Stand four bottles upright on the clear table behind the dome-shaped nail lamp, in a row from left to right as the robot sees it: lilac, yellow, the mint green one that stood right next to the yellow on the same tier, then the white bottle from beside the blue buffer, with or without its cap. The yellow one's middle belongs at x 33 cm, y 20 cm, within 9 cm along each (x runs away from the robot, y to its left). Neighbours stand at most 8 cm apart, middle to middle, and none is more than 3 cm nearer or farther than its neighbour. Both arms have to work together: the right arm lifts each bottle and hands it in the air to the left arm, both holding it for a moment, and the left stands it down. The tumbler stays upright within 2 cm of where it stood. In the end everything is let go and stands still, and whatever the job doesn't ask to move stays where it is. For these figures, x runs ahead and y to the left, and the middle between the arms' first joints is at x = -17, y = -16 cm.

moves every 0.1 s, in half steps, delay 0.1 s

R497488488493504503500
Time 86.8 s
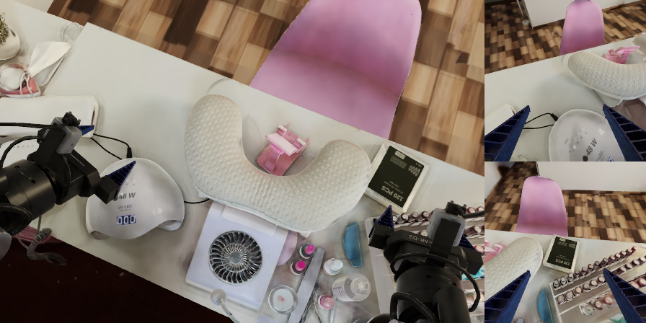C573 R579696286526557578596497471104e544692188 L445696321554556562575501434104e378672222

R494476477487506506500
R491456471485508507500e568478541
R492454464480510509500e613458534
R490448465479508507500
R492450464479508507500
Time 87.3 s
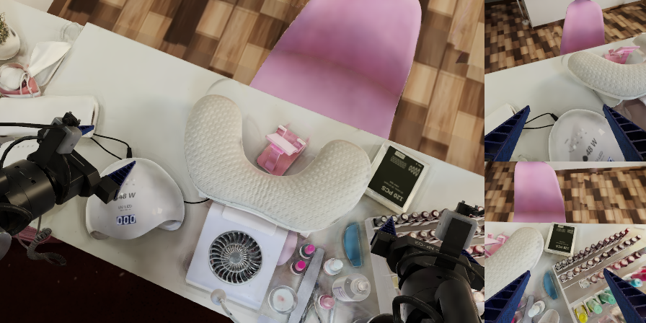C573 R576688279525571566593502463104e562680194 L445696321554556562575501434104e378672222

R495456452474508505500e693304488
R496452449474510505500e632314505
R498452457476510505500
R494454463477510508500
R497458470483510506500e527402510
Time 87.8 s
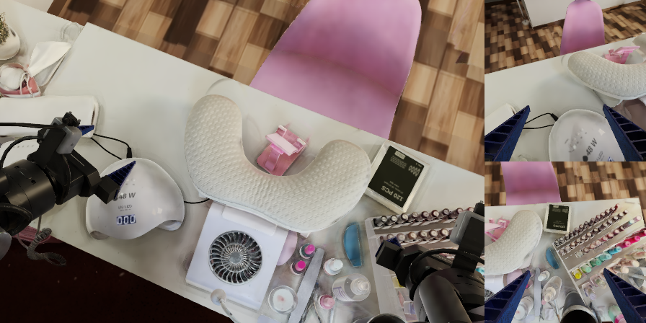C573 R573678266522586546589501455104e594646194 L445696321554556562575501434104e378672222

R498466477486508504500e517422503
R499482487493504503500
R502492499
hold
hold
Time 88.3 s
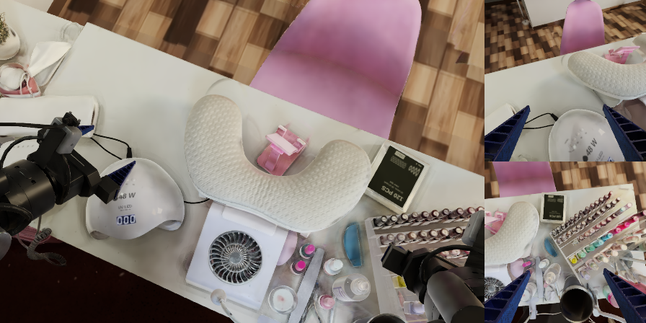C573 R573674263522589540588500452104e597634195 L445696321554556562575501434104e378672222

R505510491493508508489
R508522483485516516489
R510528478480522518482e503480492
R510530478478522519487e504472489
R515526480480522518481
R512528479480522518487
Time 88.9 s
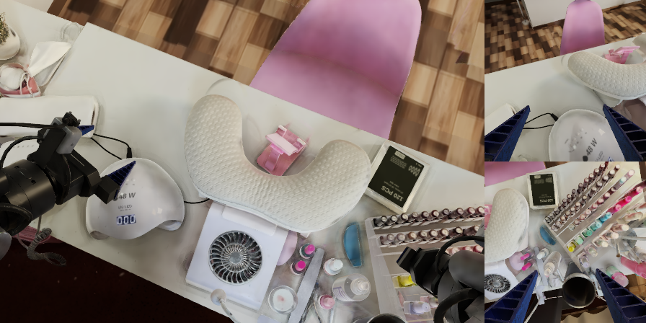C573 R574680258512597522578504438077e597631194 L445696321554556562575501434104e378672222

R510530478480522518482
R507532477481522520488e503480492
R509530476481522520481e504472489
R517526479480522518487
R508518488487512510493
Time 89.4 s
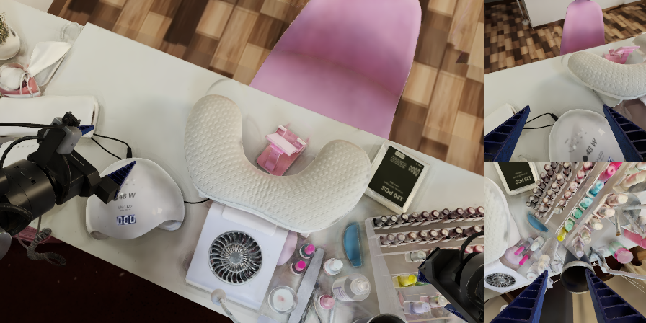C573 R577688252497600503564504423048e598629193 L445696321554556562575501434104e378672222

R504514489489510510487
R503516488488512512488e502478499
R506518489488512512493e502472499
R509510491493508503500
R504508494495506504489
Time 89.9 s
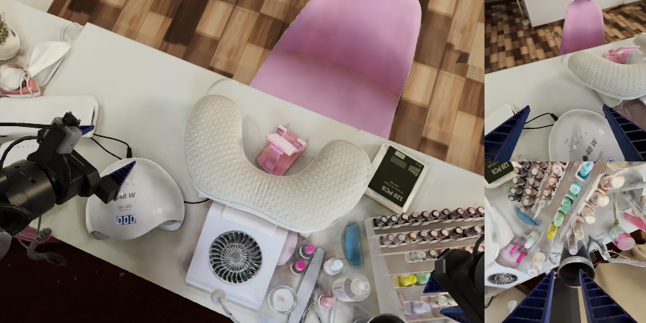C573 R578691250489599495557502418036e598626194 L445696321554556562575501434104e378672222

R504508494494508505489
R505510491492508506494e499486503
R502512490493508508500e499482503
R508508494494508505500
R505506496495504504500
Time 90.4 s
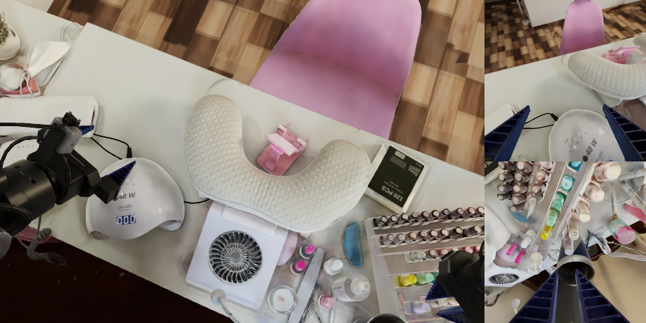C573 R579694248483598490551500414026e598625194 L445696321554556562575501434104e378672222

hold
hold
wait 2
R497516499
R498530496
R499542494
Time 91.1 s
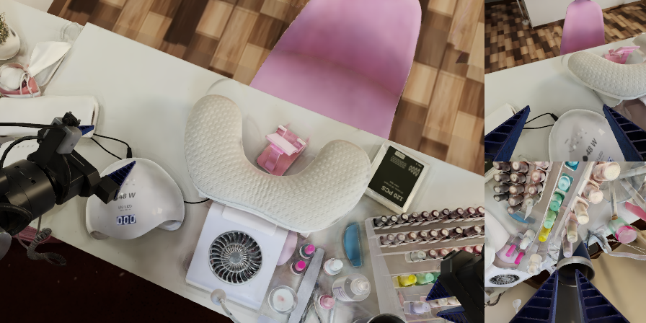C573 R579696248482598490551501414026e598626194 L445696321554556562575501434104e378672222

R498544496
R498542496
R498538496e501502502
R499530498e501498502 L508502498500504500500
R504520498 L517502494500506500500
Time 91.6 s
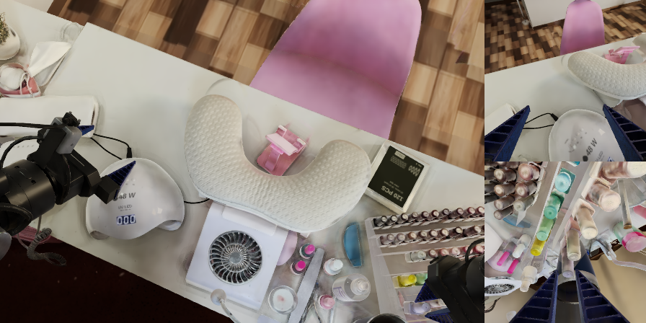C573 R578706247481598489551500414026e598629194 L446696320555557562574501433104e378672223

R503510501499500498474 L527502492500510500495
R502504499499500498474 L533504489500512500495
R500502500500502500484 L536504488500514500493
R502502499500502500484 L536504488500514500495
R500482500500500500484 L537504490500514500494
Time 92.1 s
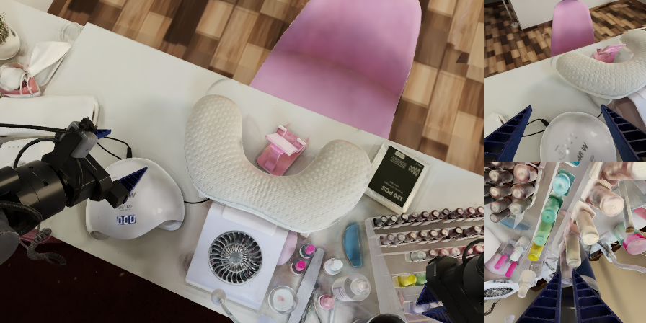C573 R578707247482598489551500414016e598628194 L453697318561557556567501426096e378672226

R502462499 L537506490500514500500
R503438503 L533506489500514500494
R502426504 L531504490498512501495
R500436504 L523502494498508501500
R489444514502502499490 L527502492500510500500
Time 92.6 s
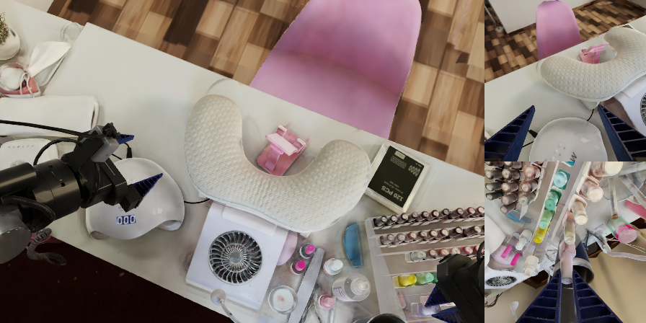C573 R578694247482598489551500414016e597624195 L461698315566557549559501419089e378673231

R480446523e495470518 L533506489500514500500
R465466538502506499490e495478531 L536506488500514500493
R457492546502510499490 L535504490500514500493
R450504545502508499490 L537504490500514500492
R453502546502510499490 L537506490500514500495
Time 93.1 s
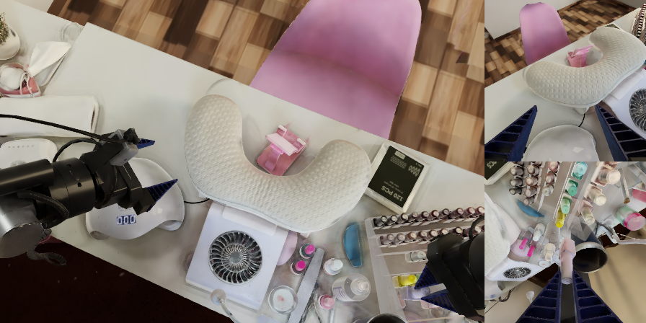C573 R569688256481598490545500410016e596621202 L470699313572557540549501413081e379673237

R451502547500508500490 L536506488498514501493
R452504549500508500490 L534506489498514501495
R452504549502510499490e483496543 L536504488500514500494
R454502548502510499490e482492541 L536506488500514500500
R453502546500510500490 L536506488500514500494
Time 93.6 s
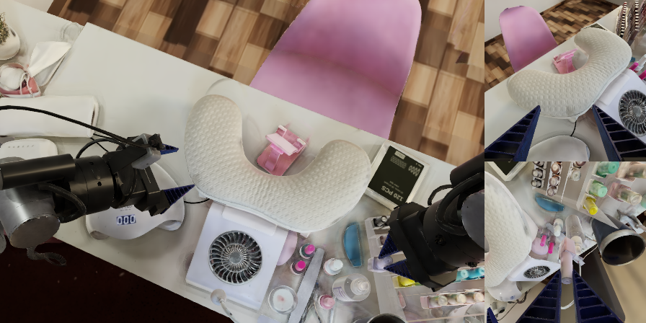C573 R556689267481598492537500407016e592623214 L479701309576557531537500407073e382675244

R451502547500510500490 L534506489500514500500
R454502548502510499490 L536506488498514501494
R452502549502510499490 L536506488498514501500
R451504547500510500490 L536504488500516500494
R451502547500510500490 L534506489500514500495
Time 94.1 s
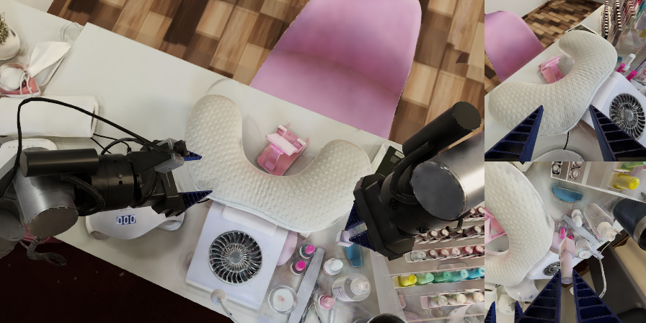C573 R544690279480598494528499404016e585624226 L489702306579557520525500403065e386676251

R454502548502510499490 L535506490500514500494
R454502548503510501490 L537504490500514500500
R452504549500510500490 L537504490498514501494
R452504549500510500490 L537504490498514501495
R452502549502510499490 L537504494500512500495
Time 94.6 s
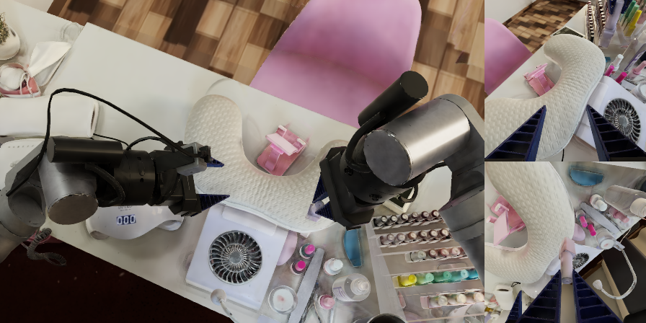C573 R531692291479598495519499402016e575625236 L498703304581558510513500401056e391677258

R456502547502510499490 L538502496500508500500
R451502547500510500490 L539502498
R454502543500510500490 L537502498
R471500529502508499490 L523502498
R475500518 L518500501
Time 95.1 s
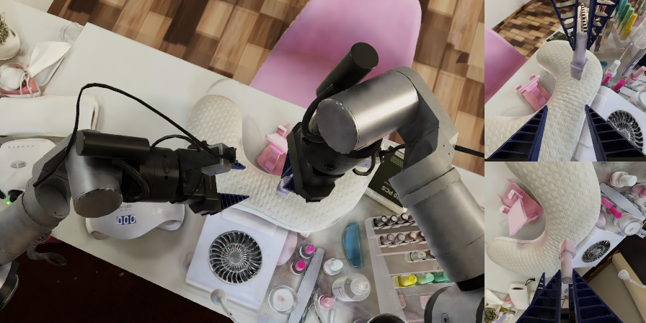C573 R519693301479598497511500401016e563626245 L506703303581558507509500400054e398678262

R471500513 L519500502
R466498511500502500490 L518500501
R475498512 L513502500
R486498509 L509502500
R488498503 L506500499
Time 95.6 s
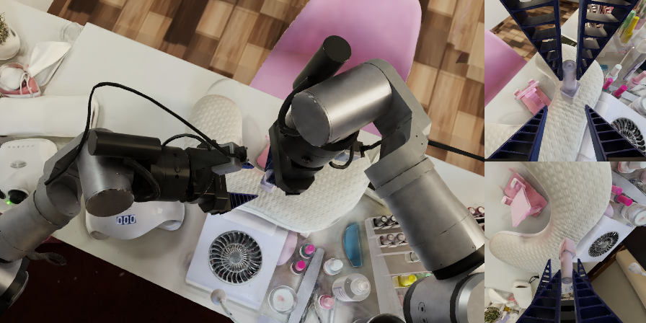C573 R513693303479598497510500400016e559626247 L509703303581558508509500400054e401679264

R487498501 L506500499
R485500500 L507500501
R487498501 L504502500
R489498501 L504502500
R489498501 L504502500
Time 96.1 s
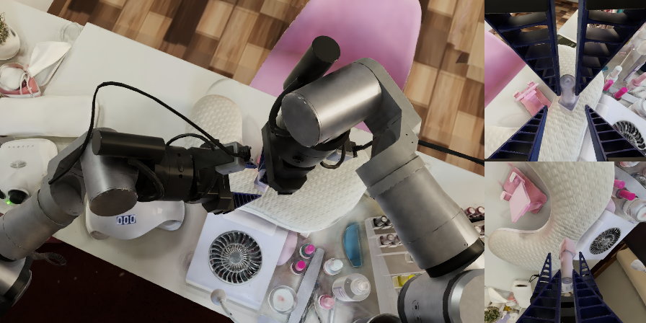C573 R510693303479598498509499400016e557626248 L511703304581558507509500400054e402679264

R489498501 L506500499
R490498502 L504500500
R495498503
hold
hold
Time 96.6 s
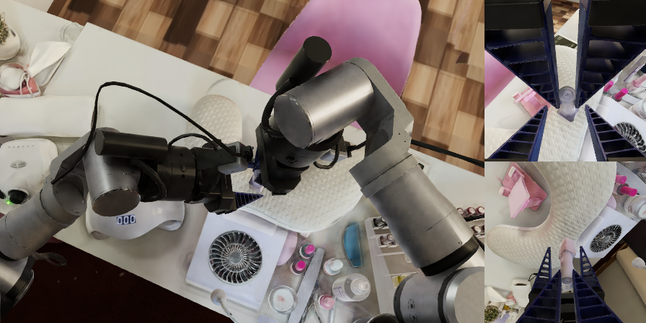C573 R509693303479598498510500400016e556626248 L511703304581558507509500400054e403680265

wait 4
L500500500500500500460
L500500500500500500460
L500500500500500500460
L501500502500500500472
L501500502500500500472
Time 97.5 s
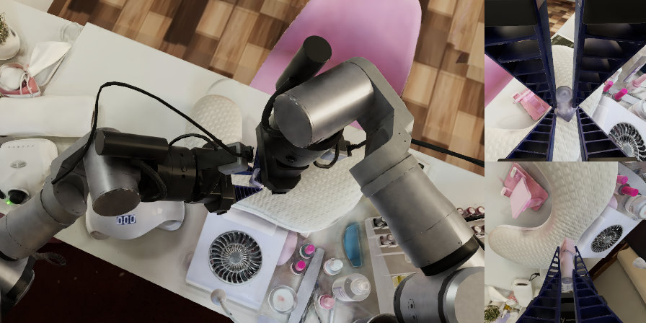C573 R509693303479598498510500400016e556625248 L512703303581558507509500400028e402679265

L498500501500500500472
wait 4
R500500500500500500514
R502500499500500500511
R512500501500500500509 L480500500
R521498503 L459500497
R536498501 L445500510500494500490
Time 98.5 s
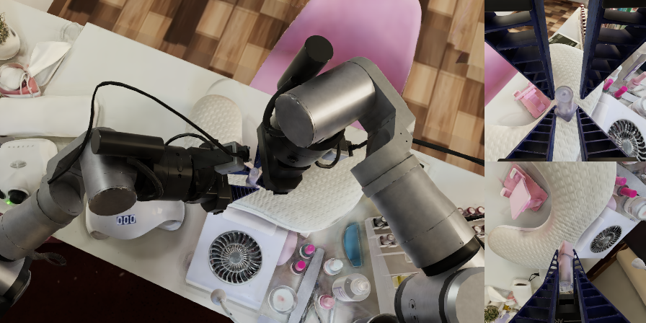C573 R511692303480598498510500401027e558625248 L507704304581558507509499400028e400679263

R542498500 L440500523500486500490
R543500493 L445500539500480500490
R541500488 L453500546499476498490
R540502482501502502500 L455500551501474497490
R536504477 L455500550500472500490
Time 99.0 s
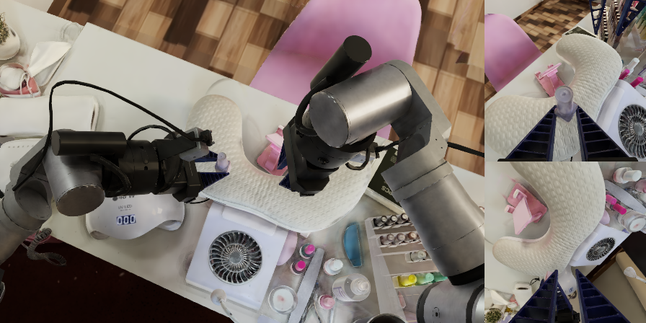C573 R521692301479598498509500400027e564625244 L493704314579558522527500404028e392678257

R535504475 L457500551500472500490
R534504473500502500500 L459500550500474500490
R534504473 L455502551499474498490
R534504473 L455500551499474498490
R532504474 L454502552500472500490
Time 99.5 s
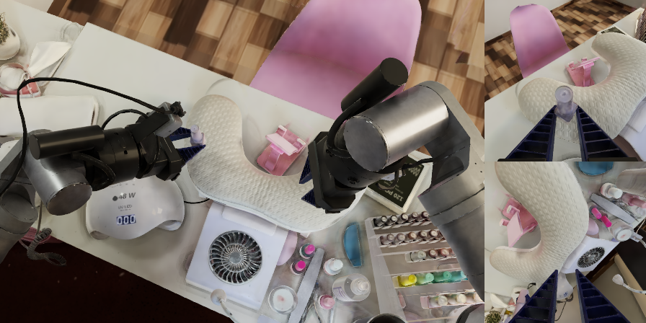C573 R530692294479598498508500400027e574625237 L481704328571558541550500413028e390678253

R534504473500502500500 L455502551500472500490
R534504473 L455504550499474498490
R535504475 L455502551499474498490
R532504474501502502500 L455502551499472498490
R534504473 L458500552500474500490
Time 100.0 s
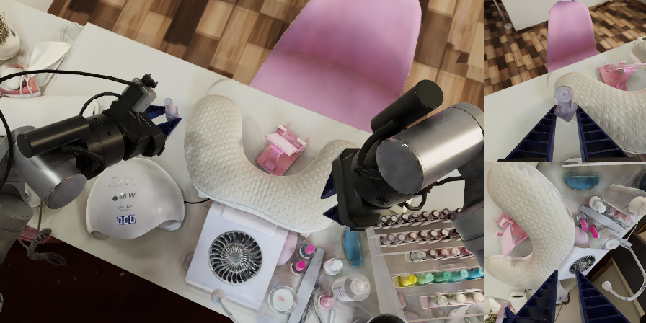C573 R539693288479598499506500400027e581625230 L469705342558557557570500429028e392680251

R534504473 L458500552500474500490
R534504473500502500500 L458500552499474498490
R534504473 L457502551499474498490
R535504475 L456500553500472500490
R535504475500502500500 L458500552499474498490
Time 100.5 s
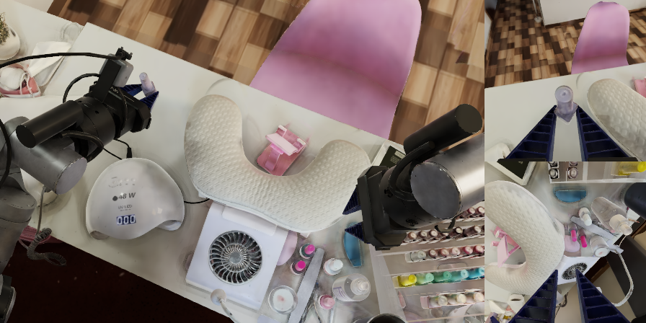C573 R548693281479598499505500400027e587625222 L457706355542558570586500448028e396682253

R534504473 L460500552499474498490
R534504473 L455506551500472500490
R534504473500502500500 L459508550499474498490
R535504475 L460520547499480498490
R534504473 L459526545500484500490
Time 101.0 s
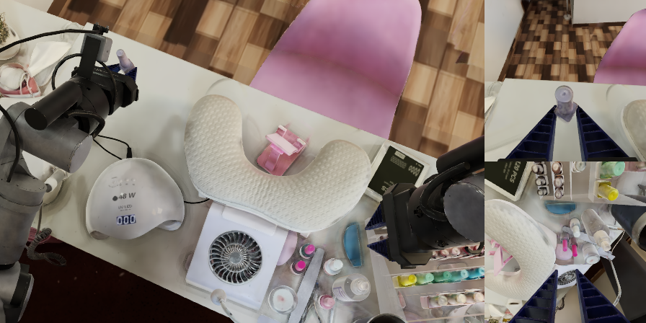C573 R557694274480598499504500400027e592624214 L445708369526558578595500469028e401683257

R534504473501502502500e515508466 L463540539499490498490
R534504473e513508465 L466544536
R537506474500504500500 L467554529
R537504474 L466554527
R534504473 L470558525
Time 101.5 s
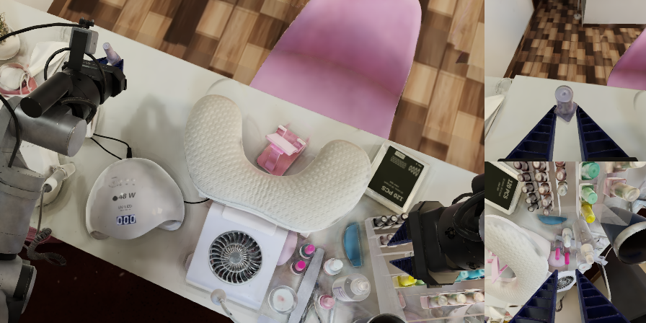C573 R566694268479598500502500400027e595624205 L435719377523557579596499473028e402682260

R534506473 L470558525
R534510473 L472560524
R533512476500502500500 L472556522
R519508484 L484536512
R515510489 L493532508
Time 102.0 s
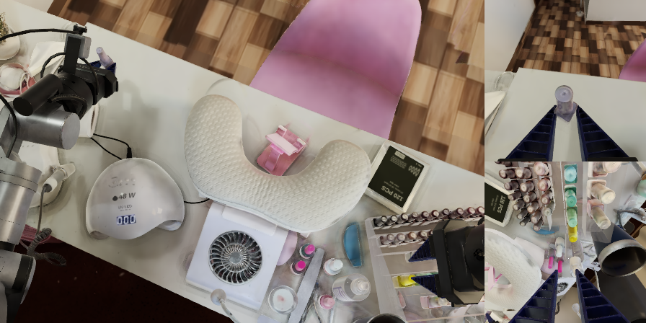C573 R573696262479598500501500400027e597623199 L428733382522558578596499473028e403680264

R514514491 L499532507
R515516489 L497536503
R514514491 L500528504
R508508494 L502516504
R505508497 L503512501
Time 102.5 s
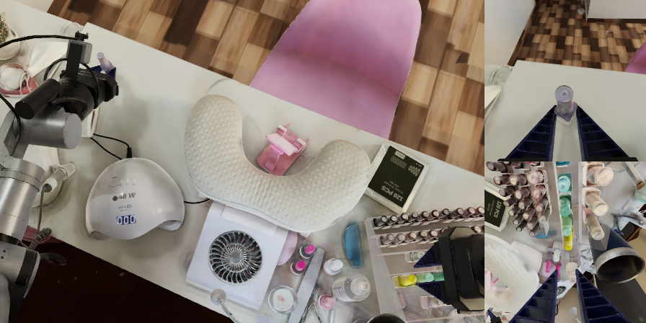C573 R575698260479598500501500400027e597623197 L427740384522558578596499473028e404679266

R505510497 L503512503
R505510497 L504514500
R505510497 L504512500
R504508500 L506510499
R504508498 L507510501
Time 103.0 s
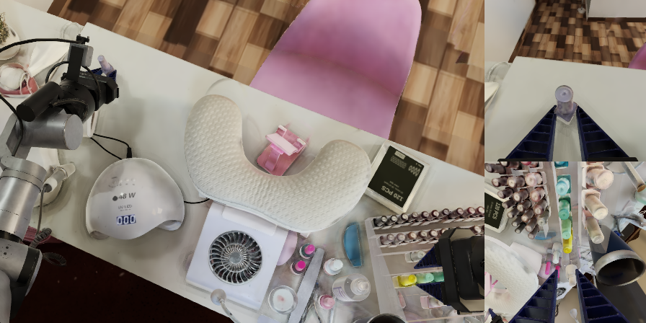C573 R576700260479598500501500400027e597624197 L426743384522558579596500473028e405679267

R504508498 L507510501
R504510498 L506508499
R504506498 L506504499
R502504499 L507502501
R502504499 L507500501
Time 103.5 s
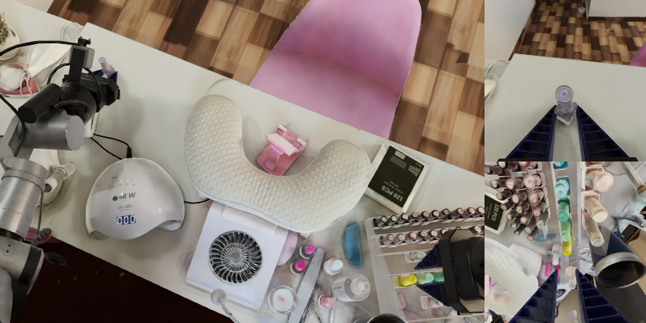C573 R576700259479598500501500400027e597624196 L426744384522558579596499473028e406679267

R502504499 L506500499
R502504499 L506500499
L506498499
L504500500
hold
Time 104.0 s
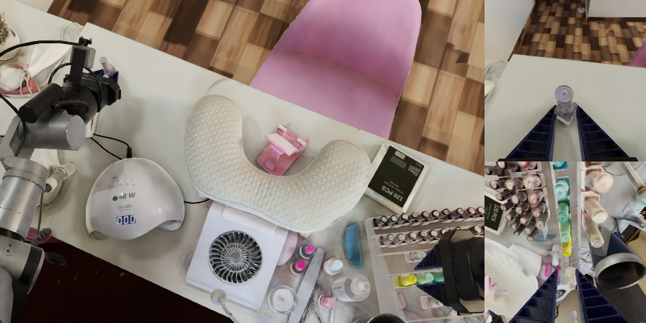C573 R576701259479598500501500400027e597624196 L427744384522558579596499473028e406679267

hold
hold
hold
R500514500 L501498502500500500515
R501528497 L500498500500500500515
R500538496 L500500500500500500514
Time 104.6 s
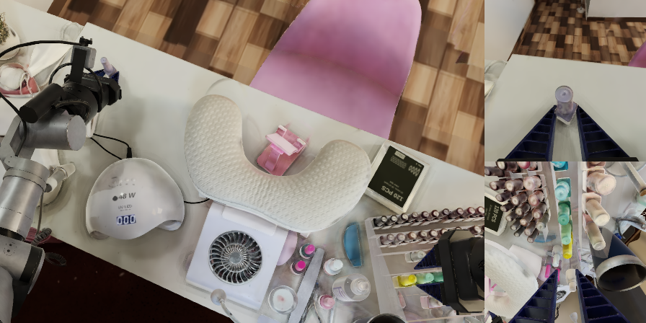C573 R576704259479598500501500400027e597625196 L427744384523558579596499473040e406679268

R499540498
R497536499
R499532498
R500526500 L496482491
R500522500 L494462483
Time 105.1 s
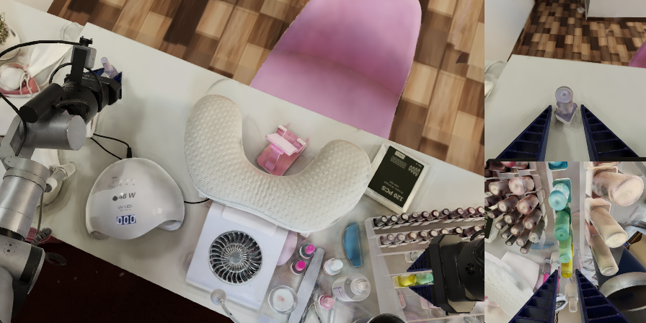C573 R576712259479598500501500400027e597629197 L427743383522558578596499473042e405680266

R500510500500502500473 L492442477
R500502500500502500473 L494432472
R500500500500500500484 L495446480
R500500500500500500484 L500446480503502501500
R500500500500500500484 L503442472501504502500
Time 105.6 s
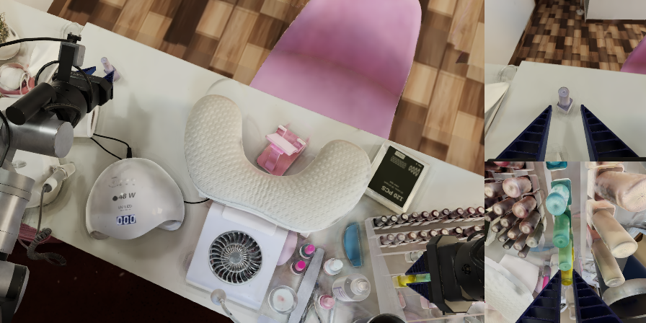C573 R576714259479598500501500400017e597629197 L426730377523558578596499473042e399681259

L502454481
R500482500 L513458481503510501500
R500466500 L524454471500518500500
R499440503 L530444469501522502506
R499426503 L531446468501522502506
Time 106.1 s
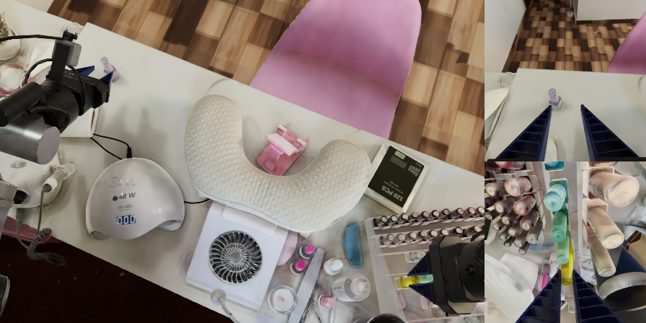C573 R576708258479598499500499400017e597627197 L431718370532558575592499462044e392679255

R493424510 L537452465500522500507
R485428516 L536454464502522499500
R472446526 L539460460503522501500
R464462532e495506531 L542466458501520502500
R452480535500496500490e492514539 L547476454501522502500
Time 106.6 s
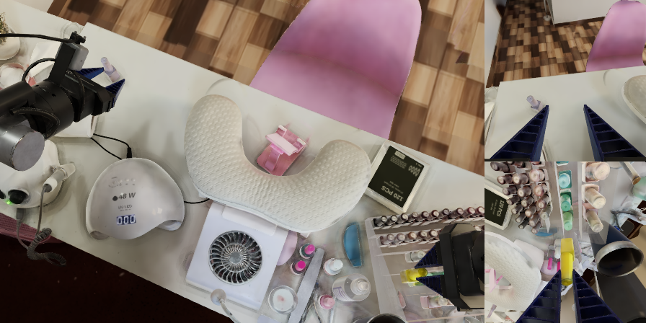C573 R572694262479598499500499400017e597623200 L441707360546557568583499445050e386674253

R451490538 L549482453501522502500
R453496537502496499490 L550494451498522501500
R455498536 L552496450500522500500
R453498537 L549500449500522500500
R453496537501496502490 L551500448500522500500
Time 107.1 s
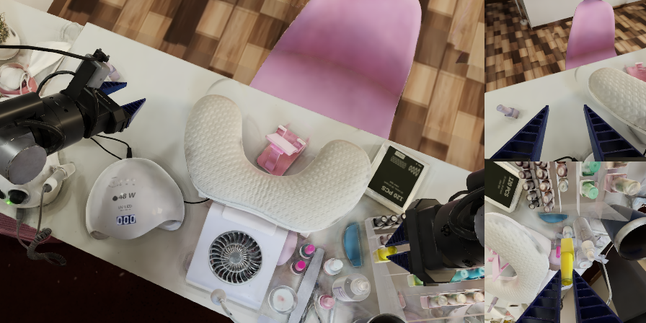C573 R560693271479598499502500400017e593626210 L454705348558557558571499429050e383673252

R455496536 L550500451501522502500
R455498536 L552500450501522502500
R453498537500498500490 L550498451500522500500
R453496537 L551498448500522500500
R453496537502498499490 L549500449500522500500
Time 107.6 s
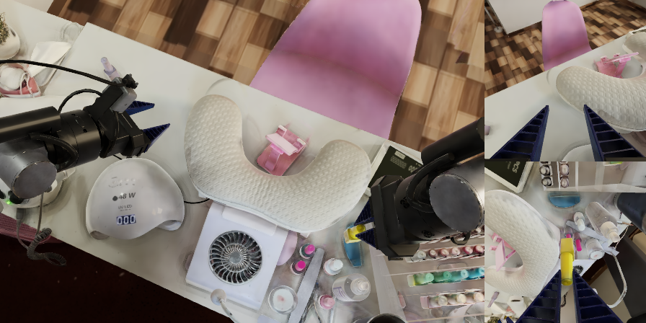C573 R548693280478598499504500400017e588628221 L467704335568557546556500417050e383673251

R455496536502496499490 L551500448500522500500
R453498537 L550498451501522502500
R456498538 L553496449500524500500
R455496536500498500490 L553496452500522500500
R453496537 L551498452500522500500
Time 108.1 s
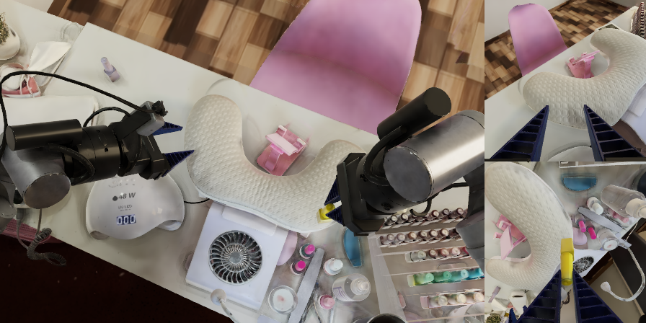C573 R536693289479598499506500400017e579628232 L480704323576557531539499408050e385673253

R453496537 L552498450501522502500
R456498538499498498490 L552498450500522500500
R456498538 L553496449500522500500
R455496536500498500490 L552498450500522500500
R453496533 L555496452502524499500
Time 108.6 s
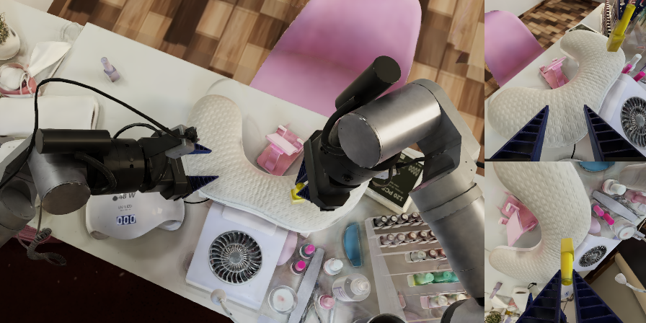C573 R524693298479598498508499400017e569628241 L493704310580558516520499402050e389675258

R454496530502498499490 L553498458500522500500
R469496519 L535500475500512500500
R474496510 L532500488
R473498508 L534500493500502500500
R468498508 L536498492
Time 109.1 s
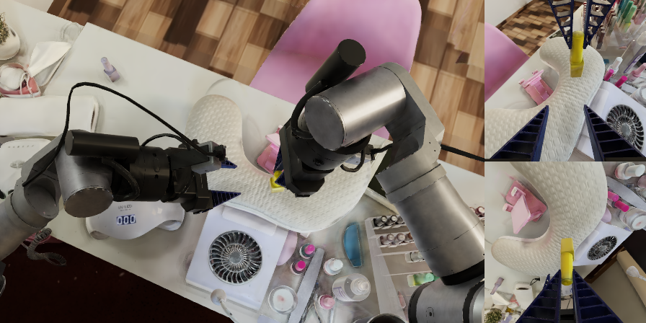C573 R516693302479598498509500400017e561628246 L503703304582557508510500401050e394676262

R475498507 L528500494500502500500
R486496504 L515500495
R490496502 L513500499
R489496501 L514502502
R487498501 L516500501
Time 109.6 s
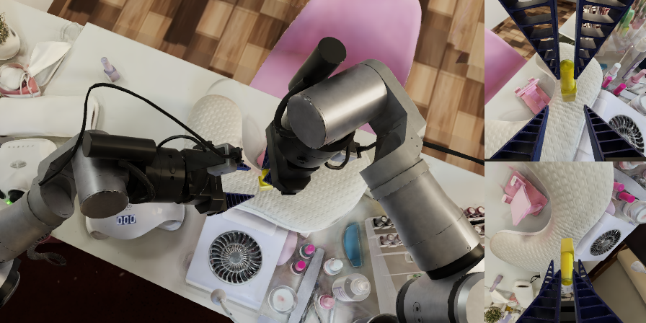C573 R512693303479598498508500400017e558628247 L508703303582557508510500400050e399678264

R487498501 L512502501
R489496501 L512500501
R489496501 L509502500
R489496501 L510500502
R489498501 L509502500
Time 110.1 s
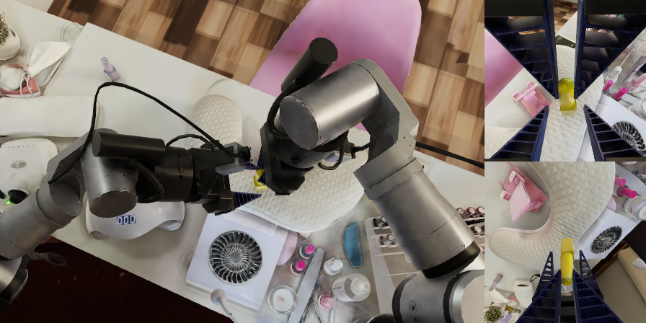C573 R510693303479598498508500400017e557628248 L511703303582557508510500400050e401678265

R494498501 L506500499
R496496500e498488501
R498496501e498488501
R501496502
hold
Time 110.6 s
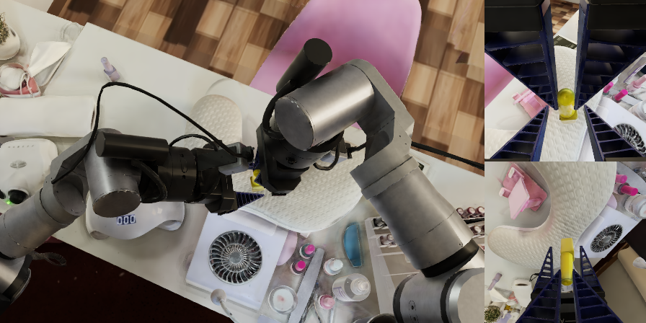C573 R509693303479598498509500400017e557627248 L512703303582557508510500400050e402679265

hold
hold
hold
hold
hold
L500500500500500500460
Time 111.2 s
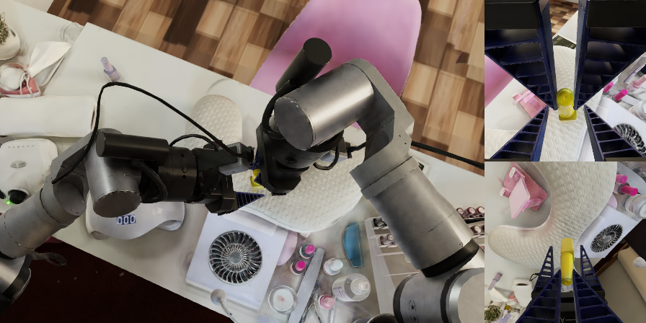C573 R509693303479598498509500400017e557627248 L512703303582557508510500400050e402679265

L500500500500500500460
L500500500500500500462
L499500503500500500479
L499500503500500500479
L499500503500500500479
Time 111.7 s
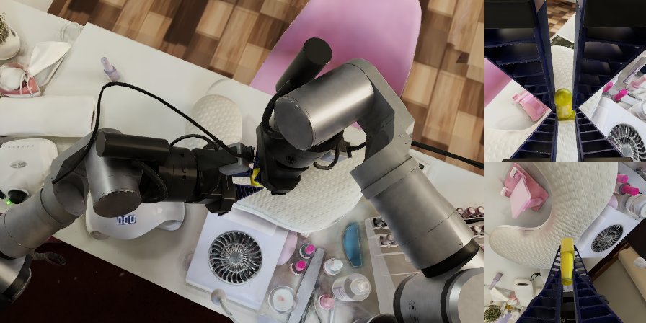C573 R509693303479598499509500400017e557626248 L512703303582557507509499400022e402679265

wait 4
R502500499500498500514
R502500499500498500511
R514498502498500501509 L478500499
R528498507 L458498495
R544496504 L445502510500492500490
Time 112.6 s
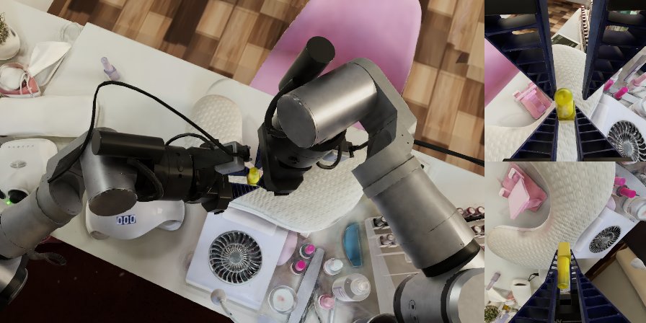C573 R511693303479598497510499400027e558626247 L507704304581558507510499400021e399678264

R550496499 L443500524500486500490
R550500490500496500500 L447502538500478500490
R546502481500492500500 L455500550500472500490
R544504475500490500500 L457502551499470498490
R543504474501490502500 L460500552499470498490
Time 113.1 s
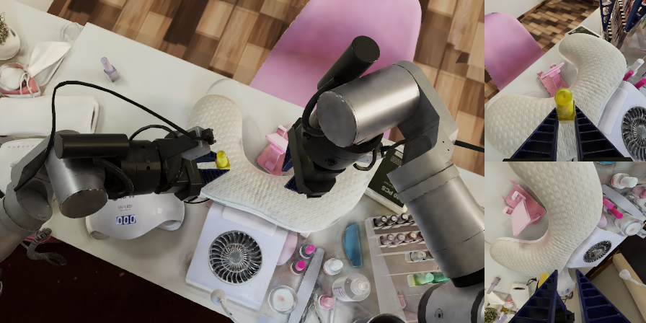C573 R524692300480598497514499401027e565626244 L494704315578558525530500405021e392677258

R542504472501490502500 L460502552497472499490
R545504473500490500500 L461500553499472498490
R542506472500490500500 L459502554500470500490
R540506473500490500500 L460502552500470500490
R542504472500490500500 L460502552499470498490
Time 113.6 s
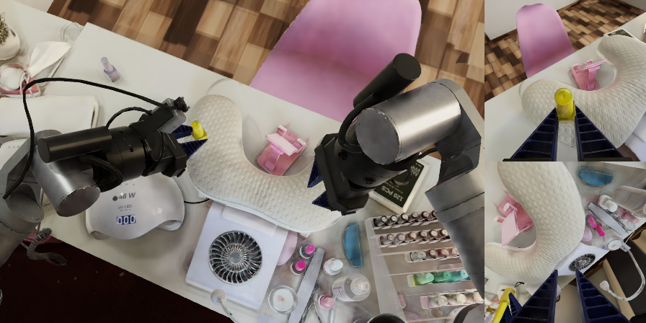C573 R535692292480598495523499403027e574626237 L483704330568558545555501416021e392679254

R542504472501490502500 L458504552499470498490
R545504473501490502500 L458504552497472499490
R542506472500490500500e527490472 L461504553497472499490
R542504472500490500500e525488473 L462500555500470500490
R545504473501490497500 L461502553500470500490
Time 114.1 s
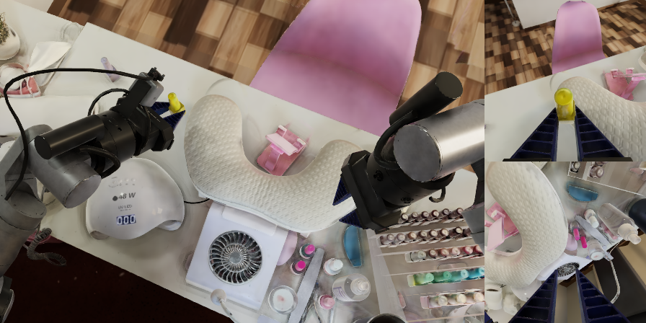C573 R545693285480598493533500405027e581626231 L471705345553558562576500435021e396682254

R543504474502490499500 L461500553499470498490
R542506472500490500500 L462502555499470498490
R544504471500490500500 L463504553499472498490
R542504472500490500500 L463508553499472498490
R544506471500490500500 L459518550500474500490
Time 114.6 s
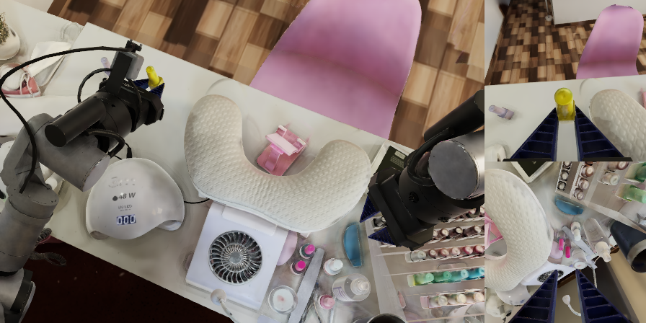C573 R557693278481598491541500409027e586624224 L460706360535558574591500458021e402684256

R542506472500490500500 L462526546500478500490
R544504471500492500500e516486473 L464538541499488498490
R543504474501490502500e514484474 L468544535
R546504475500490500500 L463554530
R544504475500492500500 L465558525
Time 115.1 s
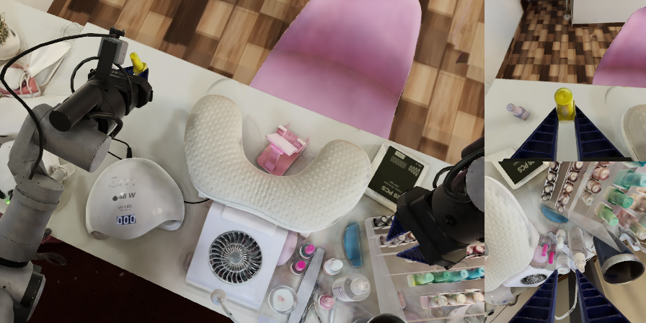C573 R567694271482598490550500413027e590622217 L450716370528557577594500466021e405684258

R547504472500492500500 L466562522
R546506470500492500500 L466562522
R544508471500492500500 L469562523
R543510474500492500500 L474558521
R528508485 L484536512
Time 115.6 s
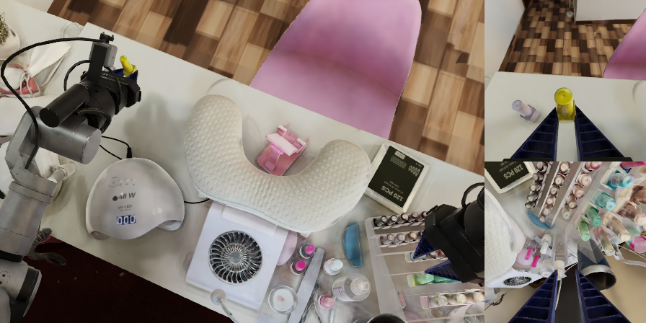C573 R578695264482598488557500418027e593621212 L442731376527557577594500467021e404683260

R523512487499498498500 L492534506
R523514487e504490489 L499534507
R525516486500498500500e504490489 L496538502
R520510491 L498530501
R512506497 L503516501
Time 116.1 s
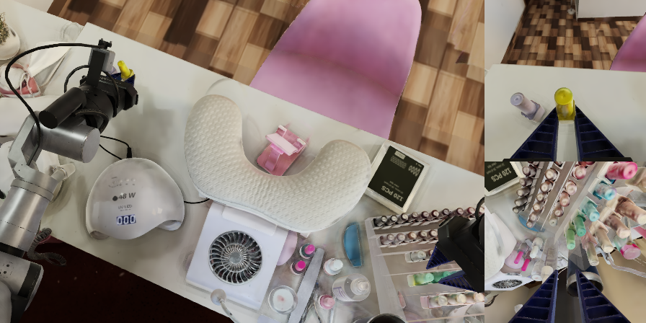C573 R583697261483598487559500419027e594620210 L439739378527558577594500467021e405682262

R506508499 L504514500
R505512497 L506512499
R505512497 L507516497
R505512497 L507514497
R506510499 L508512498
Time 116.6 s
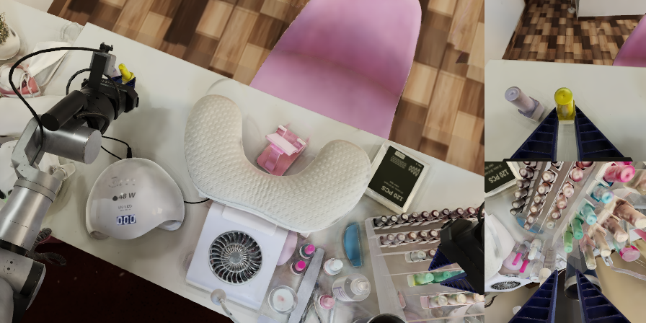C573 R583699260482598488559500419027e594621209 L439742378527558577594500467021e406682263

R505510497 L506512499
R504510500 L508510498
R504510498 L505510497
R504508500e500492500 L505506497
R504506500e500490500 L505502497
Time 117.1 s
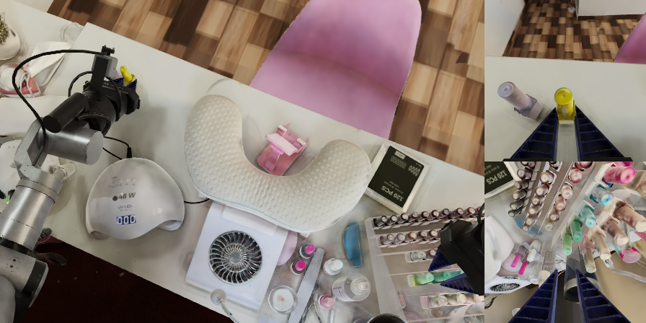C573 R583701260482598487559500419027e594621209 L439744378527558577594500467021e407682263

R505500502 L506500499
L506500499
L506500499
L506500499
L506500499
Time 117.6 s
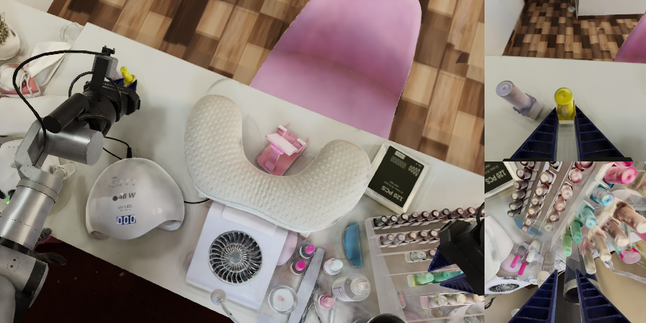C573 R584701260483598488559500419027e594620209 L439744378527558577594500467021e407682263

L504500498
hold
hold
hold
hold
R502514499 L500500500500500500522
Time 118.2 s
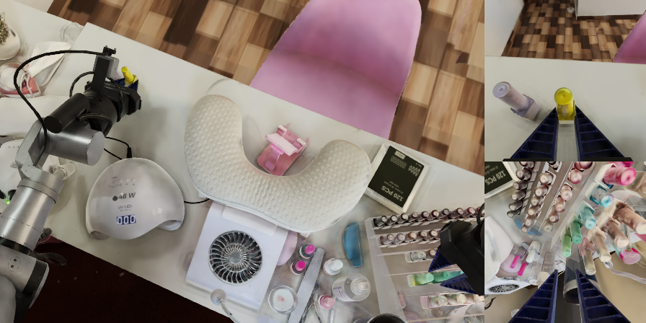C573 R584701260483598487559500419027e594621209 L440744378527558577594499467021e407682263

R502526499 L500500500500500500522
R500538496 L500500500500500500519
R497542497
R497540497
R497536497
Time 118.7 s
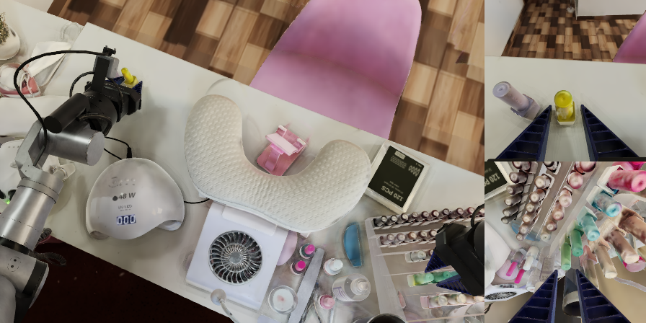C573 R585709260483598488559500419027e594623210 L440744378527558577594499467042e406682262

R497530499 L496480491
R497524497 L494460483
R497512499500500500473 L490442478
R497506499500498500473 L488434475
R496502500500498500485 L489446481
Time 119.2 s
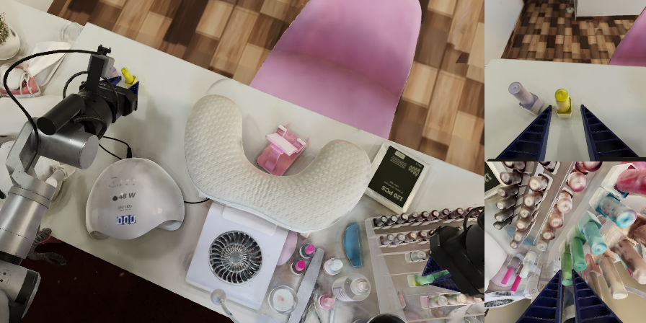C573 R585713260483598488559500419016e593625210 L439735373528558577594499467042e402683258

R496502500500500500485 L499446478502504499500
R496502500500500500485 L503442472500506500500
R496502500 L502454481
R497480499 L515460480503510501500
R497460499 L524456471500518500500
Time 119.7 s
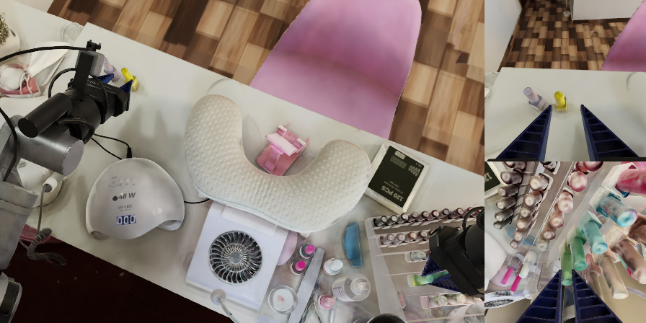C573 R585713259483598488559500419016e594624210 L440723367532558575592499462042e396681254

R497428503 L531446468500524500507
R494408505 L533448467501524502507
R480418518500502500490 L537452465501522502507
R465438525500504500490 L538454463500522500500
R450466534501508502490 L541462459500524500500
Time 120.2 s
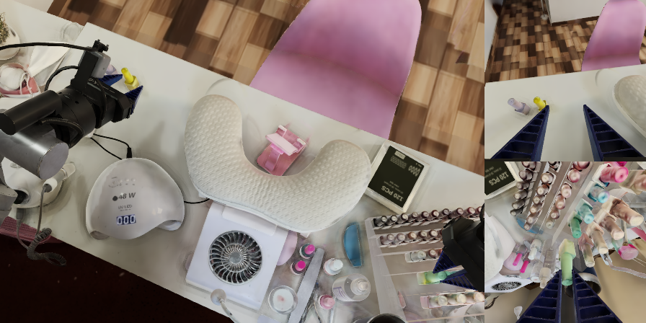C573 R581695261483598487557499418016e593618210 L450710358547558567582499443051e388676254

R442482538503510501490 L540468457501524502500
R437494540501510502490 L544478453501522502500
R437494540500512500490 L547484450500522500500
R437496540500512500490 L548494447500524500500
R439498539502510499490 L545498449501524502500
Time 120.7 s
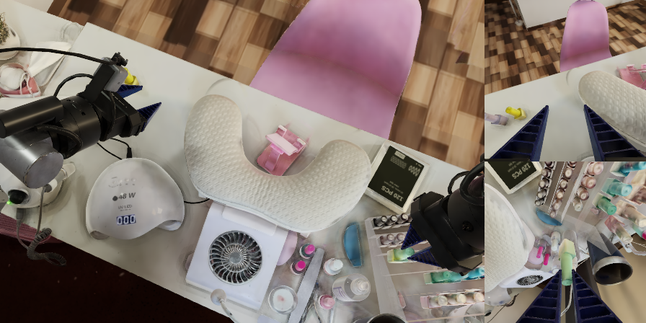C573 R567693271482598490547500412016e589618218 L461705346560557556569499427051e385673254

R439500539501512502490 L546500448500522500500
R441498538501512502490 L548498447500522500500
R441498538500512500490 L547500445500524500500
R441498538500512500490 L546498446500524500500
R441498540500512500490 L546500448500522500500
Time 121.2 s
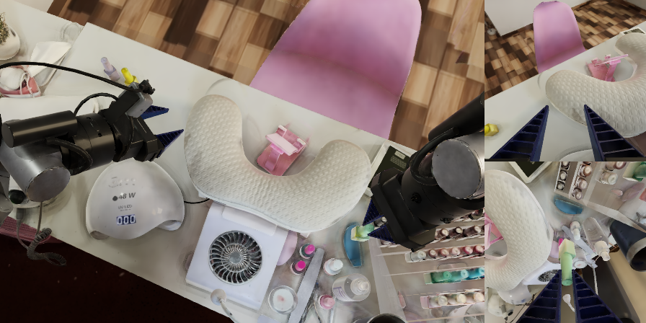C573 R551693281480598492536500407016e584619226 L474704332570557542552499415051e384672254

R443498539500514500490 L548500447501524502500
R441498540502512499490 L548498447500524500500
R442498538502512499490 L547496450500524500500
R441498538500512500490e464516536 L548498447500524500500
R441498540500514500490e461518535 L548496447500524500500
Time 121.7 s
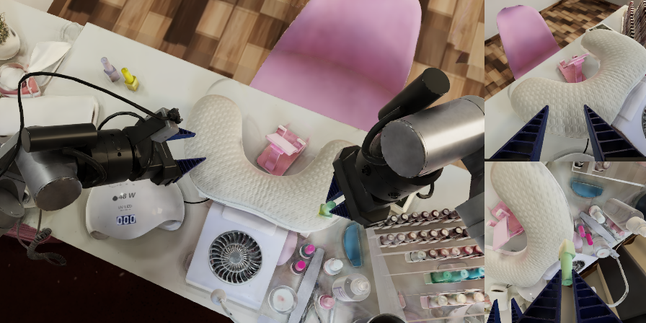C573 R537693291481598495525500403016e576620235 L486704319577557527533499406051e385673256

R438498537499514503490 L548498447500522500500
R441500538500512500490 L549496449502522499500
R441498540502512499490 L552498450500524500500
R443498535500512500490 L550498455500524500500
R466498522500508500490 L532498474500514500500
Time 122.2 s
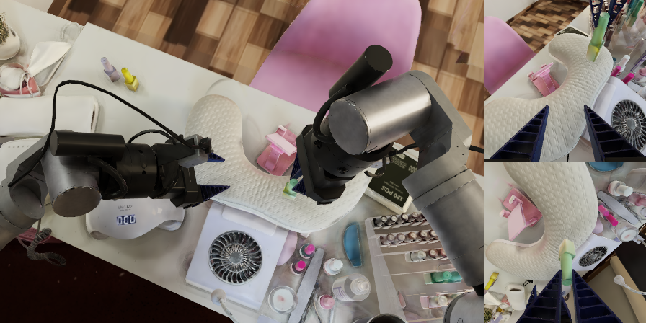C573 R522693300479598497513500401016e565622243 L498704306581557510513500401051e390674261

R468498512500506500490 L530500488
R467498509 L535500495500502500500
R460498510 L536498492
R471498509500502500490 L529500496
R485498505 L516500497
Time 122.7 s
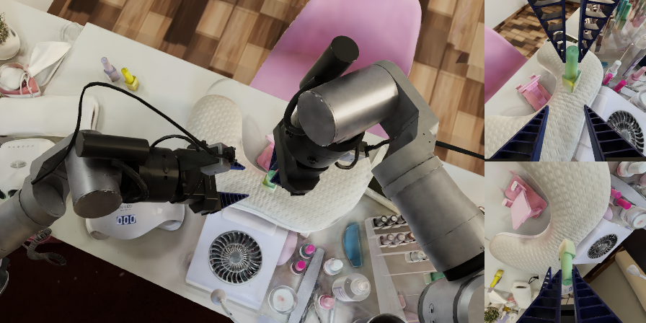C573 R514693303479598497510500400016e560622247 L506704303582557508510500401051e395676264

R487498501 L513500500
R485498500 L514502502
R482498499 L514500502
R484498499 L510500502
R486500498 L511500504
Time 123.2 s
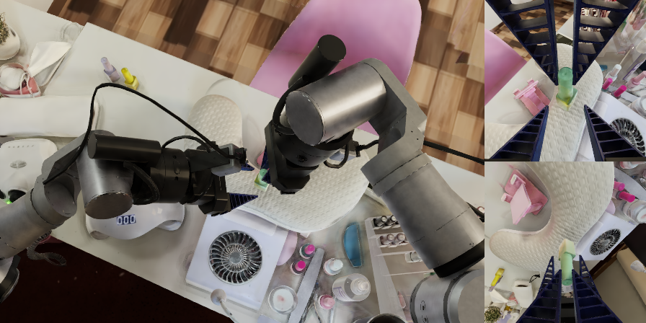C573 R511693303479598498509500400016e558622248 L510703303582557508510500400051e399677265

R487500500 L512502501
R487498500 L510502502
R488498499 L510500502
R493498499e500508500 L505500502
R496498500
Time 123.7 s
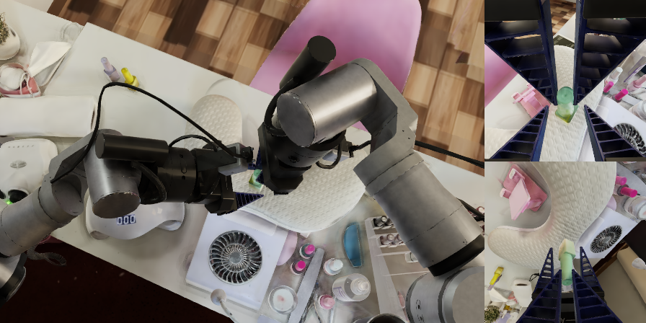C573 R510693303480598498509500400016e557622248 L512703303582557508510500400051e400677266

R494500496
hold
hold
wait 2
L501500502500502500460
L500500500500502500460
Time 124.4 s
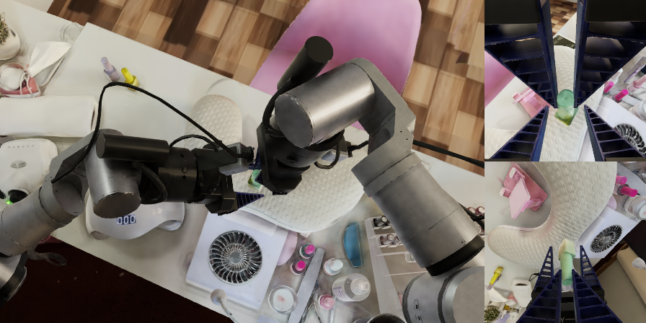C573 R509693303479598498510500400016e557623248 L512704303582557508510499400039e401677266

L498500501500500500462
L498500501501500502472
L498500501500500500472
L499500503500500500472
hold
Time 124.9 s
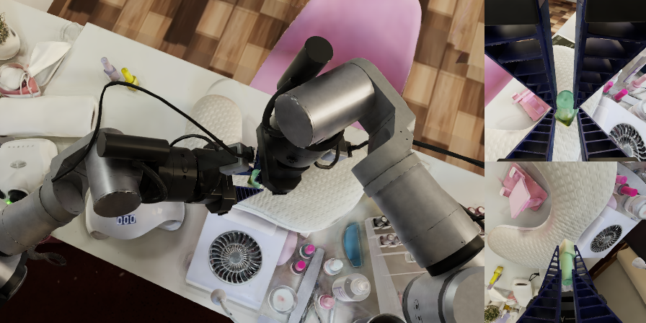C573 R509693303479598498510500400016e557623248 L512704303582557507509499400029e401677267

hold
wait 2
R501500502500500500515
R501500502500500500515
R516498501500500500512 L479500498
R530496504 L460498494
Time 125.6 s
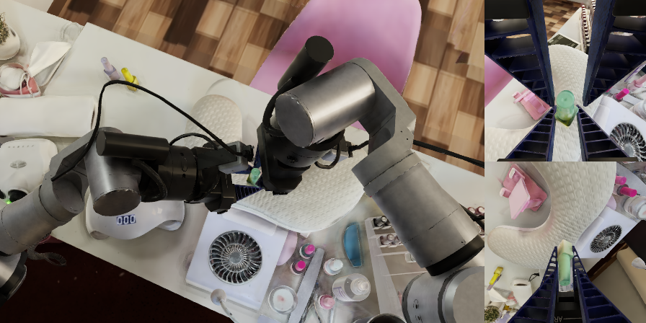C573 R509693303479598497510500401029e558623248 L510704304581558508510499400029e399677266

R546496499 L446500512500494500490
R548498493502498499500 L444500526500486500490
R542502485502484499500 L452500540500478500490
R533502480502472499500 L459500550499472498490
R528504476502470499500 L463500554501472497490
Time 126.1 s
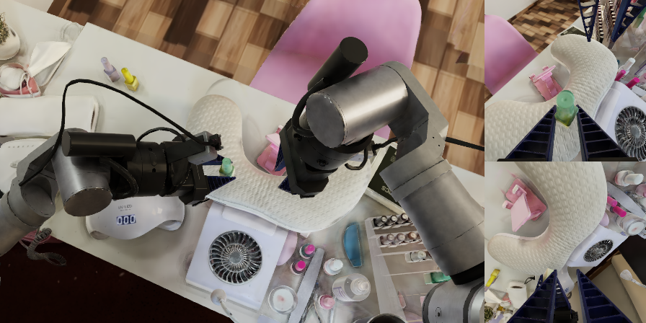C573 R520693300480598496521500402029e563623245 L497704312579558520525500403029e392675261

R527504472502470499500 L465502554499472498490
R526506470500470500500 L466500555499470498490
R524506471502470499500 L464500556500470500490
R524506471501470497500 L463502554500472500490
R527506472501470497500 L463502554499472498490
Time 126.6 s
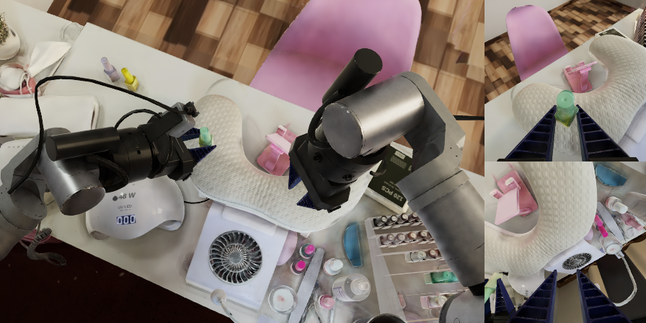C573 R526694293483598492548501412029e568623242 L487704328571558541549500413029e392677257

R527506472501470497500 L464504556499470498490
R529508471501470497500 L464502556500470500490
R526508470502470499500 L466502555500472500490
R529508471502470499500 L466500555499472498490
R529508471501470497500 L466502555499472498490
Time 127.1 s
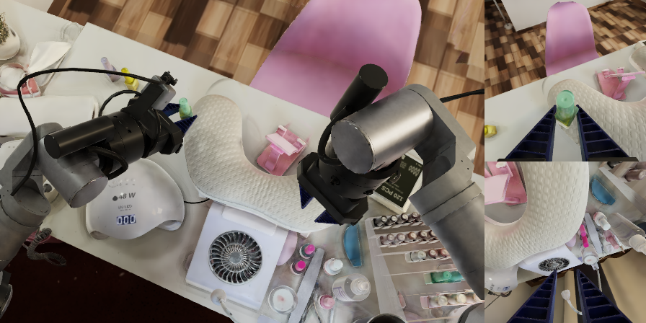C573 R533695285486598489570502429029e572623239 L477706343557558558571500430029e396680256

R529506471501470497500 L465500558499472498490
R528508470501470497500 L466502555499470498490
R528508470501470497500 L464502556502470499490
R526508470501470497500 L467512553500472500490
R527508472502470499500e519484480 L466520551499472498490
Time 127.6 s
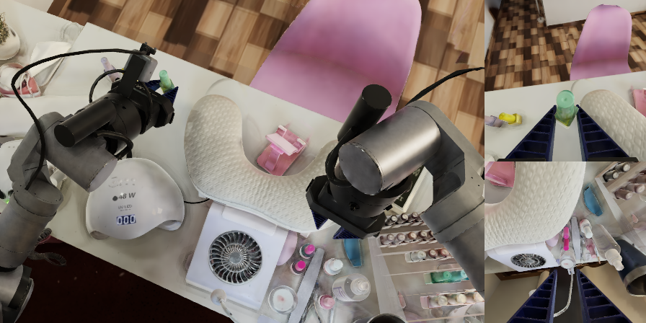C573 R539697278492599487587501451029e577623235 L466707358539558572588501452029e402683258

R526512470502470499500e518484481 L469534543499484498490
R528512474503470497500 L471544538
R524518476503470497500 L470554531
R522524477501470497500 L473558523
R519534478500482500500 L475564518
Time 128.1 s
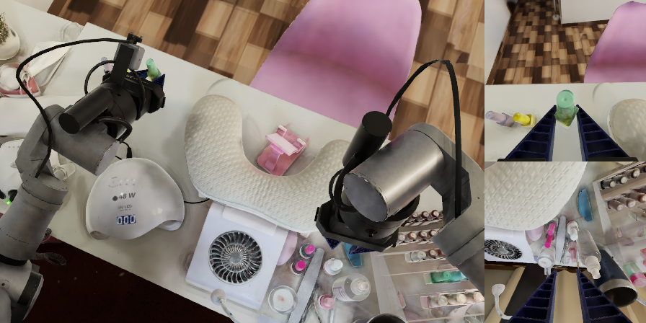C573 R546701271497599486597500478029e581623231 L459718368535557575591500458029e405684259

R516542482 L474568516
R513552485 L478568515
R507552492 L480564514
R505534496 L491538509
R502528499 L495534504
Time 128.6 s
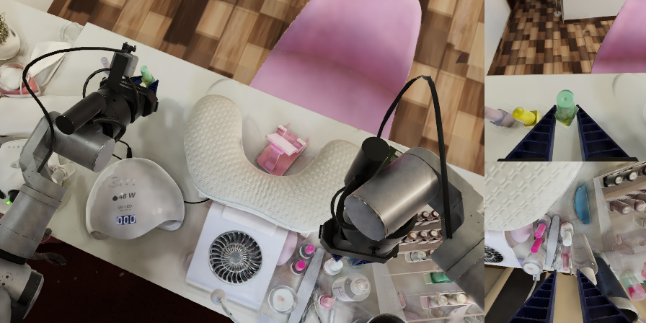C573 R548712268497599486598500480029e583627228 L452733372534558574591500459029e405683260

R501530502 L502532504
R500532500 L498538501
R501526502 L502530499
R503514501 L504516500
R503510501 L507514497
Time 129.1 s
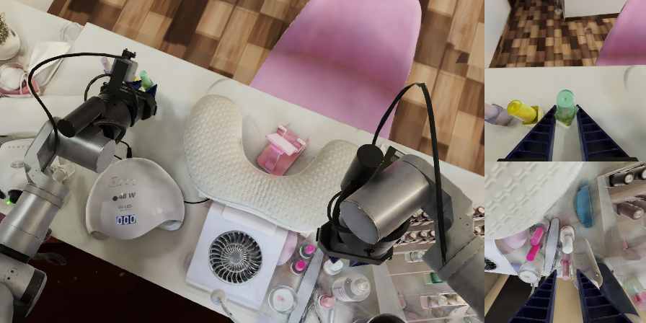C573 R548718268497599486598500480029e582630229 L451740373534558574591500458029e406683261

R501512502 L508512498
R501514502 L507516497
R501510502 L506512499
R501508502 L508512498
R501510502 L507510497
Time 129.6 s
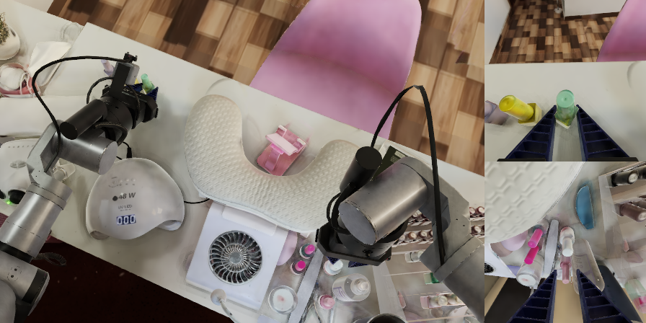C573 R548720268497599486598500480029e582631229 L451743373534558574591500458029e407684261

R503510501 L507510497
R503508501 L506510499
R501506502 L506506499
R501504502 L507502497
L507500497
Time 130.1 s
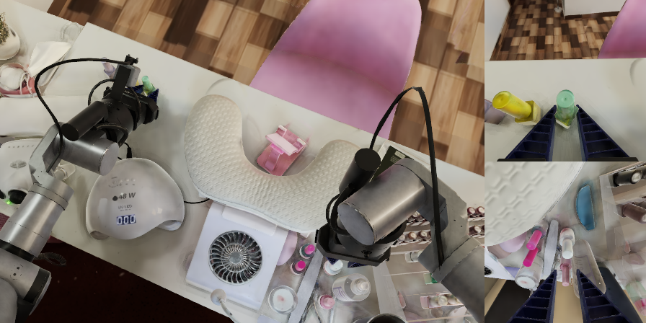C573 R548721268497599486598500480029e582632229 L451745373534558574591500458029e408684261

L508500498
L506500499
L505498497
L504500498
hold
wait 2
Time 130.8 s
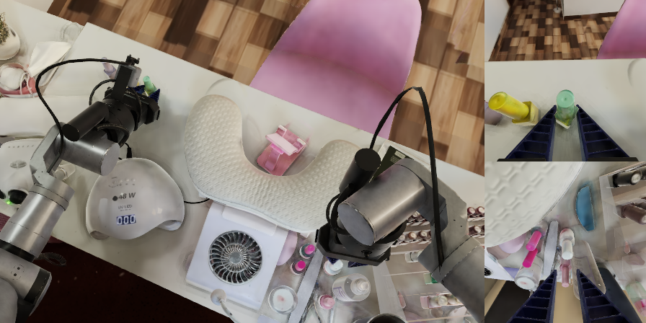C573 R548721268497599487598500480029e581633229 L452744373534558574591500458029e408684261

hold
R500518500 L500500500500500500515
R502536499 L500500500500498500515
R501548497 L500500500500498500513
R502548499
R501538497
R501528497
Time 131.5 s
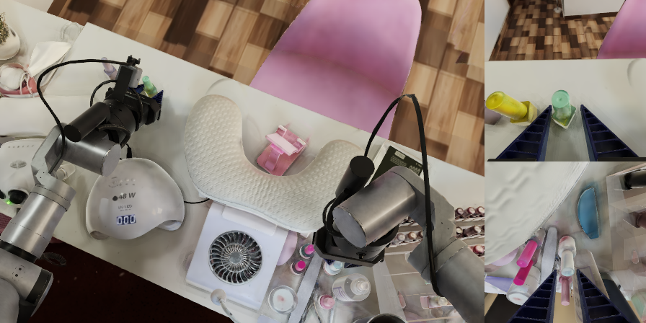C573 R549732268497599487598500480029e580637230 L452745372534558574591500458042e408684260

R500514500500500500471 L497480493
R500504500499500498471 L492462484
R501500502500500500482 L490444478
R501500502500500500482 L486436475
R500500500500500500482 L490450483
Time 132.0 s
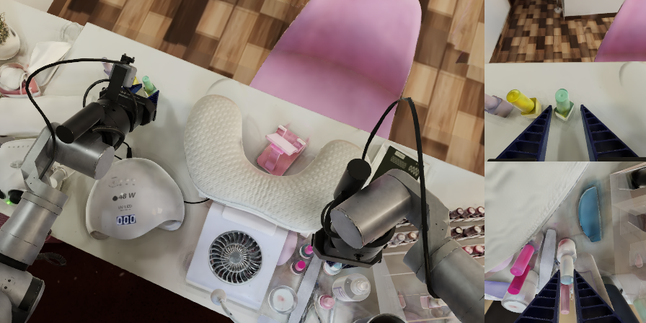C573 R548734268497599486598500480019e580638230 L451735368534558574591499459042e403684257

R500478500 L497448479502502499500
R500456500 L502440471500504500500
R500422504 L514434469502514499500
R500402504 L525442469502520499500
R501406506e513466490 L525456473503520501506
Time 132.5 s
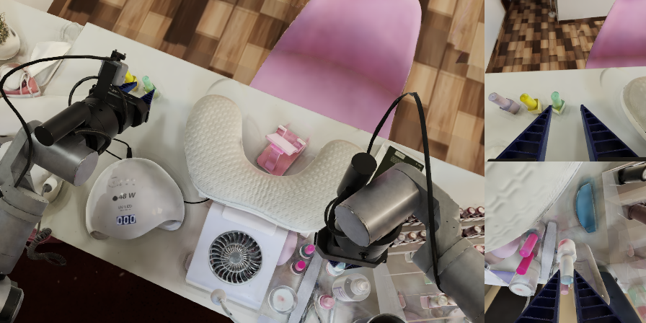C573 R549721267497599485598500480019e581633229 L453721361541557571587499451042e396682253

R500418504e509474491 L527464477503518501506
R496428502 L523472478500516500500
R495426504 L526470475500516500500
R494424507 L526468475501516502500
R497434508 L525472478500516500500
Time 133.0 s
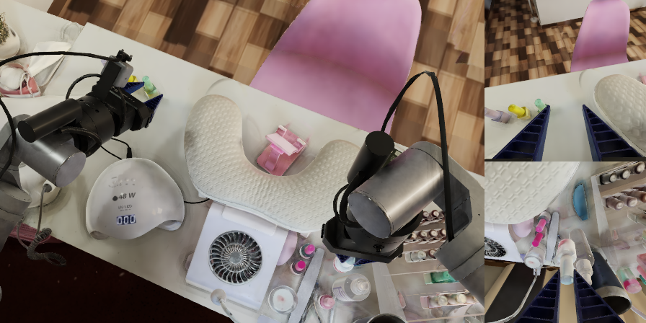C573 R548702268497599486598500480019e583625228 L460712355551557564579499438047e390677255

R488448517502508499490 L530472471502518499506
R479456525502518499490 L535470462502520499506
R472468535503528501490e478472523 L542476452500524500500
R471482538501536502490e475474522 L541482450501524502500
R471492538500538500490 L542490448501524502500
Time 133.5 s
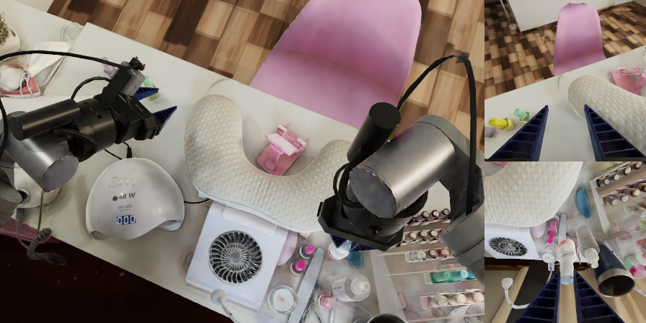C573 R543693274494599487592500461019e579619232 L469705345563556554566499425052e387674256

R469496538500536500490 L541494446502524499500
R467496539500536500490 L538498445502522499500
R467496539500538500490 L538500445500522500500
R467496537500538500490 L541500446500524500500
R468498537500538500490 L541500446500524500500
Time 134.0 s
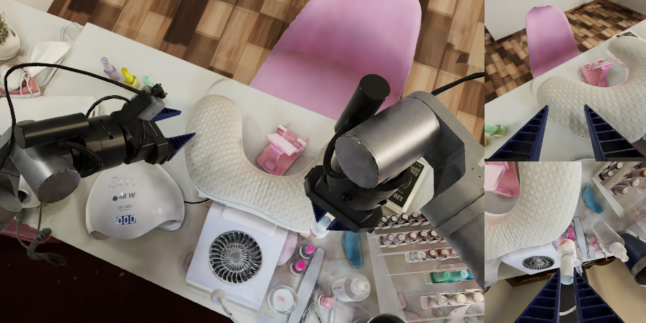C573 R535693284491599490573500431019e573618238 L479705331573556540548499412052e385673256

R468498537500536500490 L543498445502524499500
R469496538500536500490 L541498446502524499500
R467496539501536502490 L541500446500522500500
R467496539503538501490 L541498446502522499500
R467496537500538500490 L543498445501524497500
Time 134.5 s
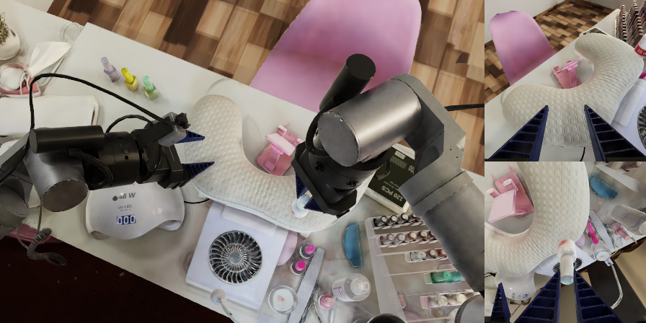C573 R527693293487599494544500410019e566619243 L490704317580555524529500404052e386672257

R467496537500536500490 L543498445499524498500
R466496536500538500490 L545498450500524500500
R467496533500536500490 L547498454502522499500
R479496521502520499490 L531498472502514499500
R479496512503510501490 L529500487
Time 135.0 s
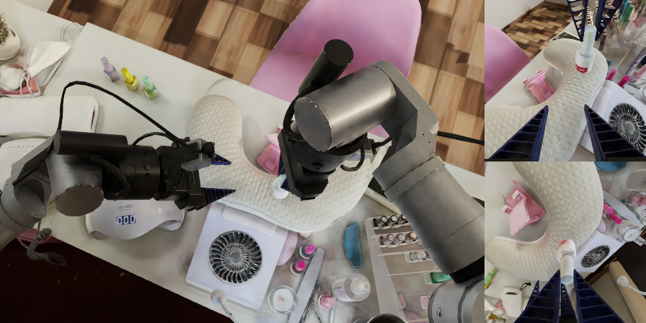C573 R519693301486599498516500401019e560619246 L500704305584554509510500401052e390674261

R474498510500510500490 L535500495
R469498510500508500490 L536500492
R476496509500506500490 L528500494
R483496506 L523500498
R483496501 L518500501
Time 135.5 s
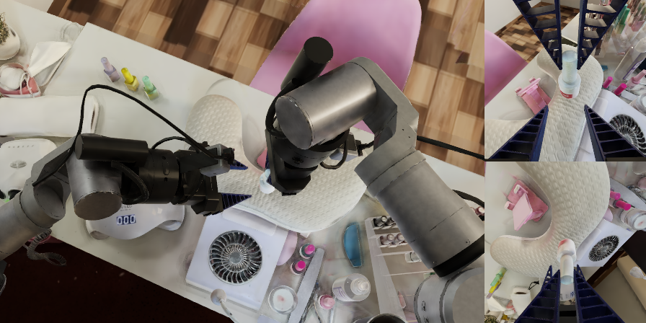C573 R513693303486599498509500400019e557619248 L507704303584554508510500401052e395676263

R485496500 L514502502
R485496500 L512502503
R487496501 L512500501
R489496501 L510500502
R489496501 L512502501
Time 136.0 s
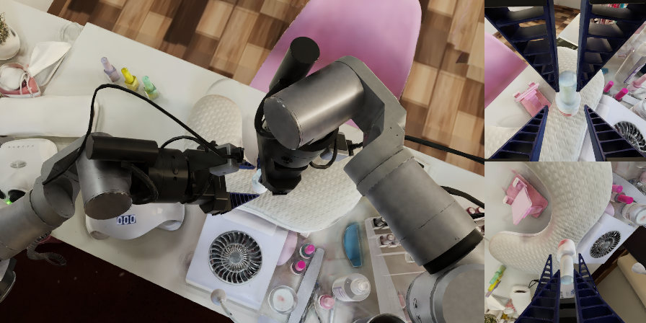C573 R510693303486599498509500400019e555619249 L510704304584554508510500400052e397677264

R489496501 L510502502
R492496502 L505500502
R496498502
hold
hold
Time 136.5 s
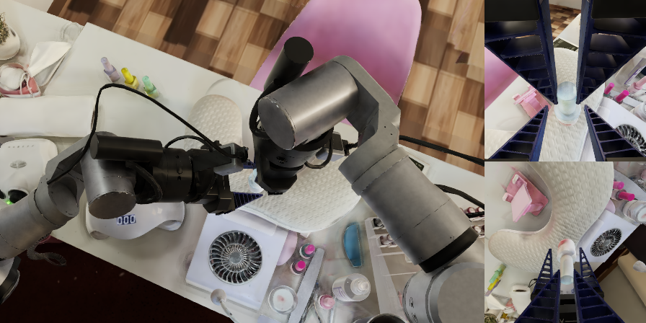C573 R509693303486599498509500400019e554619249 L511704304584554508510500401052e398677265

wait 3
L500500500500502500460
L500500500500502500460
L500500500500500500461
L500502500500500500469
L500502500500500500469
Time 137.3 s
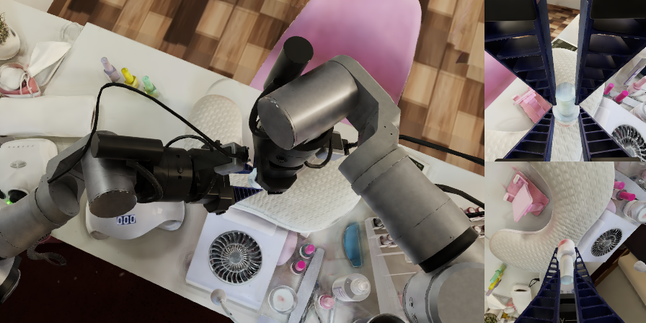C573 R509693303486599499509500400019e554619249 L512704304584554508510500400032e399677265

L498502501500500500469
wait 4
R500498500500500500516
R502498499500500500516
R511498499500500500514 L480500500
R521498503 L463496497
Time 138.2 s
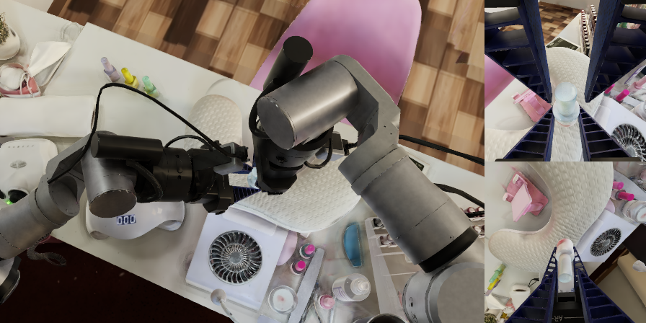C573 R509693303486599498510500400034e555618249 L510705304584554508509499400032e397677264

R534496502 L450496512500496500490
R540496501 L446496525500490500490
R543496498 L454496543502482499490
R542496496 L463498553501478497490
R542496491 L469496556501478497490
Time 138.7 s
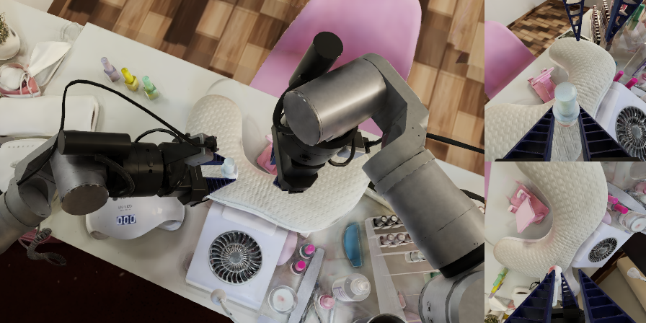C573 R519691303486599499510500400034e559618246 L498705312582554517521500402032e390674260

R540496486 L468498559500478500490
R541496483 L470498558500478500490
R541496483 L468498559501476497490
R538494482 L468498559501476497490
R538494482 L468498559500476500490
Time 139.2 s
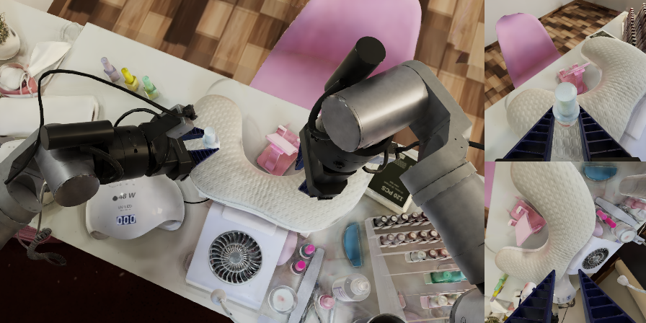C573 R529689299486599499509500400034e567617242 L489705327577554534541500409032e389675258

R538496482 L470496558500478500490
R538496482e530510479 L471496557501478497490
R529496487e525510482 L470496558501478497490
R523498492 L470496558499478498490
R514500496 L469494561500476500490
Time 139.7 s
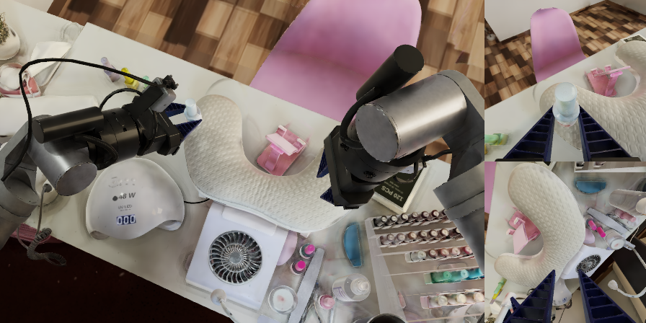C573 R537687296486599499510500400034e572617238 L480706342568555549559500419032e391676258

R505502497 L470496560502476499490
L472496559501478497490
L470496558501478497490
L468500559502478499490
L471508557499478498490
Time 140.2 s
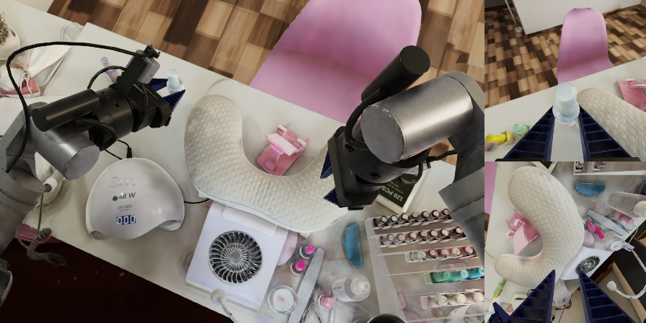C573 R537687296486599499510500400034e573617238 L470707357556554562574501433032e396678260

L477524550499482498490
L482536541501488497490
L488552526
L495560513
L502564504
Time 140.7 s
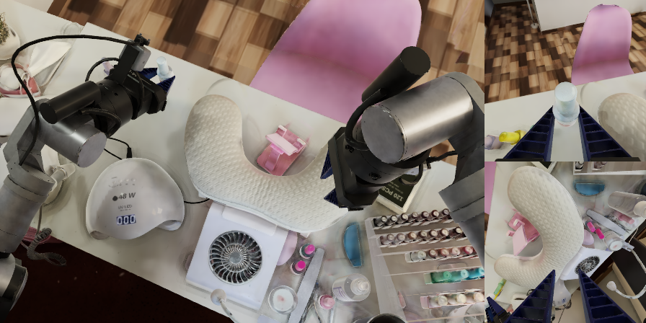C573 R537688296486599498510500400034e573617237 L465718366550554568580500440032e400680261

L504566500
L504566500
L504562498
L504536500
L504530500
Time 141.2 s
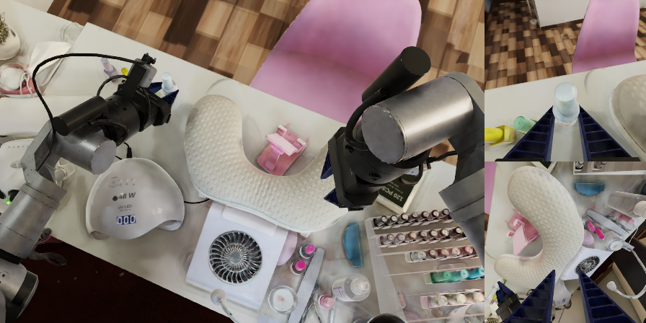C573 R537688296486599498510500400034e573617237 L465734366550555567580500441032e403682260

L506526504
L506532499
L507524501
L507512501
L504508500
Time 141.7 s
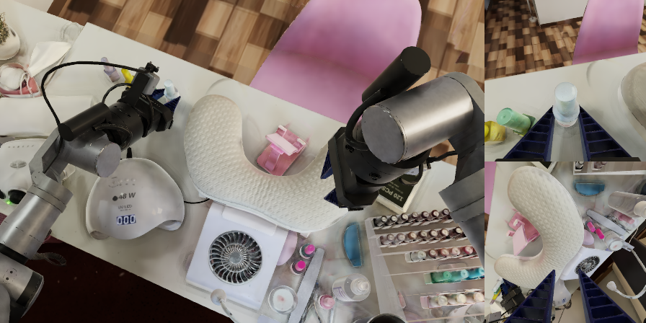C573 R537688296486599498510500400034e573617237 L465740366550555567580500441032e405683261

L507506501
L507510501
L507506501
L505506502
L507506501
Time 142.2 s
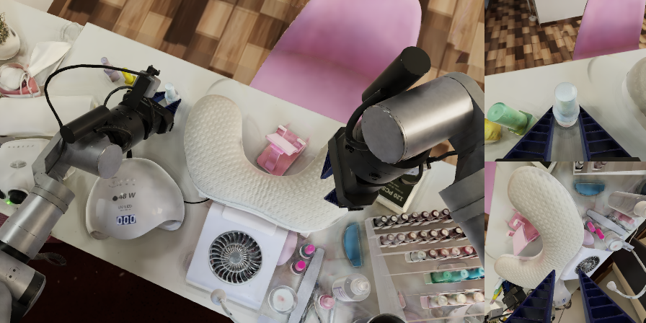C573 R537688296486599498510500400034e573617237 L465743366550554567580500441032e406683261

L507506501
L507502501
L505498502
L505498502
L504498500
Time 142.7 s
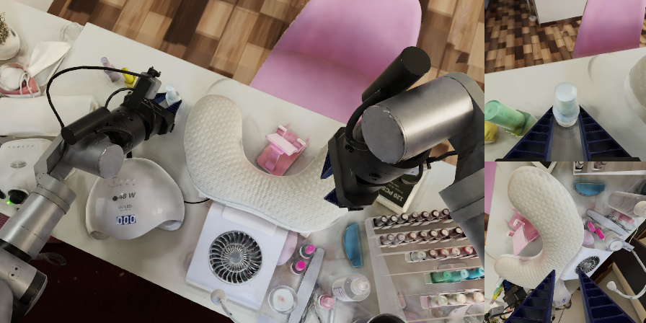C573 R537688296486599498510500400034e573617237 L465745366550554568580499441032e406683262

L504498500
L504496500
L504498500
L504498500
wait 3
L500498500500500500514
L500498500500500500512
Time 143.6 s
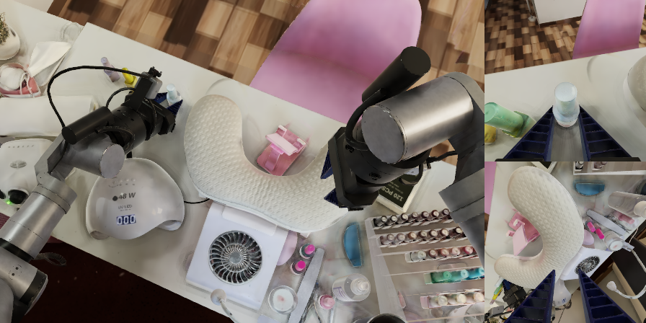C573 R537688296486599498510500400034e573617237 L466744366551554567580499440032e406683262

L500498500500500500510
hold
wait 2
L495484494
L490466487
L484444481
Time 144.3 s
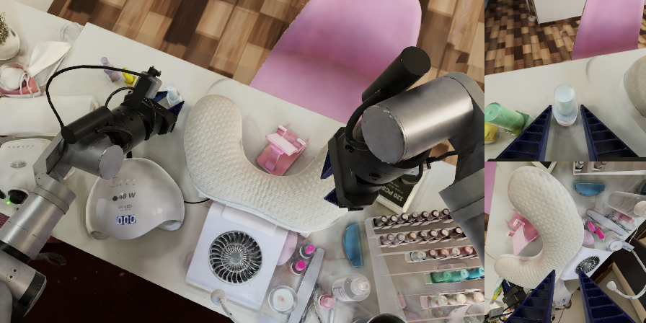C573 R537688296486599498510500400034e573617237 L465741365551554567580499440042e404683260

L480432476
L478426475
L476426476
L471428480497492503506
L470430483494486505506
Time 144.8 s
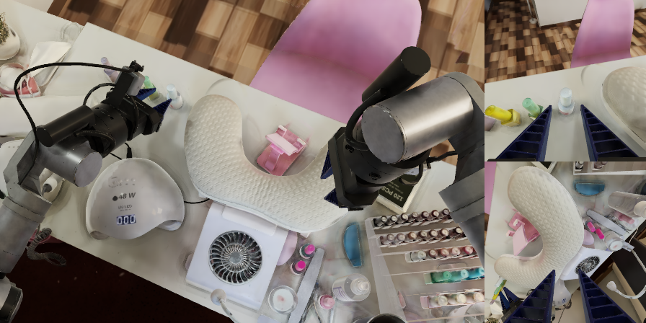C573 R537688296486599498510500400034e573617237 L459724359548556567582499443044e397682254

L475430483495486504509
L471432485495486504506
L469434486494486505508
L469434486494486505505
L477442489495488504506
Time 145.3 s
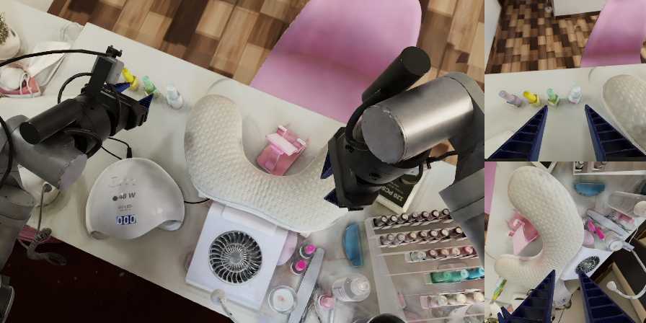C573 R537688296486599498510500400034e573617237 L451708354536563569589499455056e395681254

L481452493497490503500
L490474498
L498490501
hold
hold
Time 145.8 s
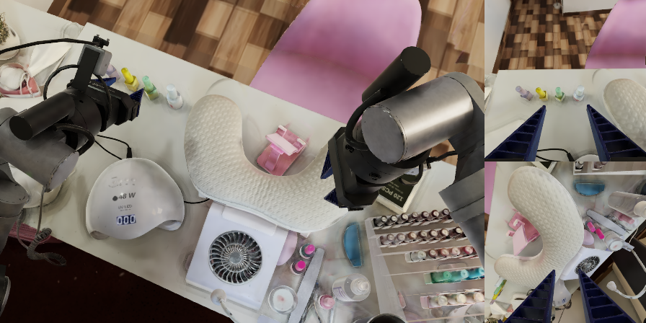C573 R537688296486599498510500400034e573617237 L449702353532564570591499459059e394679256

hold
hold
hold
hold
hold
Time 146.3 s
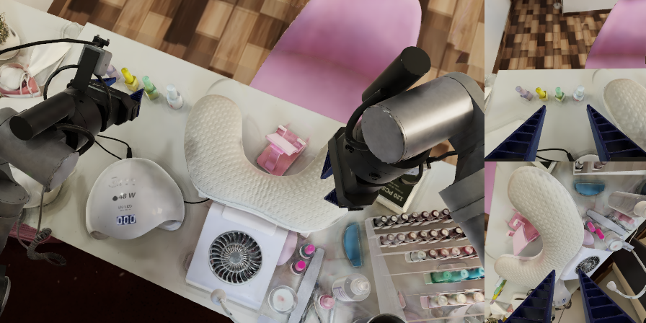C573 R537688296486599498510500400034e573617237 L449702353532564570591499459059e394679256

hold
hold
hold
hold
hold
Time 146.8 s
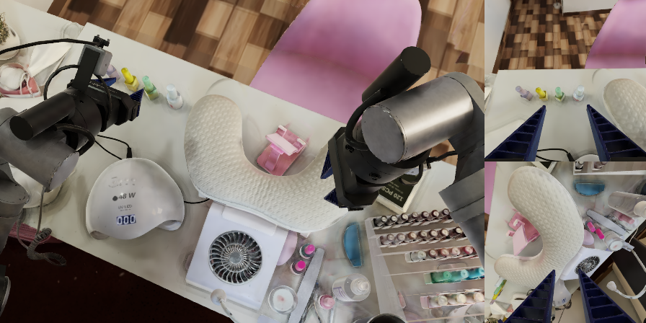C573 R537688296486599498510500400034e573617237 L449702353532564570591500459059e394679256

done
